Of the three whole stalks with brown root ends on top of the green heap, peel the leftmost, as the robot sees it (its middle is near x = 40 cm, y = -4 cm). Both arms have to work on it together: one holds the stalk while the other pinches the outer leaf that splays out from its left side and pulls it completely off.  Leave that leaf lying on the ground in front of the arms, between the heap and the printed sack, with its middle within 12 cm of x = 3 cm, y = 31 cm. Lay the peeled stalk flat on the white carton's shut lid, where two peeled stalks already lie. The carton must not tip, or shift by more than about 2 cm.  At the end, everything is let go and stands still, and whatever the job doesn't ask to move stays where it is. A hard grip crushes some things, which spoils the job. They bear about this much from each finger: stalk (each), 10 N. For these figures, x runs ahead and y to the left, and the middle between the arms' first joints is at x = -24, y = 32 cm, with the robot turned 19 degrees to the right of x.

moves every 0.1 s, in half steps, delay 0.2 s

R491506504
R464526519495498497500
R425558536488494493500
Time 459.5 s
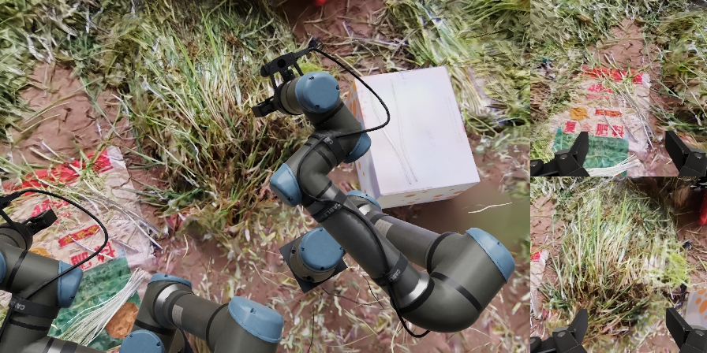C573 R503751378476588541588502548088 L360750298475587542587501549088

R390594551480492487500
R363624554476490485500
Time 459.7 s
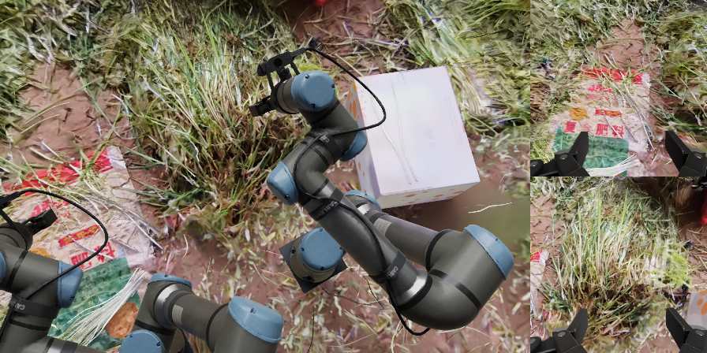C573 R499754380476589539587502549088 L360750298475587542587501549088

R350656552476490482500
R347682541474490481500
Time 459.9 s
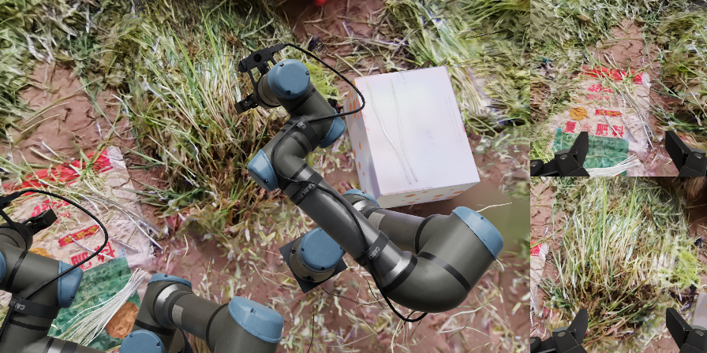C573 R489763385480592532586501551088 L360750298475587542587501549088

R355698527474490481500
R371706511474490481500
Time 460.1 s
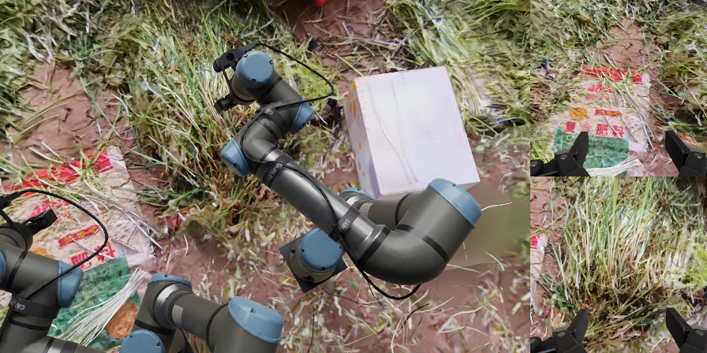C573 R475778389484596524584500554088 L360750298475587542587501549088

R391696499477490483500
R415676489480492482500
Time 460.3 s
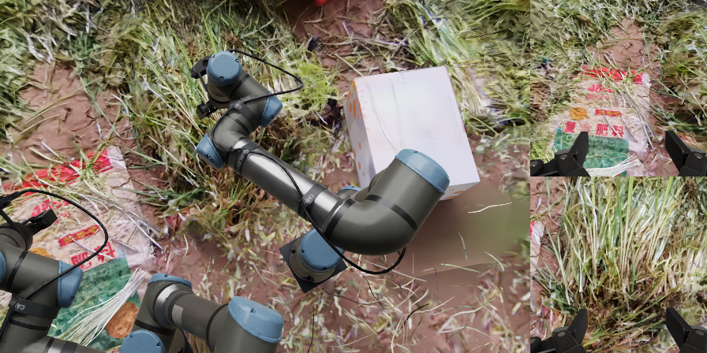C573 R462796392490598516583500556088 L360750298475587542587501549088

R439638487484496487500
R463588489491498491500
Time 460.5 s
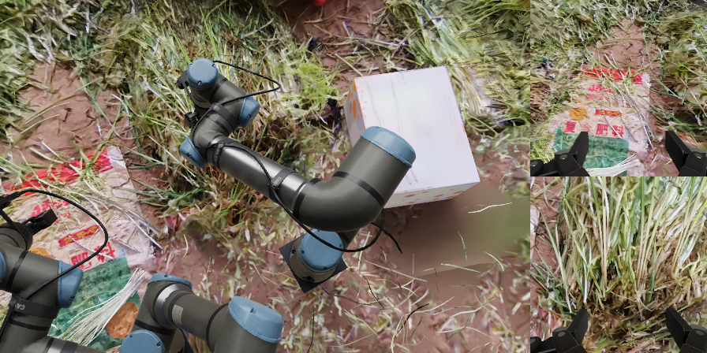C573 R453814391495600508581499559088 L360750298475587542587501549088

R483540493
R495510497
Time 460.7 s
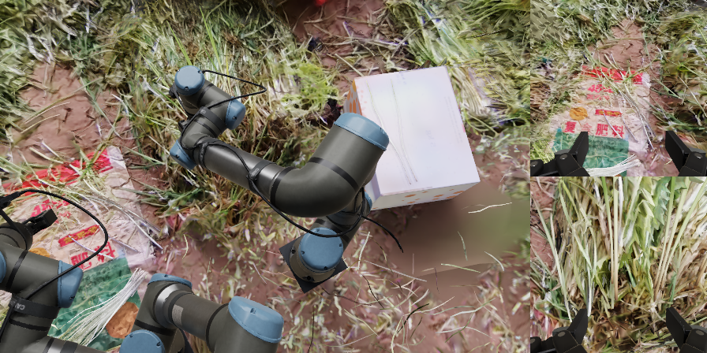C573 R448826390499600504580498560088 L360750298475587542587501549088

hold
hold
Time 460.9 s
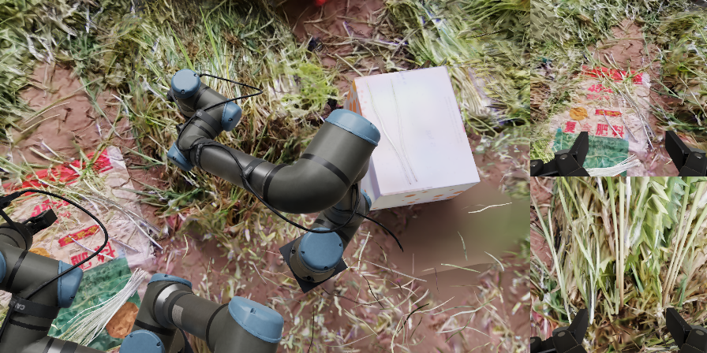C573 R447829390500600503580498560088 L360750298475587542587501549088

hold
R498510499500500500460 L500500500500500500460
R498516499500500500460 L500500500500500500460
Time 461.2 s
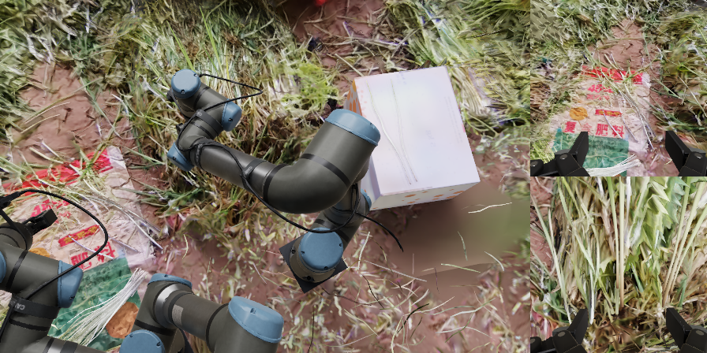C573 R447829390500600503580498560088 L360750298475587542587501549088

R498522499500500500460 L500500500500500500460
R500520500500500500460 L500500500500500500460
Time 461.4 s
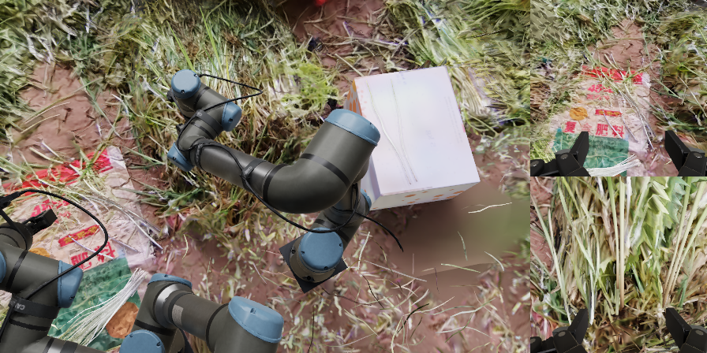C573 R446830390500600503580498560079 L360750298475587542587501549079

R498518499500500500463 L500500500500500500460
R498516499500500500469 L500500500500500500469
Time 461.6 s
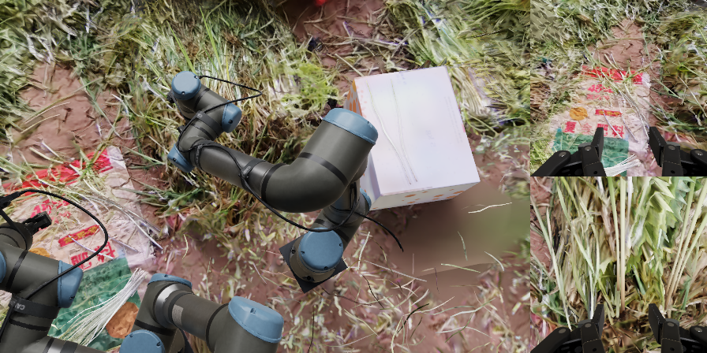C573 R446832390500600503580498560050 L360750298475587542587501549051

R498512499500500500485 L500500500500500500484
R500512500
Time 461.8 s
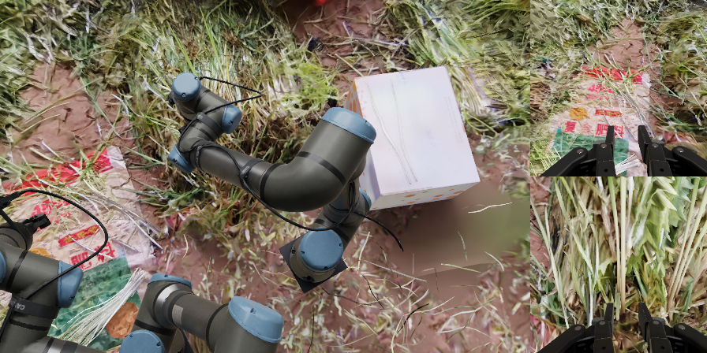C573 R446833390500600503580498560025 L360750298475587542587501549024

R500510500
R501512498
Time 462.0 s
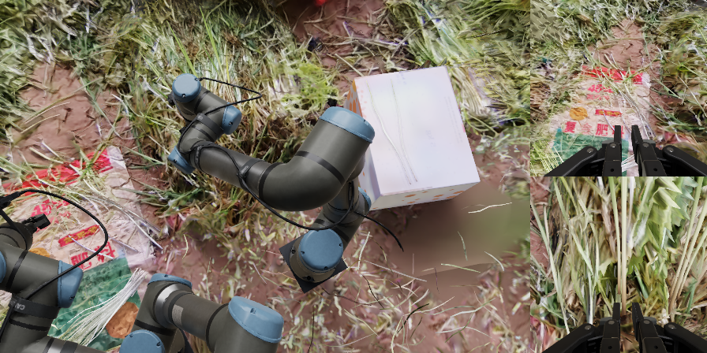C573 R446834390500600503580498560017 L360750298475587542587501549015

R501510498
R500510500
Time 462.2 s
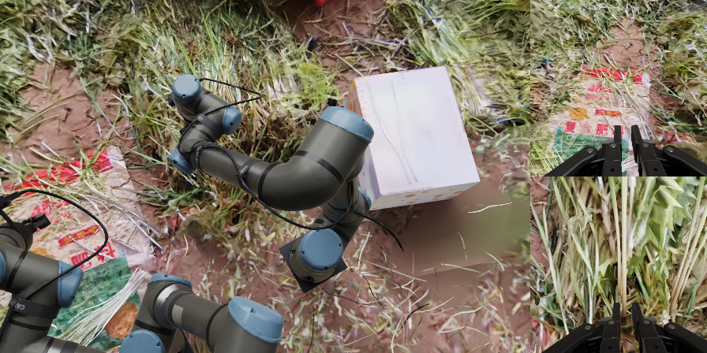C573 R446835390500600503580498560017 L360750298475587542587501549015

R498508499
R498508499
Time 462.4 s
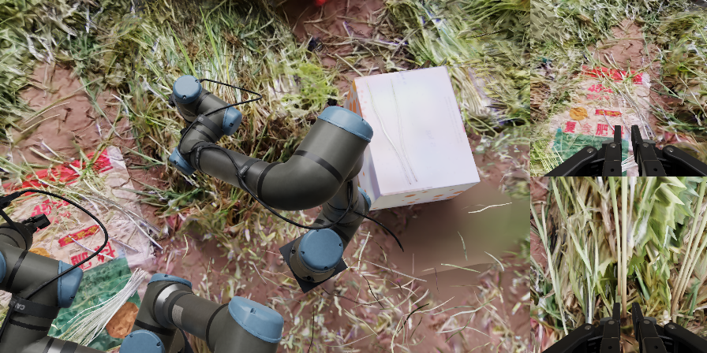C573 R446836389500600503580498560017 L360750298475587542587501549015

R500506500
R500506500
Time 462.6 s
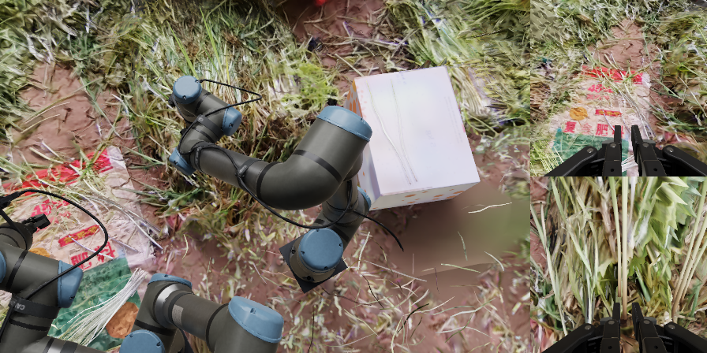C573 R446837389500600503580498560017 L360750298475587542587501549015

R500506500
R500508500
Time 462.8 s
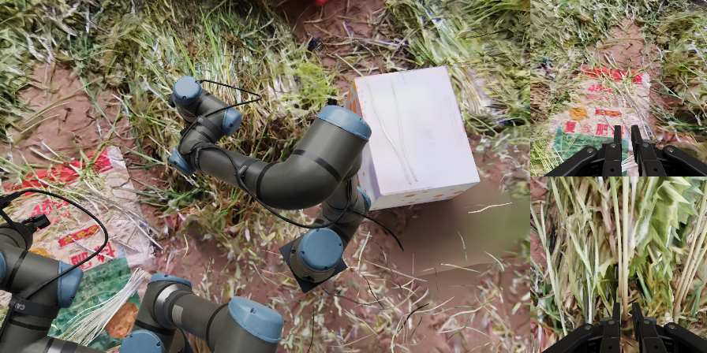C573 R446837389500600503580498560017 L360750298475587542587501549015

R500508500
R500506500
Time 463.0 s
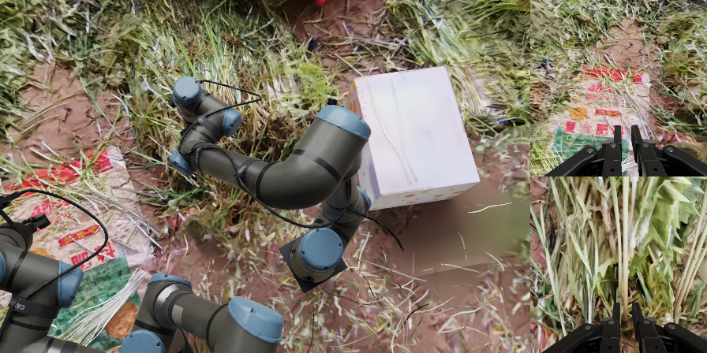C573 R446838389500600503580498560017 L360750298475587542587501549015

R500506500
R500506500
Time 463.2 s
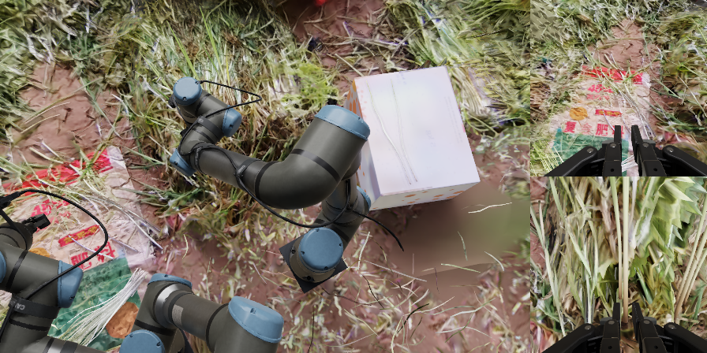C573 R446838389500600503580498560017 L360750298475587542587501549015

R500508500
R500506500
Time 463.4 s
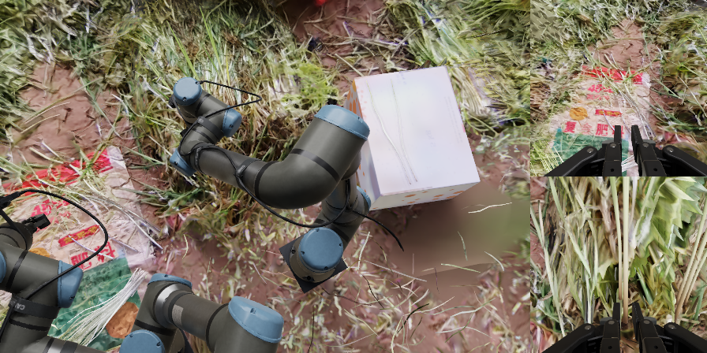C573 R446839389500600503580498560017 L360750298475587542587501549015

R500504500
hold
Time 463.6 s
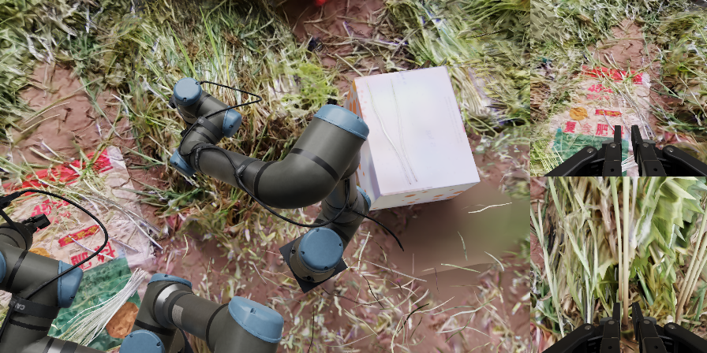C573 R446839389500600503580498560017 L360750298475587542587501549015

hold
hold
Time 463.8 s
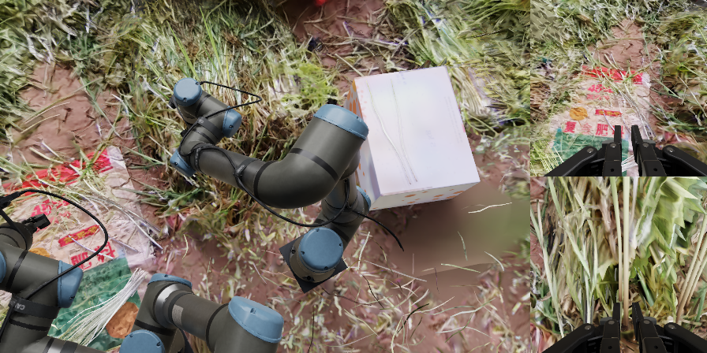C573 R446840389500600503580498560017 L360750298475587542587501549015

hold
R500502500500500500489
R500500500500500500489
R500500500500500500489
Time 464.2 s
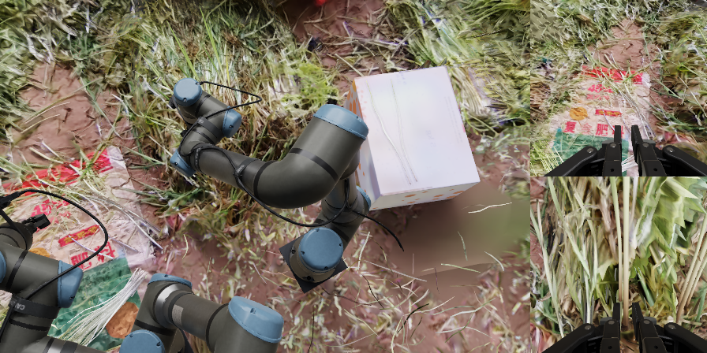C573 R446840389500600503580498560017 L360750298475587542587501549015

hold
hold
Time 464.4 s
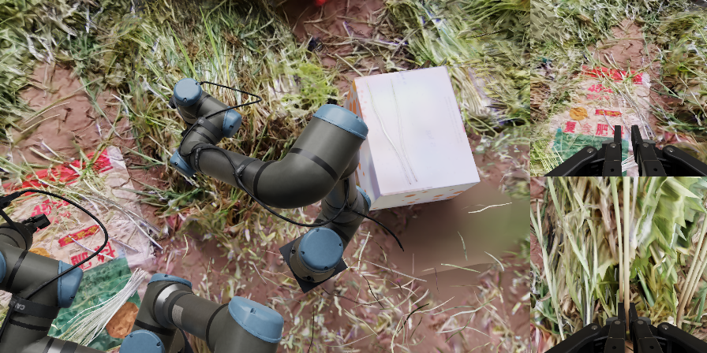C573 R446840389500600503580498560006 L360750298475587542587501549015

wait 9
R513480498
R549428490
R601368478
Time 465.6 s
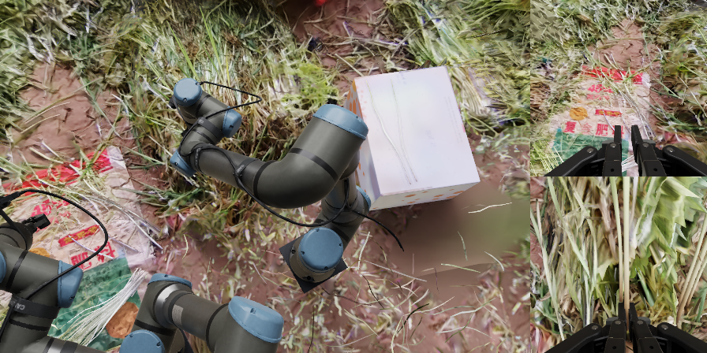C573 R446840389500600503580498560006 L360750298475587542587501549015

R646330460
R665332445
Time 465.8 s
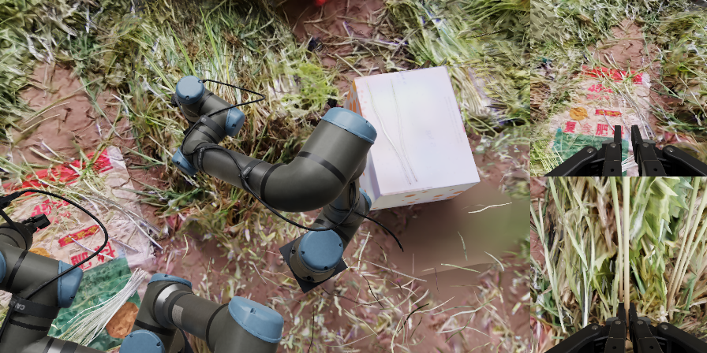C573 R451832388500600503580498560006 L360750298475587542587501549015

R653364438
R609414453
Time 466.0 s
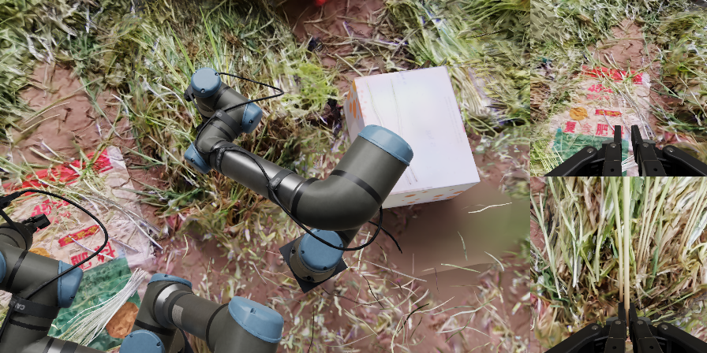C573 R465816384500600503580498560006 L360750298475587542587501549015

R552464476
R515494494
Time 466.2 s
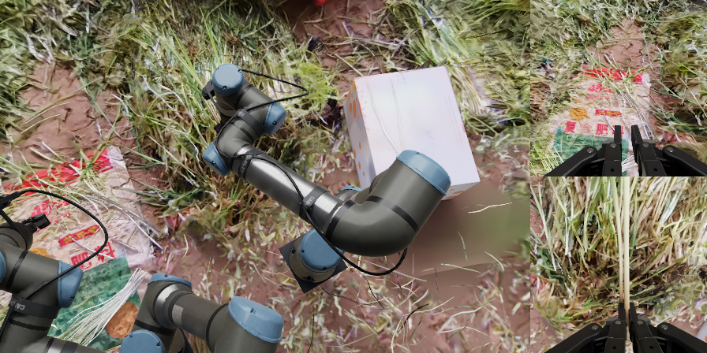C573 R478804379500600503580498560006 L360750298475587542587501549015

R503504499
R501504498
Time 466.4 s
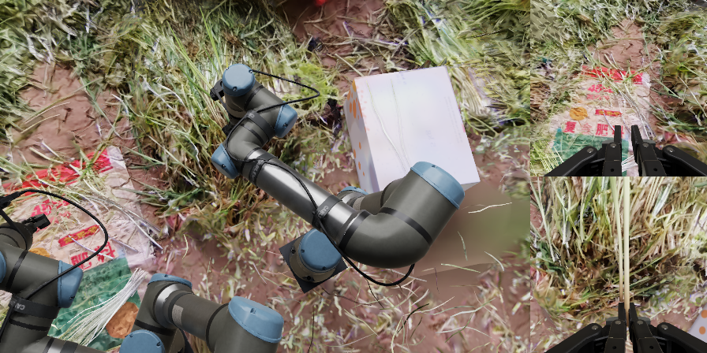C573 R482801377500600503580498560006 L360750298475587542587501549015

hold
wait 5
L498498504
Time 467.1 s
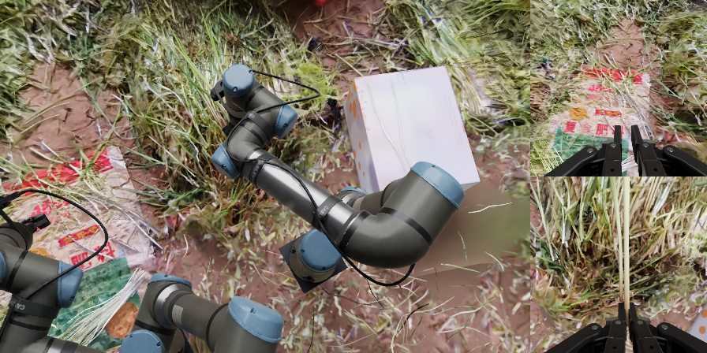C573 R482801377500600503580498560006 L360750298475587542587501549015

L497494514500498496500
L493486528500498491500
L492482548499496486500
L489478565497496485500
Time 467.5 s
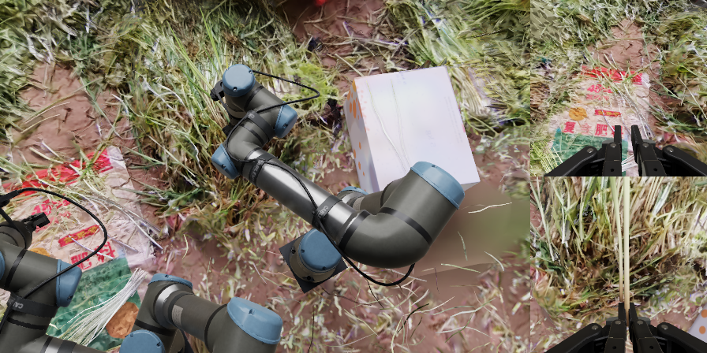C573 R482801377500600503580498560006 L360749300476587542587499550015

L488480587496494482500
L491482607495492479500
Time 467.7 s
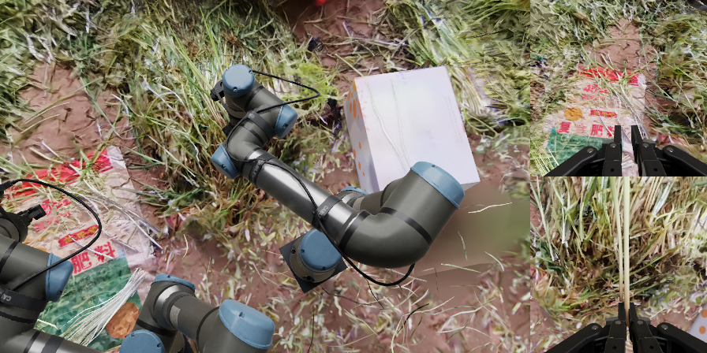C573 R482801377500600503580498560006 L359747304480589542586496551015

L497492629493492476500
L507500648488490475500
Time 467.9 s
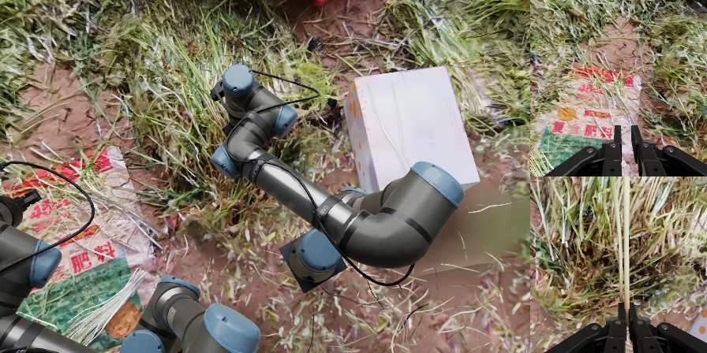C573 R482801377500600503580498560006 L358745313484590541585491552015

L522514667487490479500
L540528684484488480500
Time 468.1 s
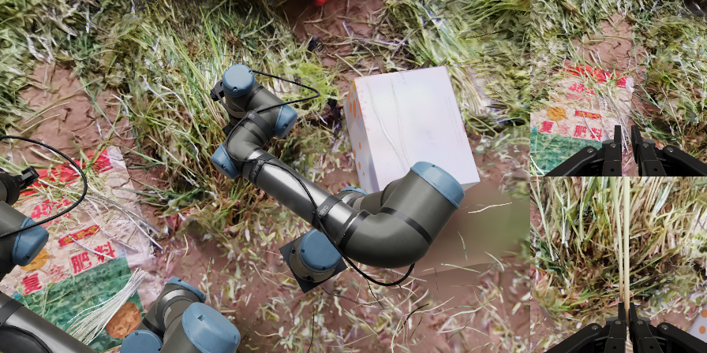C573 R482801377500600503580498560006 L358745325490592538582486555015

L564546695483488481500
L585562702482488483500
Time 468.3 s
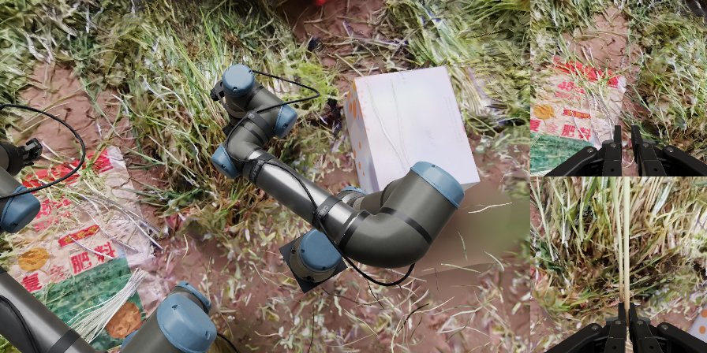C573 R482801377500600503580498560006 L360746340495594534579483559015

L612580702480488487500
L634592695480488491500
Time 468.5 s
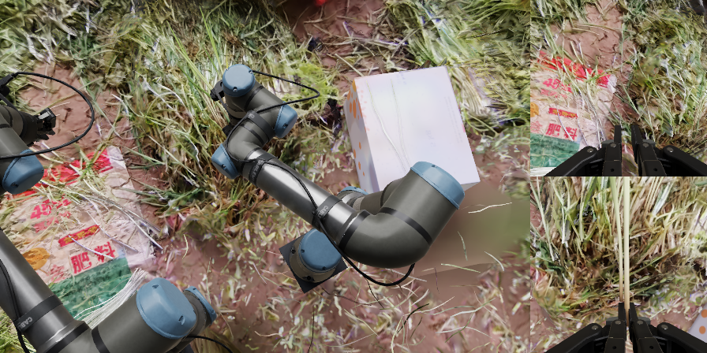C573 R482801377500600503580498560006 L366750358500596528576482563015

L655604682480488496500
L670612665480490498500
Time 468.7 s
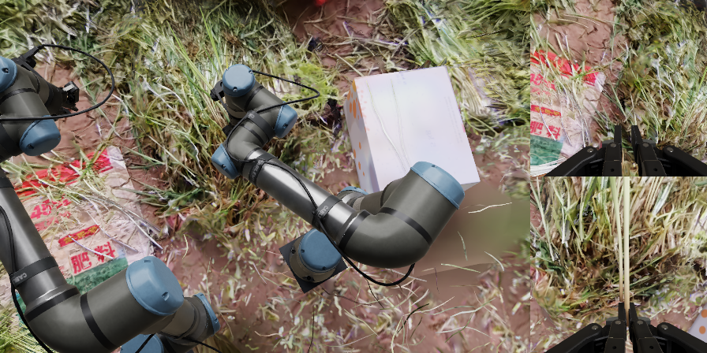C573 R482801377500600503580498560006 L376758377503597522573483566015

L679618643482490499500
L680616618484490500500
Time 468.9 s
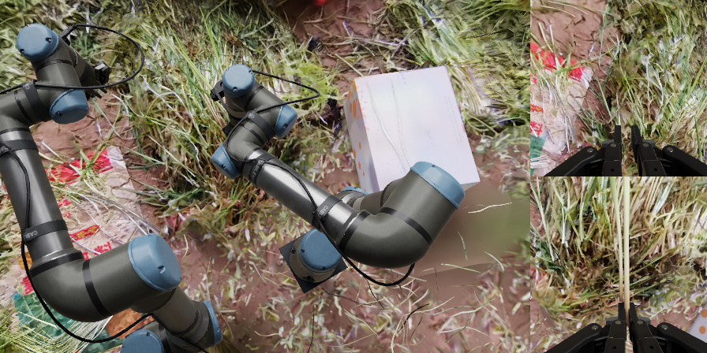C573 R482801377500600503580498560006 L391767393503599516570486570015

L671610592486492504500
L656600570488494505500
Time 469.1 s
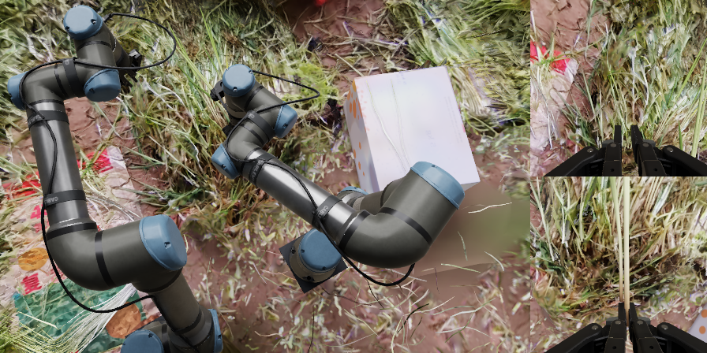C573 R482801377500600503580498560006 L407778406503599511568490573015

L632584550491494504500
L598564534494496503500
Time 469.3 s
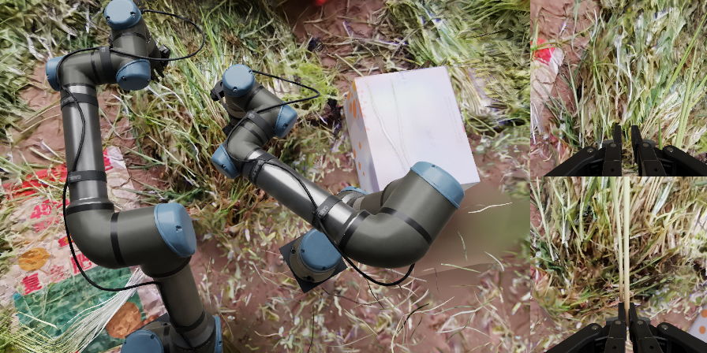C573 R482801377500600503580498560006 L423788414502600506566494575015

L560540520
L526520507
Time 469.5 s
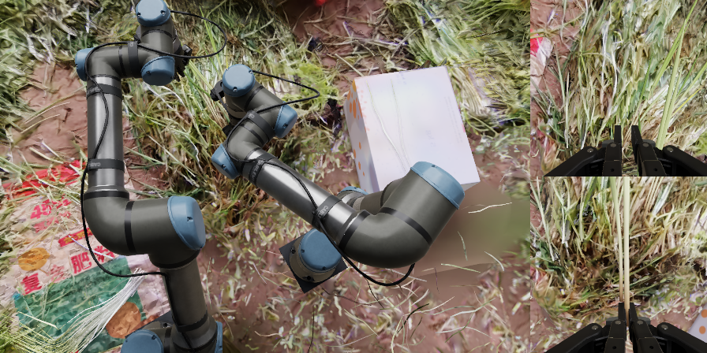C573 R482801377500600503580498560006 L434795418501600504565497576015

L506506501
hold
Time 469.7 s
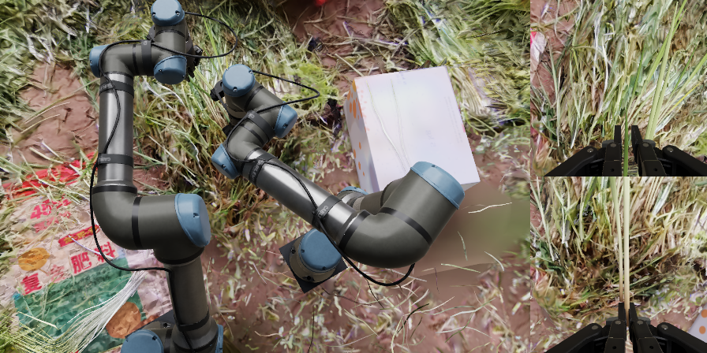C573 R482801377500600503580498560006 L439798420500600503565498576015

hold
hold
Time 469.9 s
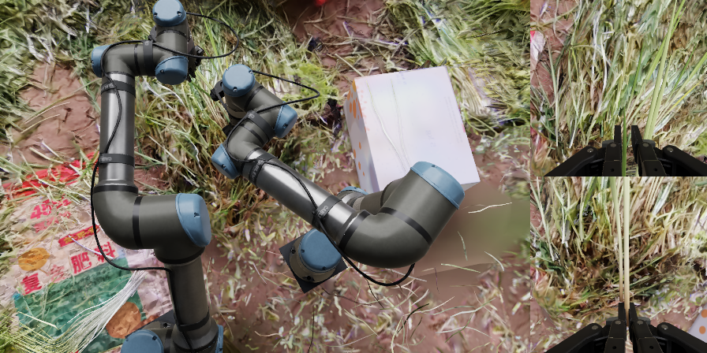C573 R482801377500600503580498560006 L440799420500600503565498576015

L499520502
L498556504
L498572504
L497550501
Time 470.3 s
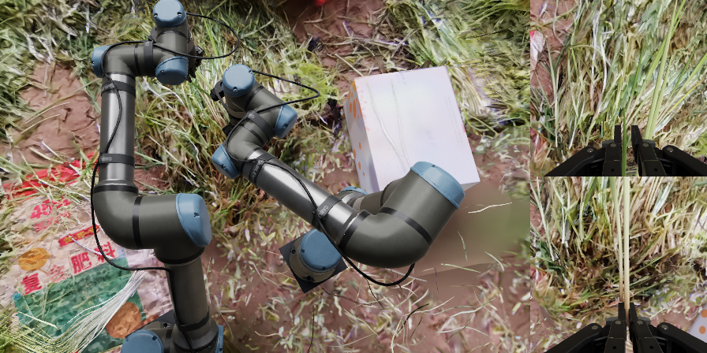C573 R482801377500600503580498560006 L440801420500600503565498576015

L498518499
hold
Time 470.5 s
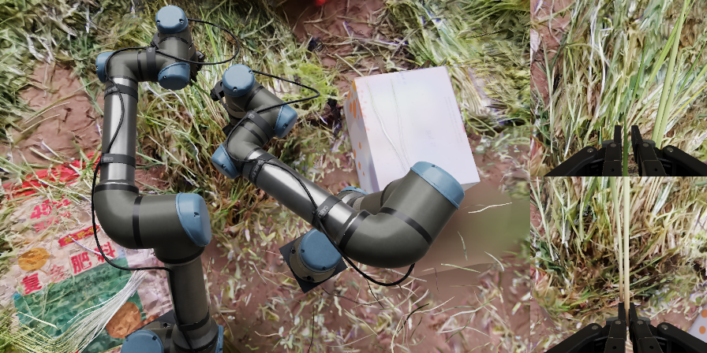C573 R482801377500600503580498560006 L440807420500600503565498576015

hold
hold
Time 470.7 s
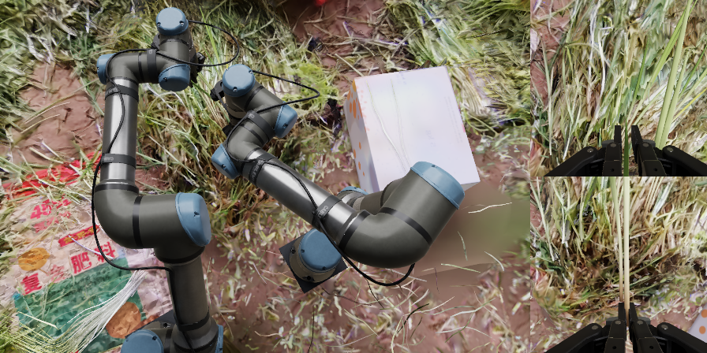C573 R482801377500600503580498560006 L440808420500600503565498576015

hold
L500500500500498500491
L500500500500498500491
L500500500500498500491
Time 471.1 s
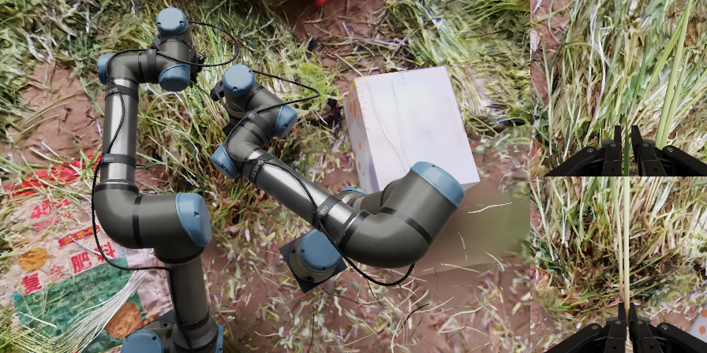C573 R482801377500600503580498560006 L439808420500600503565498576015

hold
hold
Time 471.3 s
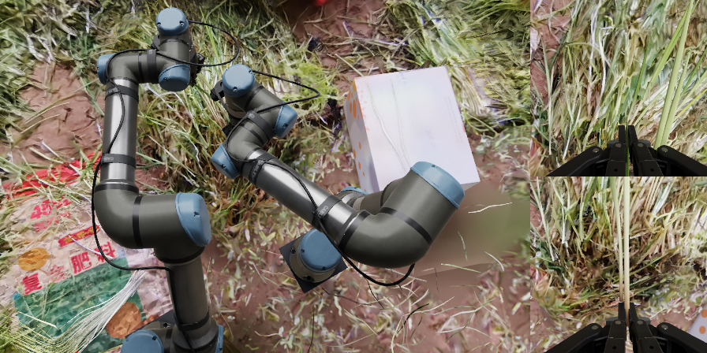C573 R482801377500600503580498560006 L439808420500600503564498577006

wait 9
L498500499
L495500497
L494500494
L493498496
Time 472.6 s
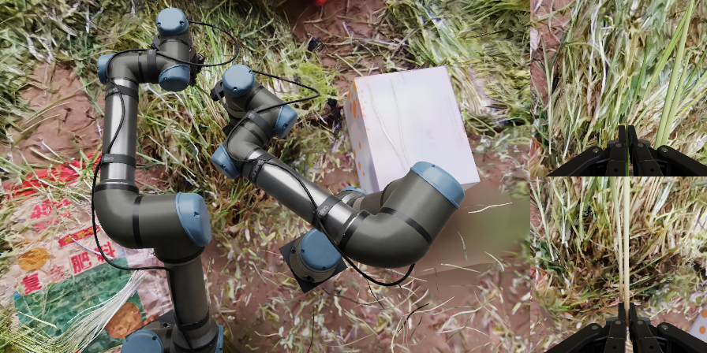C573 R482801377500600503580498560006 L439808420500600503564498577006

L495496497
L495496497
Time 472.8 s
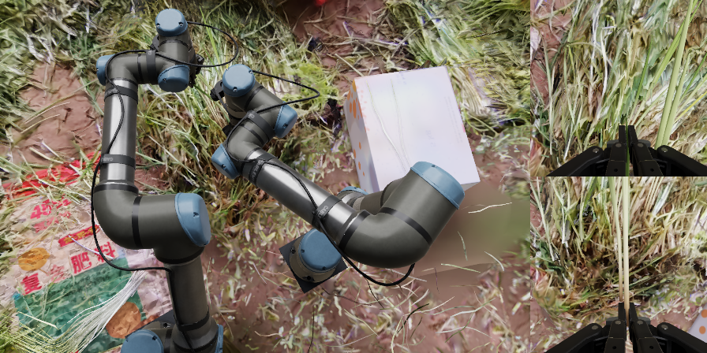C573 R482801377500600503580498560006 L439809419500600502564498577006

L493496496
L493496496
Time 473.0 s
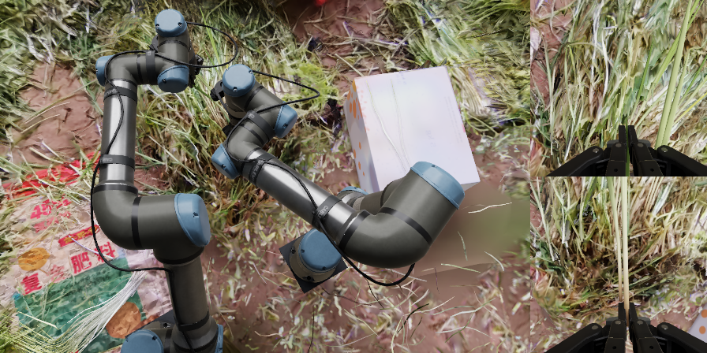C573 R482801377500600503580498560006 L438809419500600502564498577006

L493496496
L493496496
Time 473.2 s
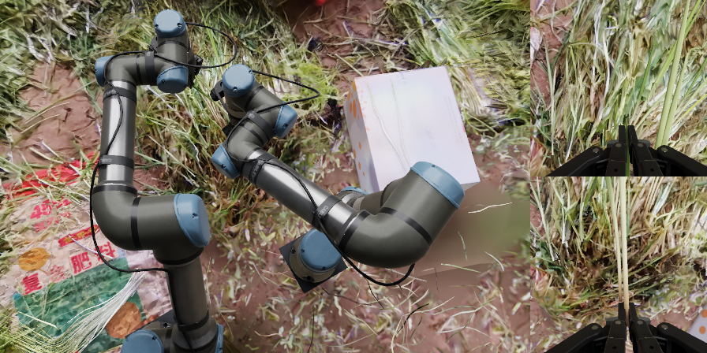C573 R482801377500600503580498560006 L438809419500600502564498577006

L493496496
L493496496
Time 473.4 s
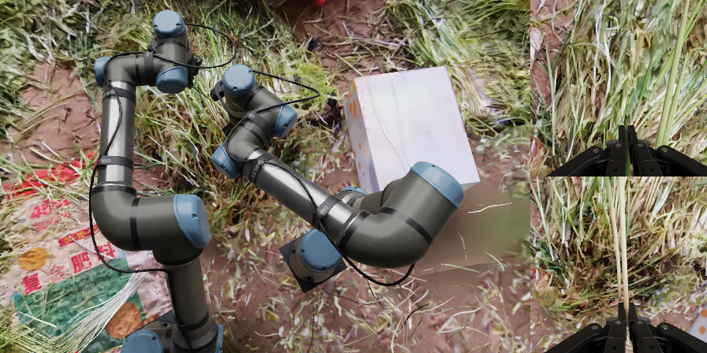C573 R482801377500600503580498560006 L437809418500600502564498577006

L492496493
L490496492
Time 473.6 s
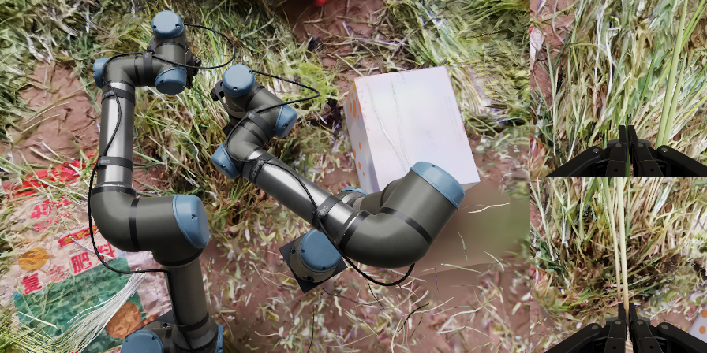C573 R482801377500600503580498560006 L437809418500600502564498577006

L485496490
L483496489
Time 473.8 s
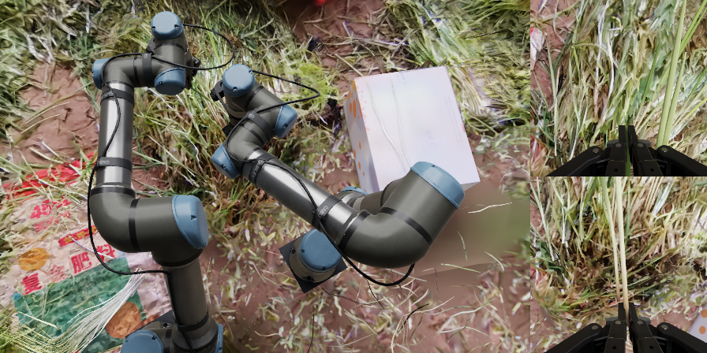C573 R482801377500600503580498560006 L436809417500600502564498577006

L489496491
L490494492
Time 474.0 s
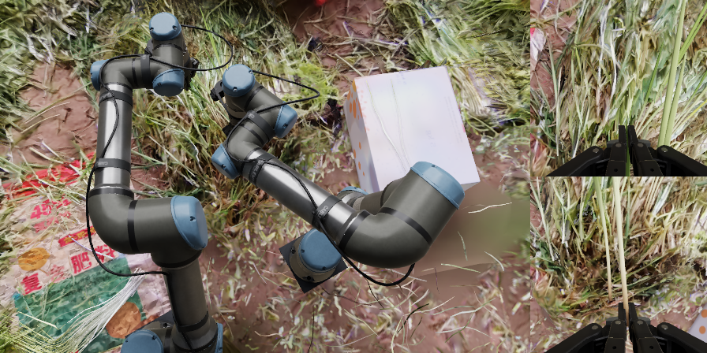C573 R482801377500600503580498560006 L435809416500600503564498577006

L490492492
L487492491
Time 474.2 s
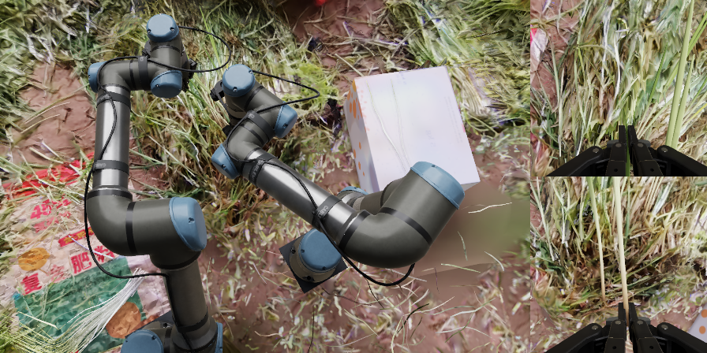C573 R482801377500600503580498560006 L434809416500600503564498577006

L490492492
L487488491
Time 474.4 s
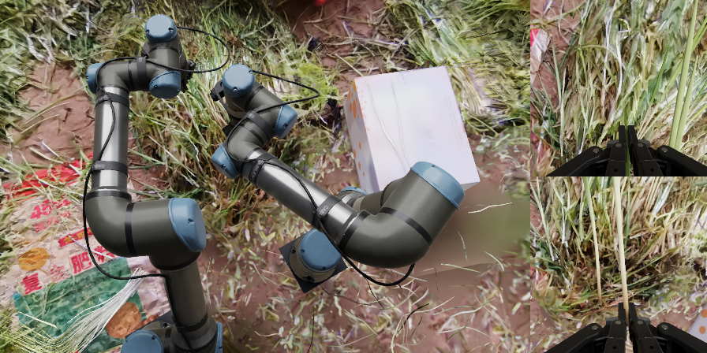C573 R482801377500600503580498560006 L433808415500600503564498577006

L483484489
L483478486
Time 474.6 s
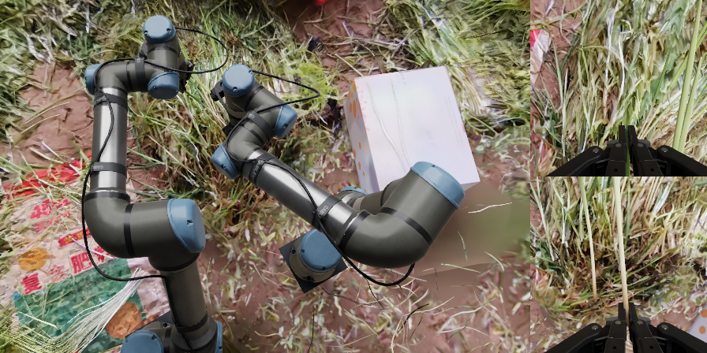C573 R482801377500600503580498560006 L432808414500600503564498577006

L484476487
L491482491
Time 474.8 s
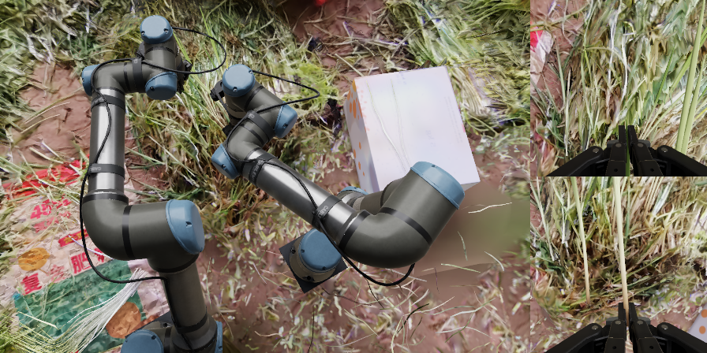C573 R482801377500600503580498560006 L430806413500600503564498577006

L495492497
hold
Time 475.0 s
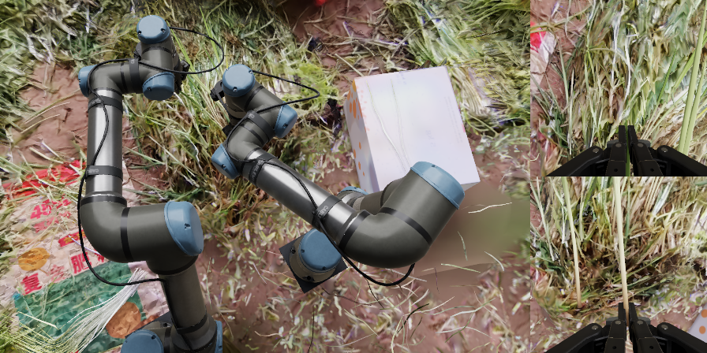C573 R482801377500600503580498560006 L429804412500600503564498577006

hold
hold
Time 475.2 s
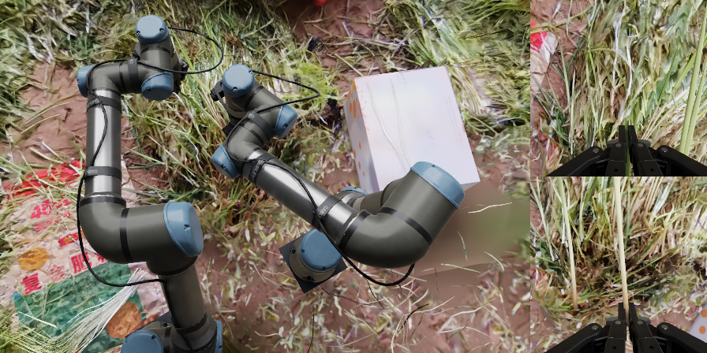C573 R482801377500600503580498560006 L429804412500600503564498577006

R504500505
R516500516
R532502534
R552502551
R571502566
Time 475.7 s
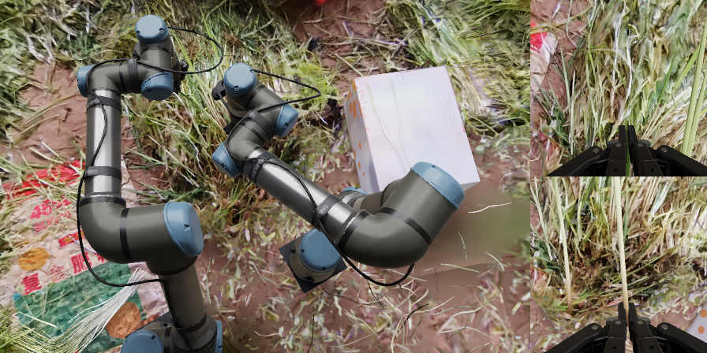C573 R484802378500600503580498560006 L429804412500600503564498577006

R593504576
R614504584
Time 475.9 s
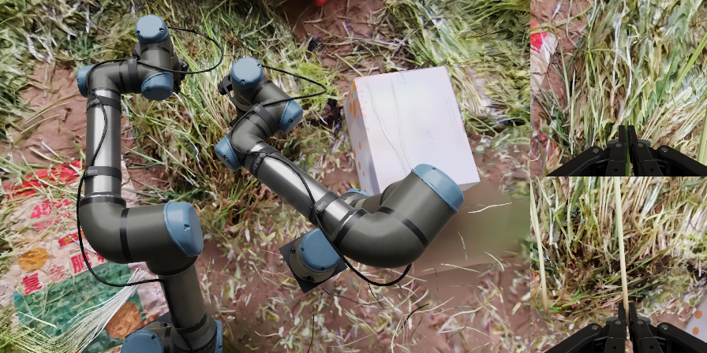C573 R489802383500600503580498560006 L429804412500600503564498577006

R636508584
R658508585
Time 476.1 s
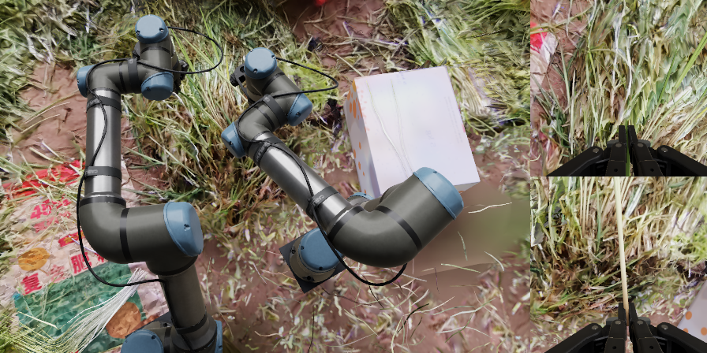C573 R497802390500600503580498560006 L429804412500600503564498577006

R680512579
R702512568
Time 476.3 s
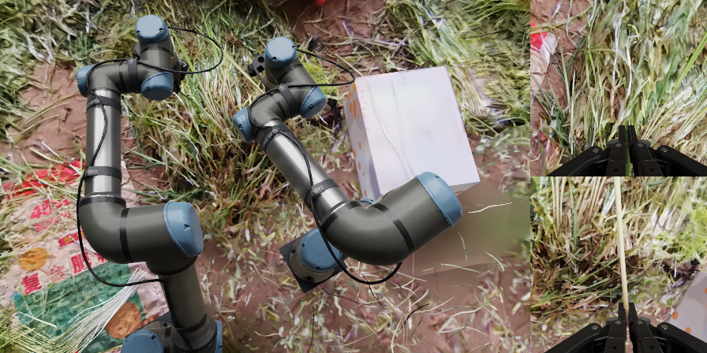C573 R510803398500600503580498560006 L429804412500600503564498577006

R720516553
R733516533
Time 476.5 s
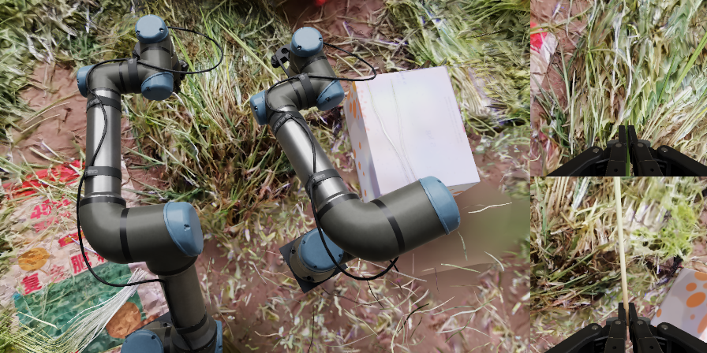C573 R527804405500600503580498560006 L429804412500600503564498577006

R745520512
R751520488
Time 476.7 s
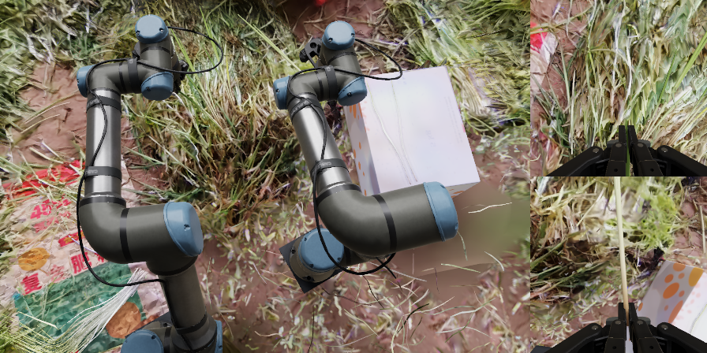C573 R547806409500600503580498560006 L429804412500600503564498577006

R752522466
R750522441
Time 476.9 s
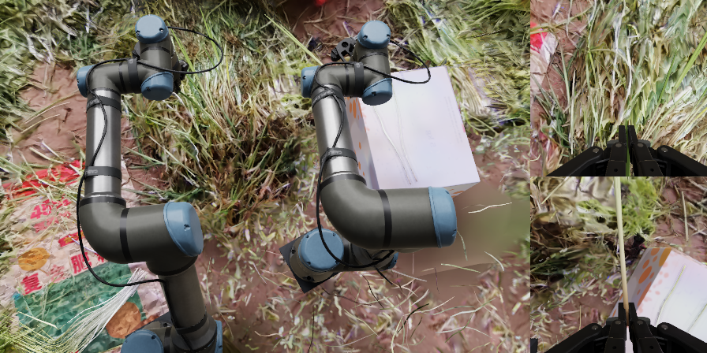C573 R570808410500600503580498560006 L429804412500600503564498577006

R741524420
R726526401
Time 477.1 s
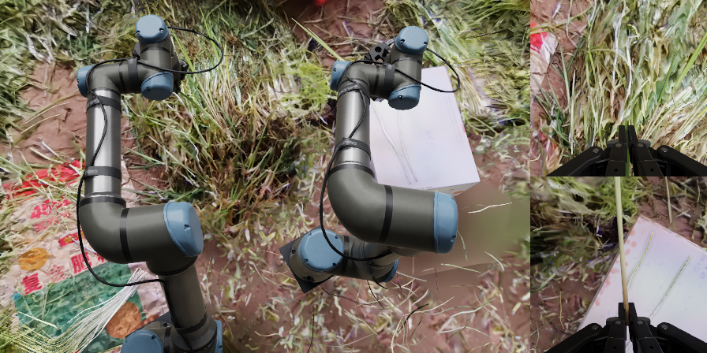C573 R593810406500600503580498560006 L429804412500600503564498577006

R708526389
R689524378
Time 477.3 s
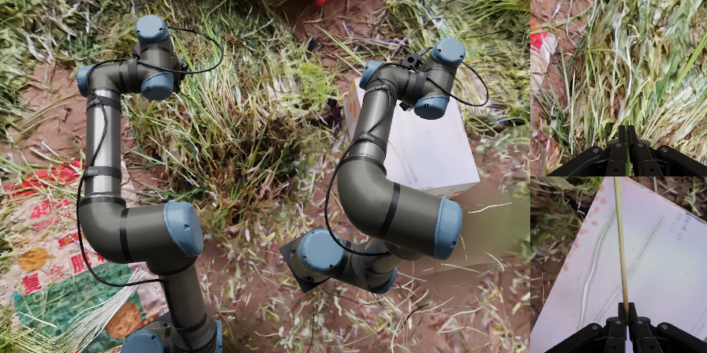C573 R615812399500600503580498560006 L429804412500600503564498577006

R664522376
R640520379
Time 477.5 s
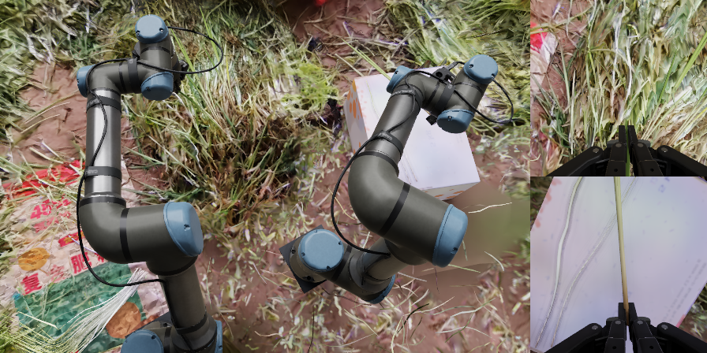C573 R633815388500600503580498560006 L429804412500600503564498577006

R614518389
R590514408
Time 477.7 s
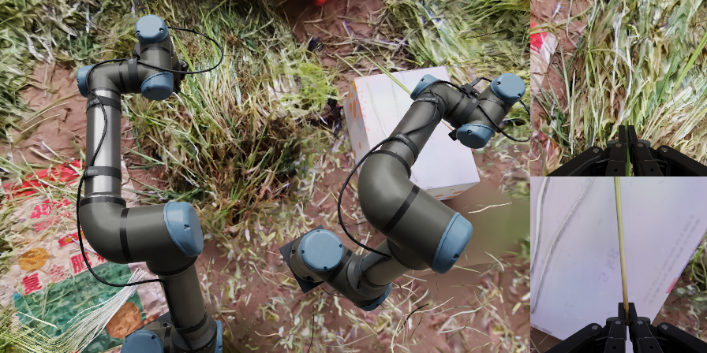C573 R648817377500600503580498560006 L429804412500600503564498577006

R564510430
R539506458
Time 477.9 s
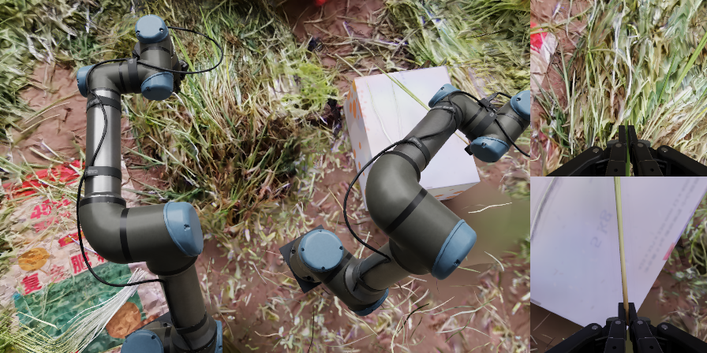C573 R658818367500600503580498560006 L429804412500600503564498577006

R518502480
R505500496
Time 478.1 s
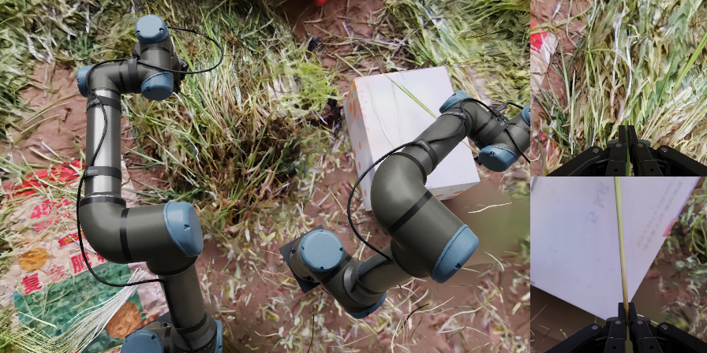C573 R663819361500600503580498560006 L429804412500600503564498577006

hold
hold
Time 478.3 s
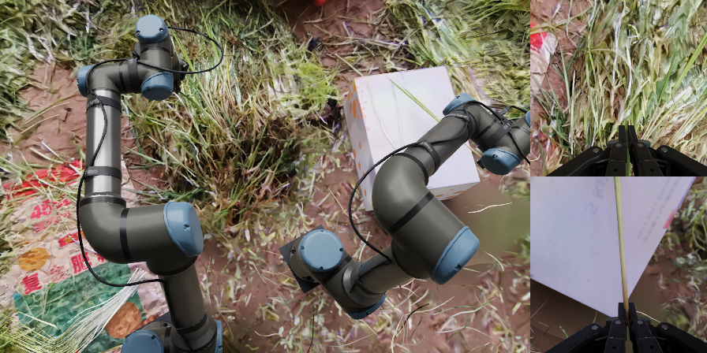C573 R664820360500600503580498560006 L429804412500600503564498577006

hold
L496504498
L488512493
L475528484
L460544473
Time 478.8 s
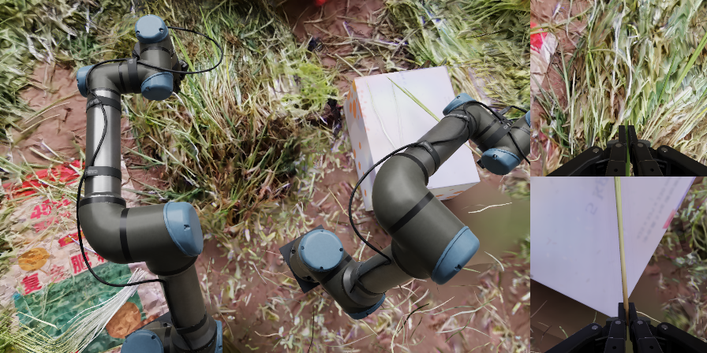C573 R664820360500600503580498560006 L428804412500600503564498577006

L448558462
L439568450
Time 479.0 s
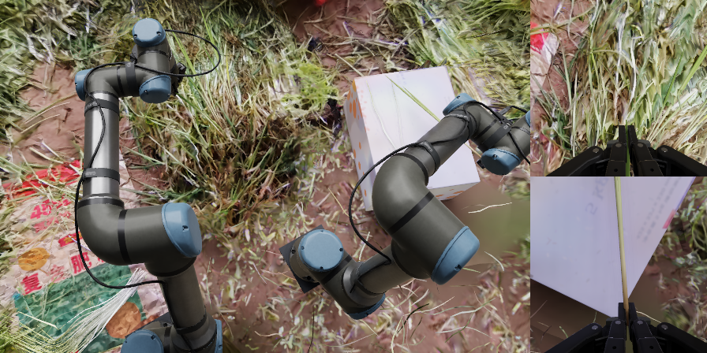C573 R664820360500600503580498560006 L426807410500600503564498577006

L433578435
L429586422
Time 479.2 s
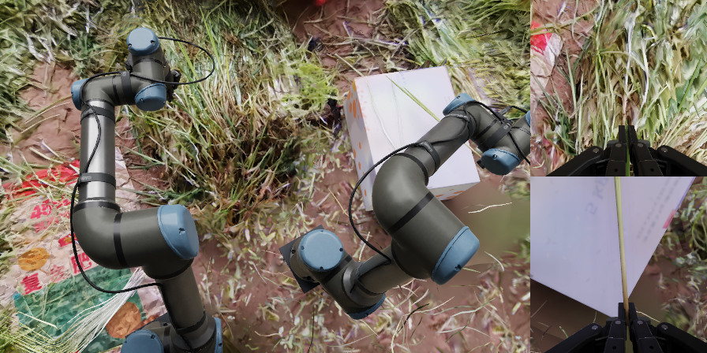C573 R664820359500600503580498560006 L421812407500600503564498577006

L429592406
L432596392
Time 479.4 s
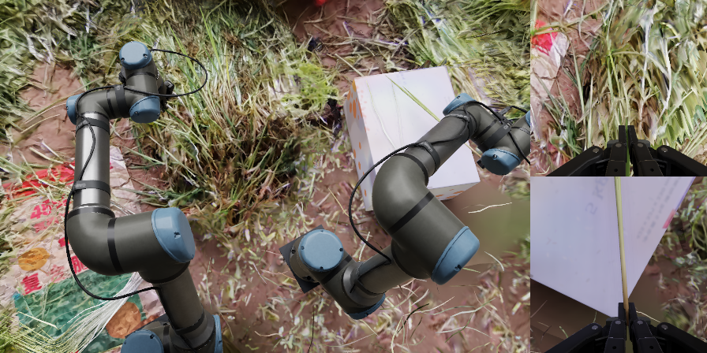C573 R664819359500600503580498560006 L414819401500600503564498577006

L438598377
L447598365
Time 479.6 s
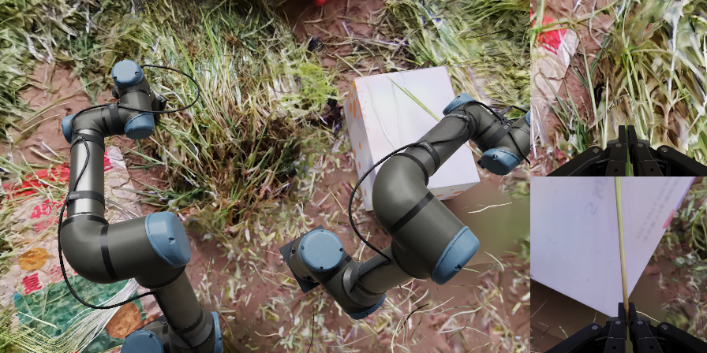C573 R664819360500600503580498560006 L408828392500600503564498577006

L455596354
L466590346
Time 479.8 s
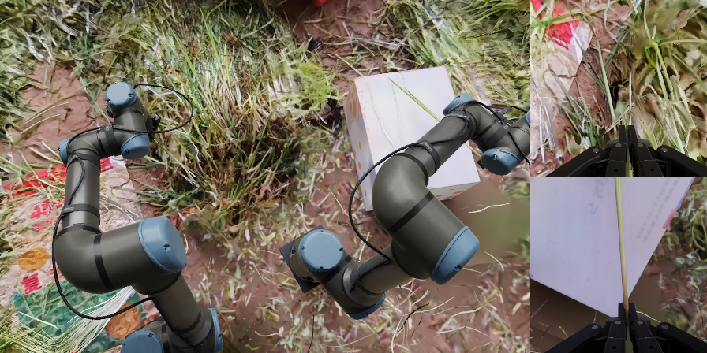C573 R664819360500600503580498560006 L402837380500600503564498577006

L478584342
L490576341
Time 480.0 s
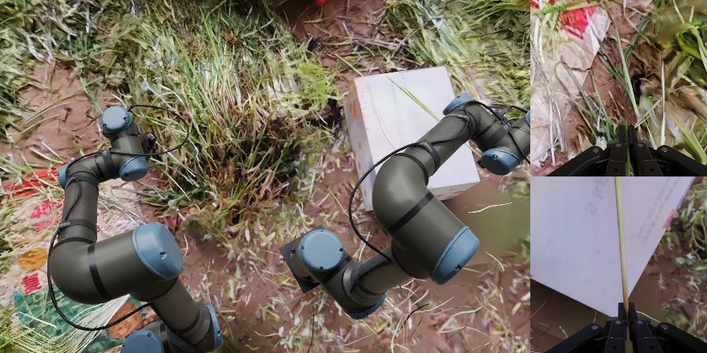C573 R664819360500600503580498560006 L398845367500600503564498577006

L499568344
L509558352
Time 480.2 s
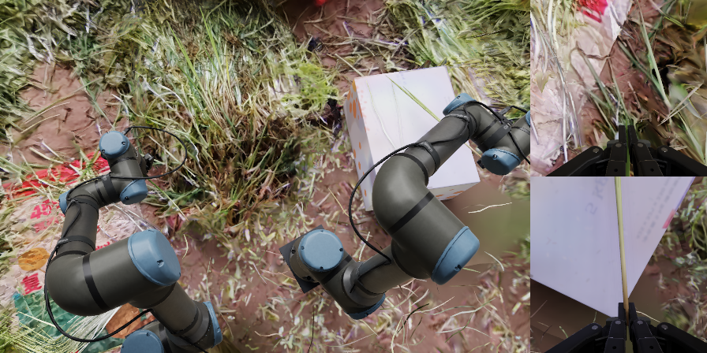C573 R664819360500600503580498560006 L396853353500600503564498577006

L516550363
L522542377
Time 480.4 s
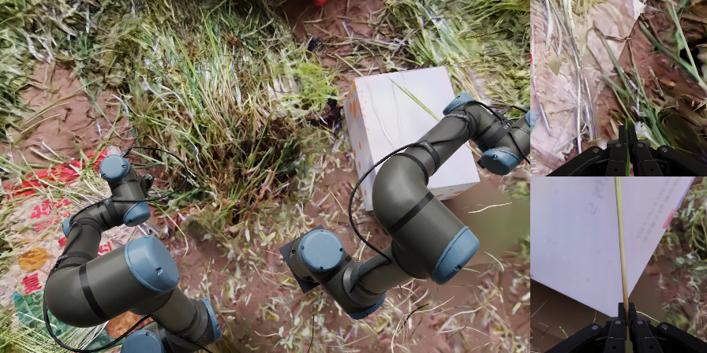C573 R664819360500600503580498560006 L396859338500600503564498577006

L522534394
L521524413
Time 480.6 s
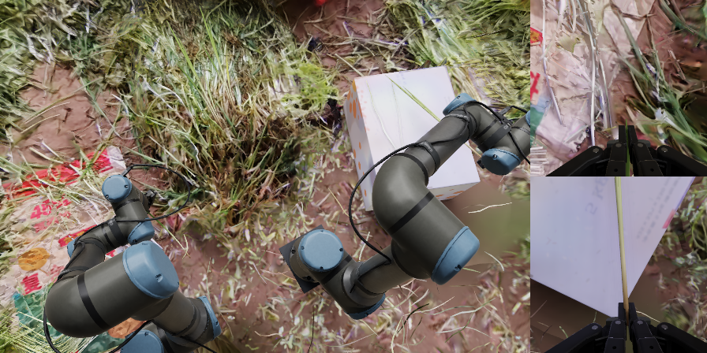C573 R664819360500600503580498560006 L398863326500600503564498577006

L518518435
L512510461
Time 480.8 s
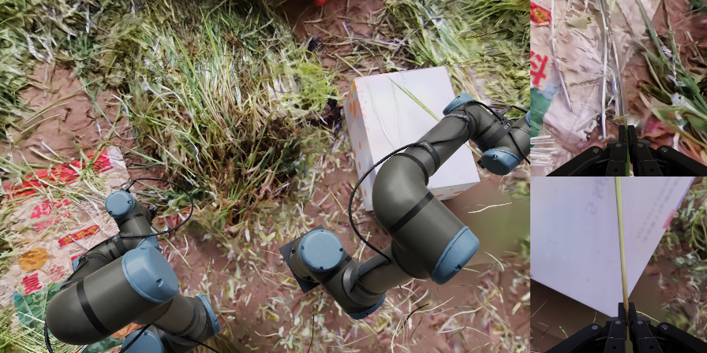C573 R664819360500600503580498560006 L400866317500600503564498577006

L507506483
L503502495
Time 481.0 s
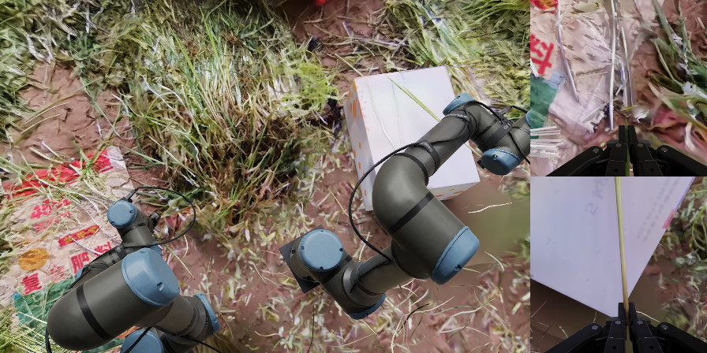C573 R664819360500600503580498560006 L401867311500600503564498577006

hold
L502502496
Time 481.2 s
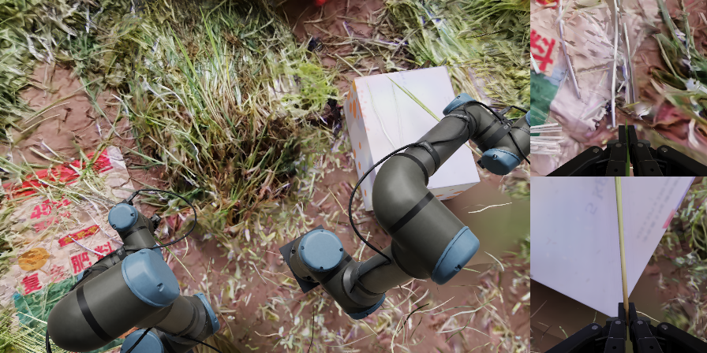C573 R664819360500600503580498560006 L401867310500600503564498577006

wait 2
R499508497 L501514498
R497516494 L500524500
R493524492 L501534498
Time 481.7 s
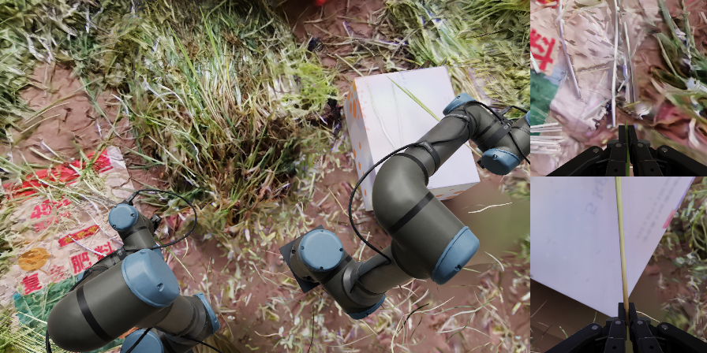C573 R664819360500600503580498560006 L402868310500600503564498577006

R493528492 L501534498
R495526493 L501532498
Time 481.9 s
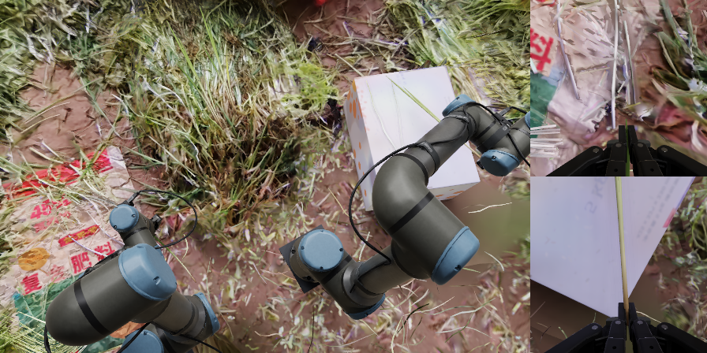C573 R664821359500600503580498560006 L401870310500600503564498577006

R497524494 L501532498
R497522496 L501530498
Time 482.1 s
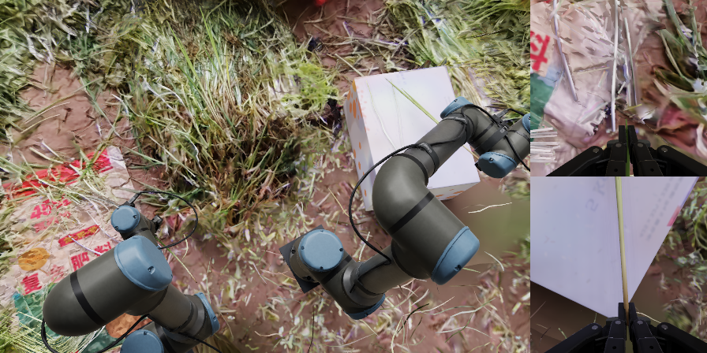C573 R664823359500600503580498560006 L402873310500600503564498577006

R496522498 L501530498
R496520498 L500526500
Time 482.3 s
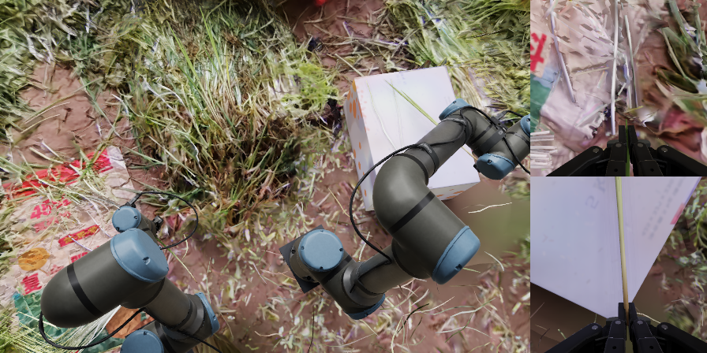C573 R664824358500600503580498560006 L401876310500600503564498577006

R496518498 L501524498
R498518499 L501522498
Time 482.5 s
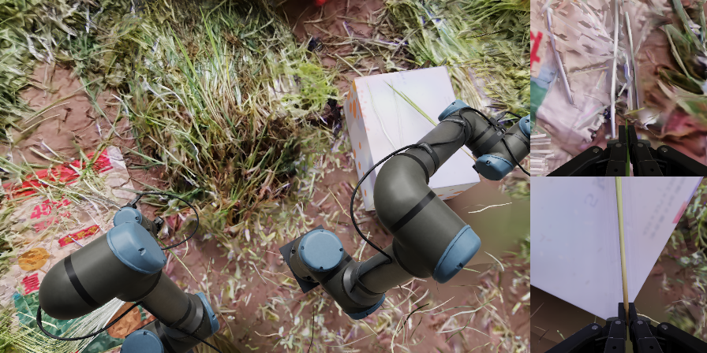C573 R664826358500600503580498560006 L401878310500600503564498577006

R498516499 L501518498
R498514499 L501516498
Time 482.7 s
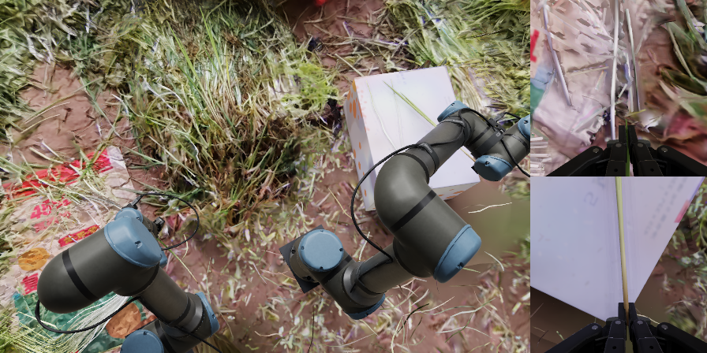C573 R664827358500600503580498560006 L402880310500600503564498577006

R498512499 L500514500
R498512499 L500516500
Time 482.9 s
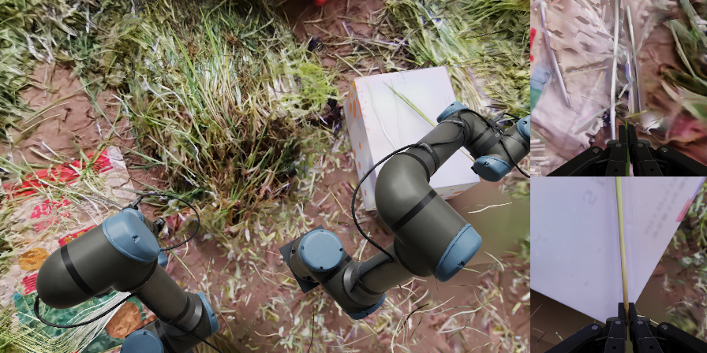C573 R664828358500600503580498560006 L402882310500600503564498577006

R498512499 L500514500
R496512498 L500512500
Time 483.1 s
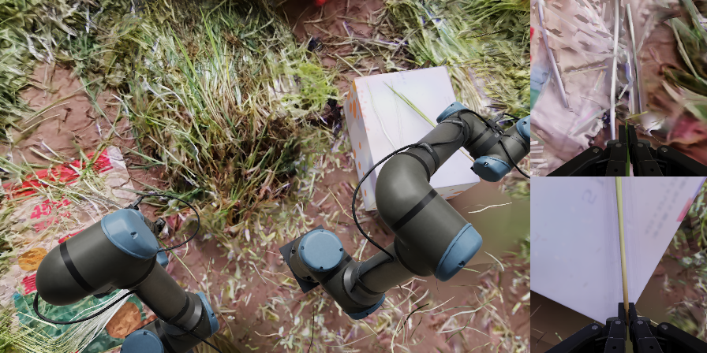C573 R664829358500600503580498560006 L402883310500600503564498577006

R496512498 L500510500
R496510498 L500510500
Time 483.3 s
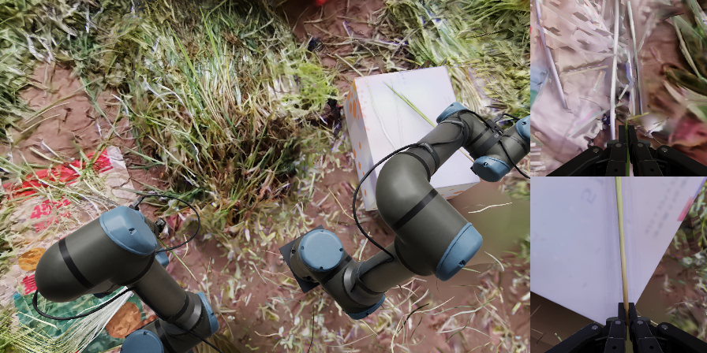C573 R664829358500600503580498560006 L402884310500600503564498577006

R498510499 L500510500
R498510499 L500510500
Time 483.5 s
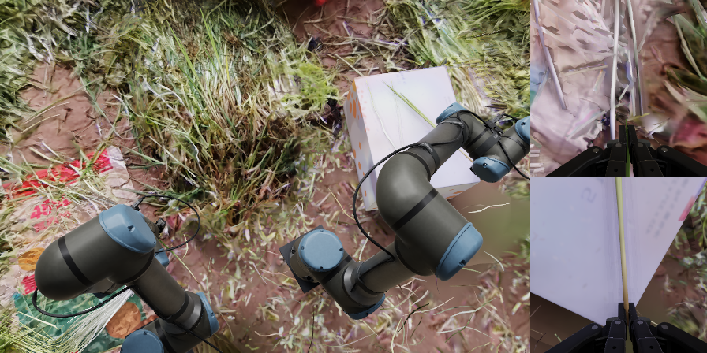C573 R664830358500600503580498560006 L402885310500600503564498577006

R498510499 L500508500
R496508498 L500506500
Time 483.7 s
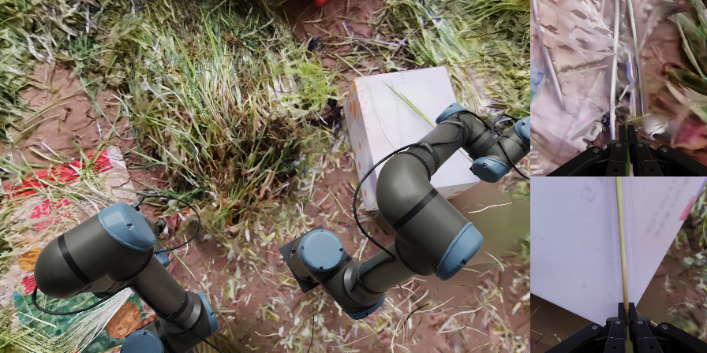C573 R664830358500600503580498560006 L402886310500600503564498577006

R496508498 L499506502
R496508498 L499508502
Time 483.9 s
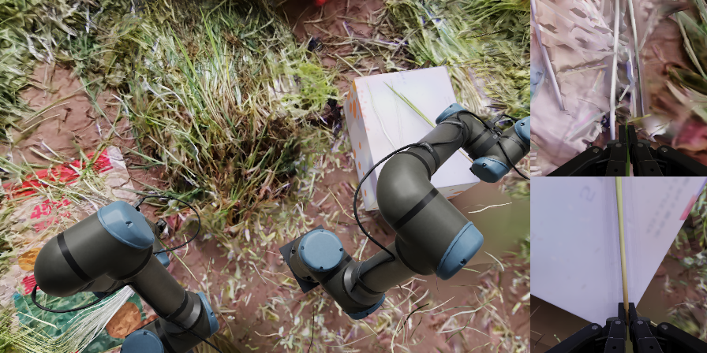C573 R664831358500600503580498560006 L402886310500600503564498577006

R498508499 L499508502
R498508499 L500506500
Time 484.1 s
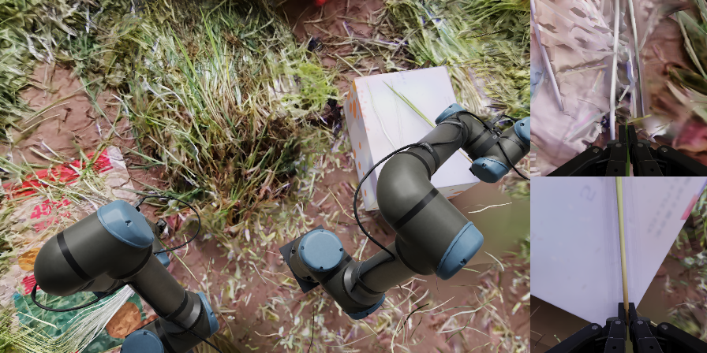C573 R664831358500600503580498560006 L402887310500600503564498577006

R498508499 L500506500
R498508499 L500506500
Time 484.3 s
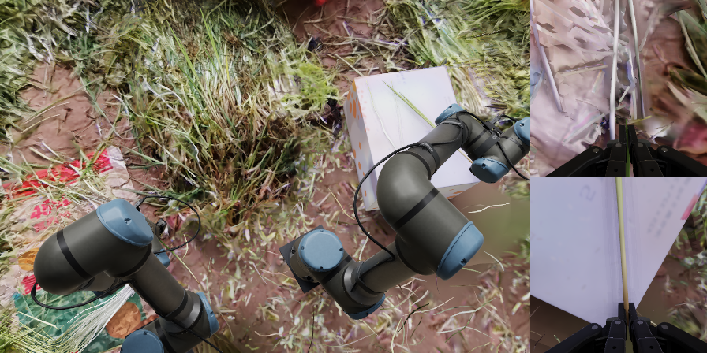C573 R664831358500600503580498560006 L402887310500600503564498577006

R496508498 L500508500
R496510498 L500506500
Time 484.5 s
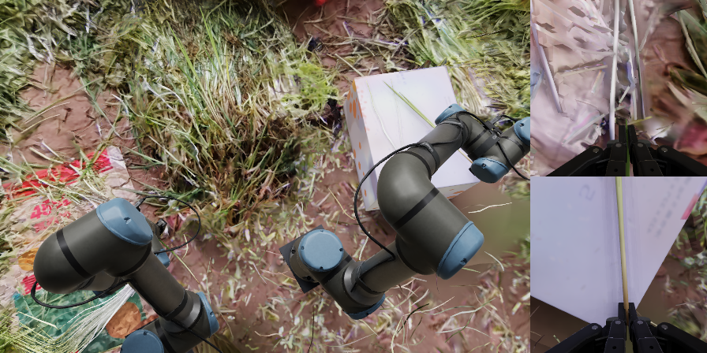C573 R664831358500600503580498560006 L402888310500600503564498577006

R496508498 L500506500
R498506499 L500504500
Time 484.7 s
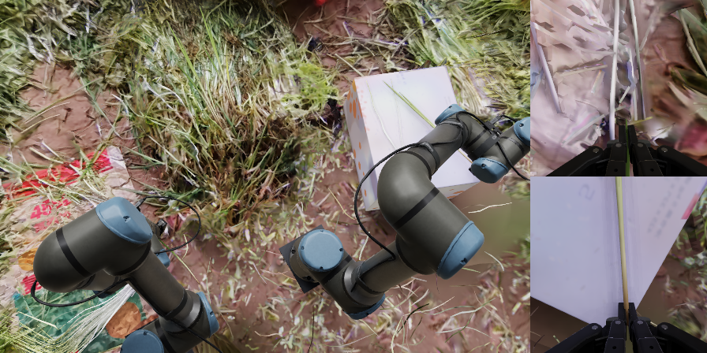C573 R664832358500600503580498560006 L402888310500600503564498577006

R498506499
R498506499
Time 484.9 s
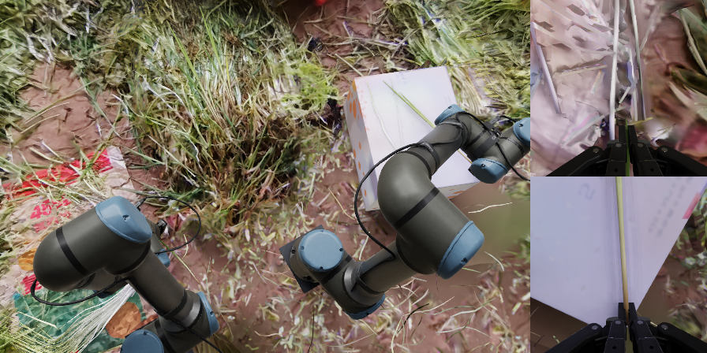C573 R664832358500600503580498560006 L402889310500600503564498577006

R498504499
hold
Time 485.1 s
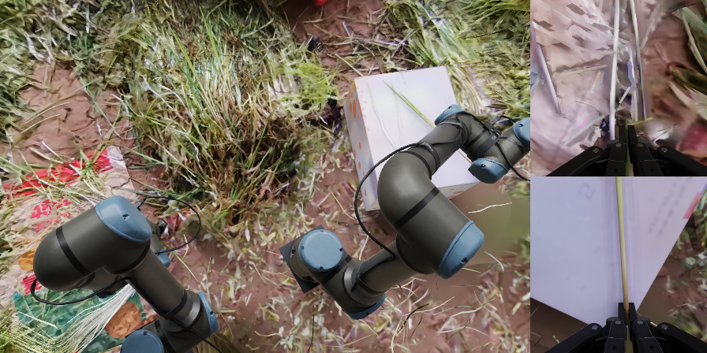C573 R664832358500600503580498560006 L402889310500600503564498577006

R500500500500500500525 L500498500500502500525
R500496500500500500525 L500496500500502500525
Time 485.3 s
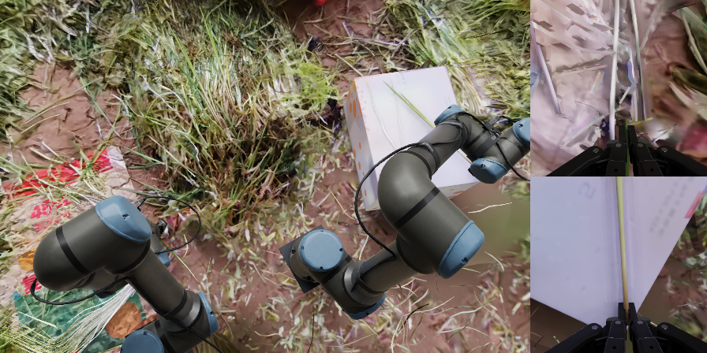C573 R663833358500600503580498560006 L402889310500600503564498577006

R500486500500500500524 L500486500500500500524
R500478500500500500511 L500478500500500500511
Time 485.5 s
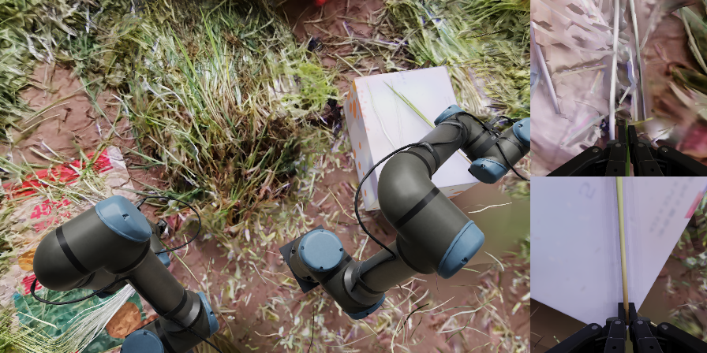C573 R663833358500600503580498560013 L402889310500600503564498577013

R502466501 L500470500
R502462501 L500468500
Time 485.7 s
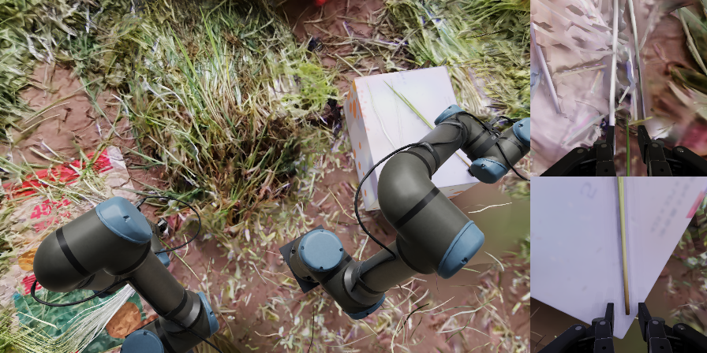C573 R663832358500600503580499560031 L402888310500600503564498577031

R502460501 L500466500
R501462503 L500466500
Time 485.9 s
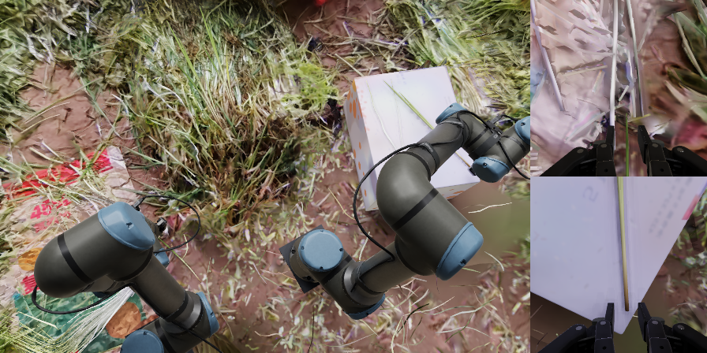C573 R663830358499600503580499560030 L402885310500600503565498576031

R501462503 L500466500
R502460501 L500466500
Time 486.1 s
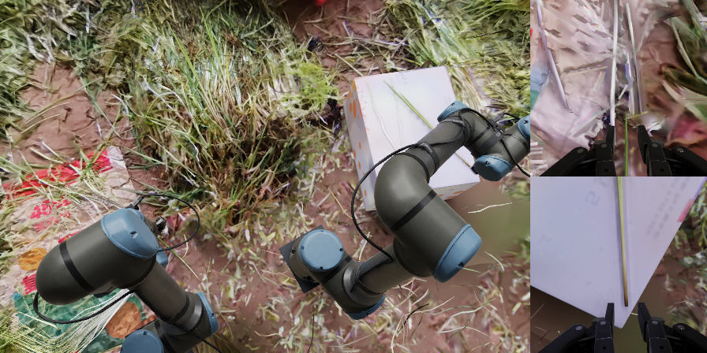C573 R663826358500600503580499560030 L402882310500600503565498576031

R502468501 L500474500
R502482501 L500486500
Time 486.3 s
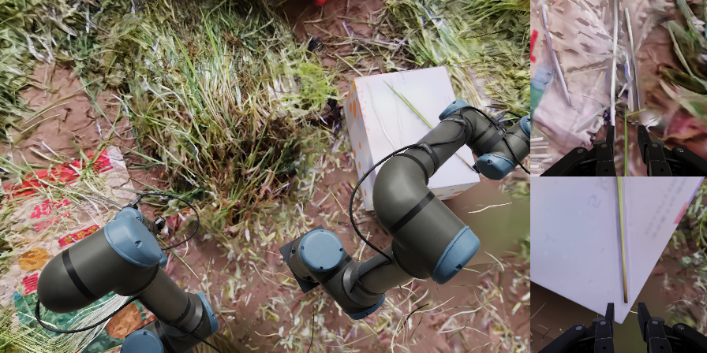C573 R663824358499600503580499560030 L402879310500600503565498576031

R502492501 L500496500
R501494503
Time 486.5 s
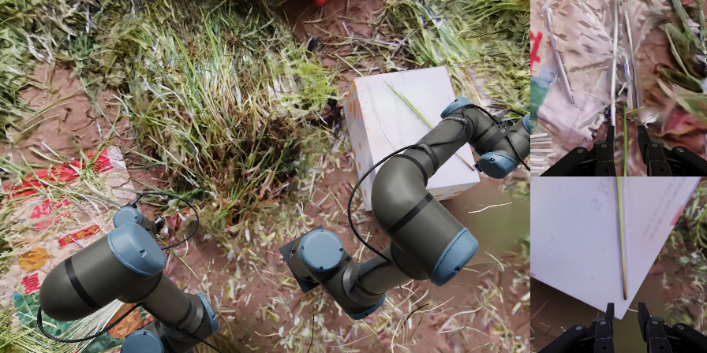C573 R663821358500600503580499560030 L402877310500600503565498576031

R502494501
R502494501
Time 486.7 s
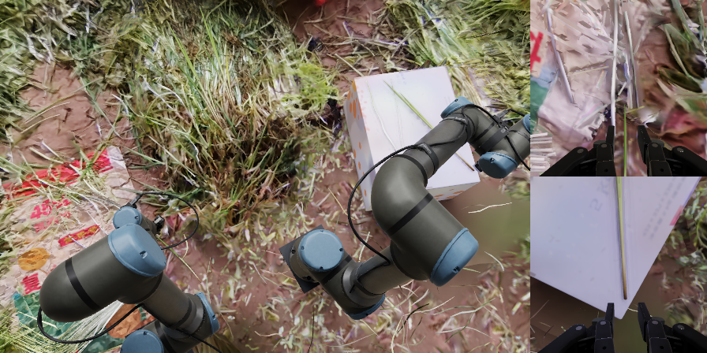C573 R663821358500600503580499560030 L402877310500600503565498576031

R502496501
hold
hold
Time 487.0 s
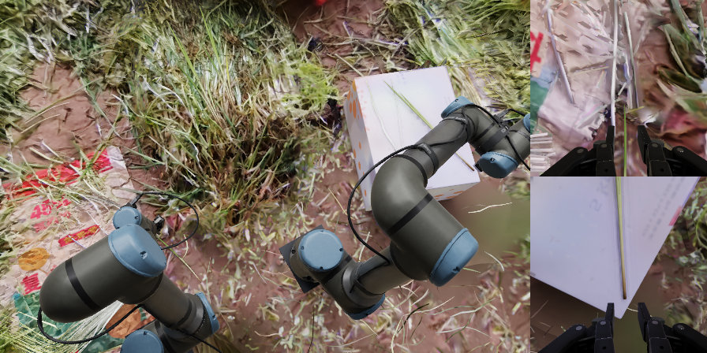C573 R663821358500600503580498560030 L402877310500600503565498576031

hold
hold
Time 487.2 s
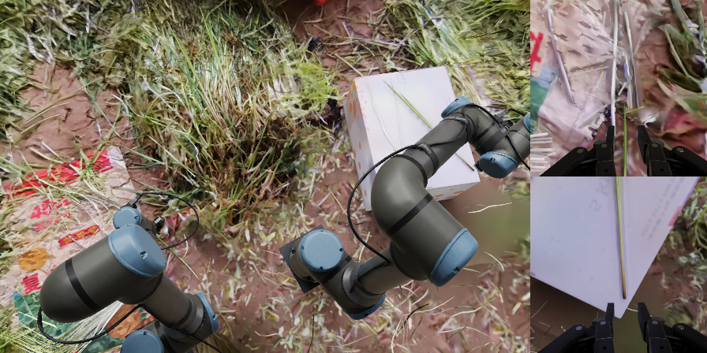C573 R663821358500600503580498560030 L402877310500600503565498576031

hold
hold
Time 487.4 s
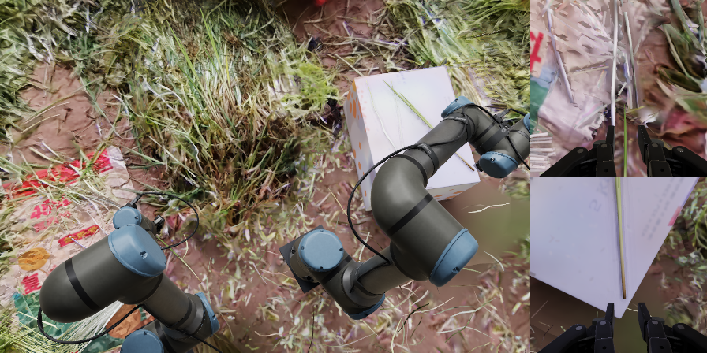C573 R663820358500600503580498560030 L402877310500600503565498576031

hold
hold
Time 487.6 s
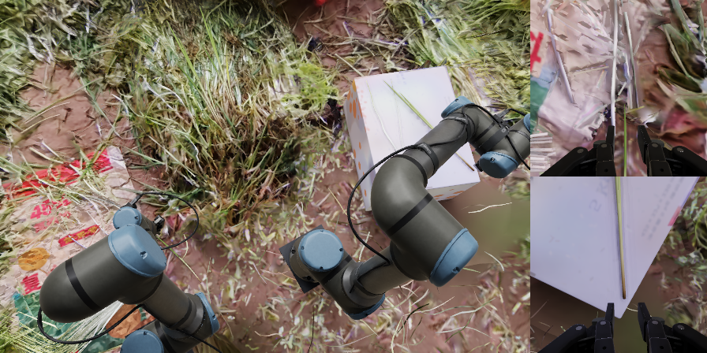C573 R663820358500600503580498560030 L402877310500600503565498576031

hold
hold
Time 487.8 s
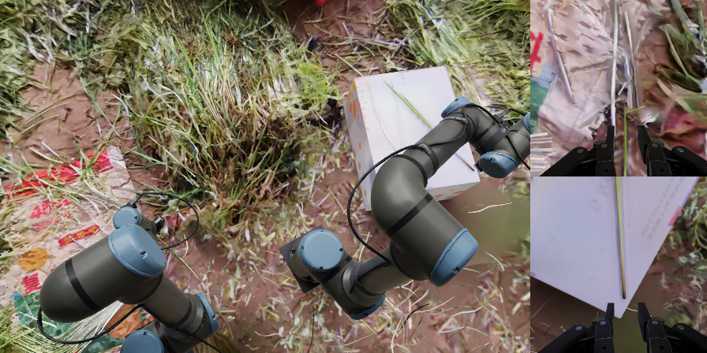C573 R663820358500600503580498560030 L402877310500600503565498576031

hold
hold
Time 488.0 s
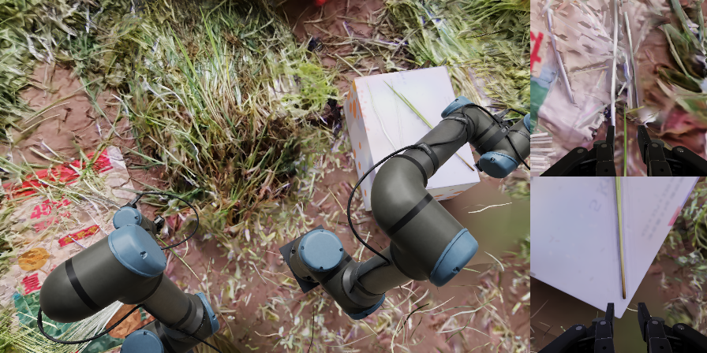C573 R663820358500600503580498560030 L402877310500600503565498576031

hold
hold
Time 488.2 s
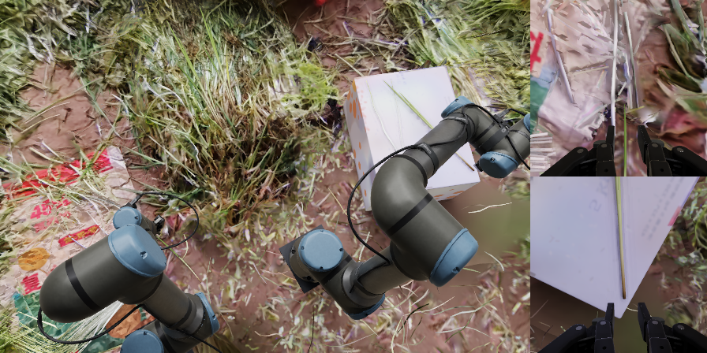C573 R663820358500600503580498560030 L402877310500600503565498576031

done
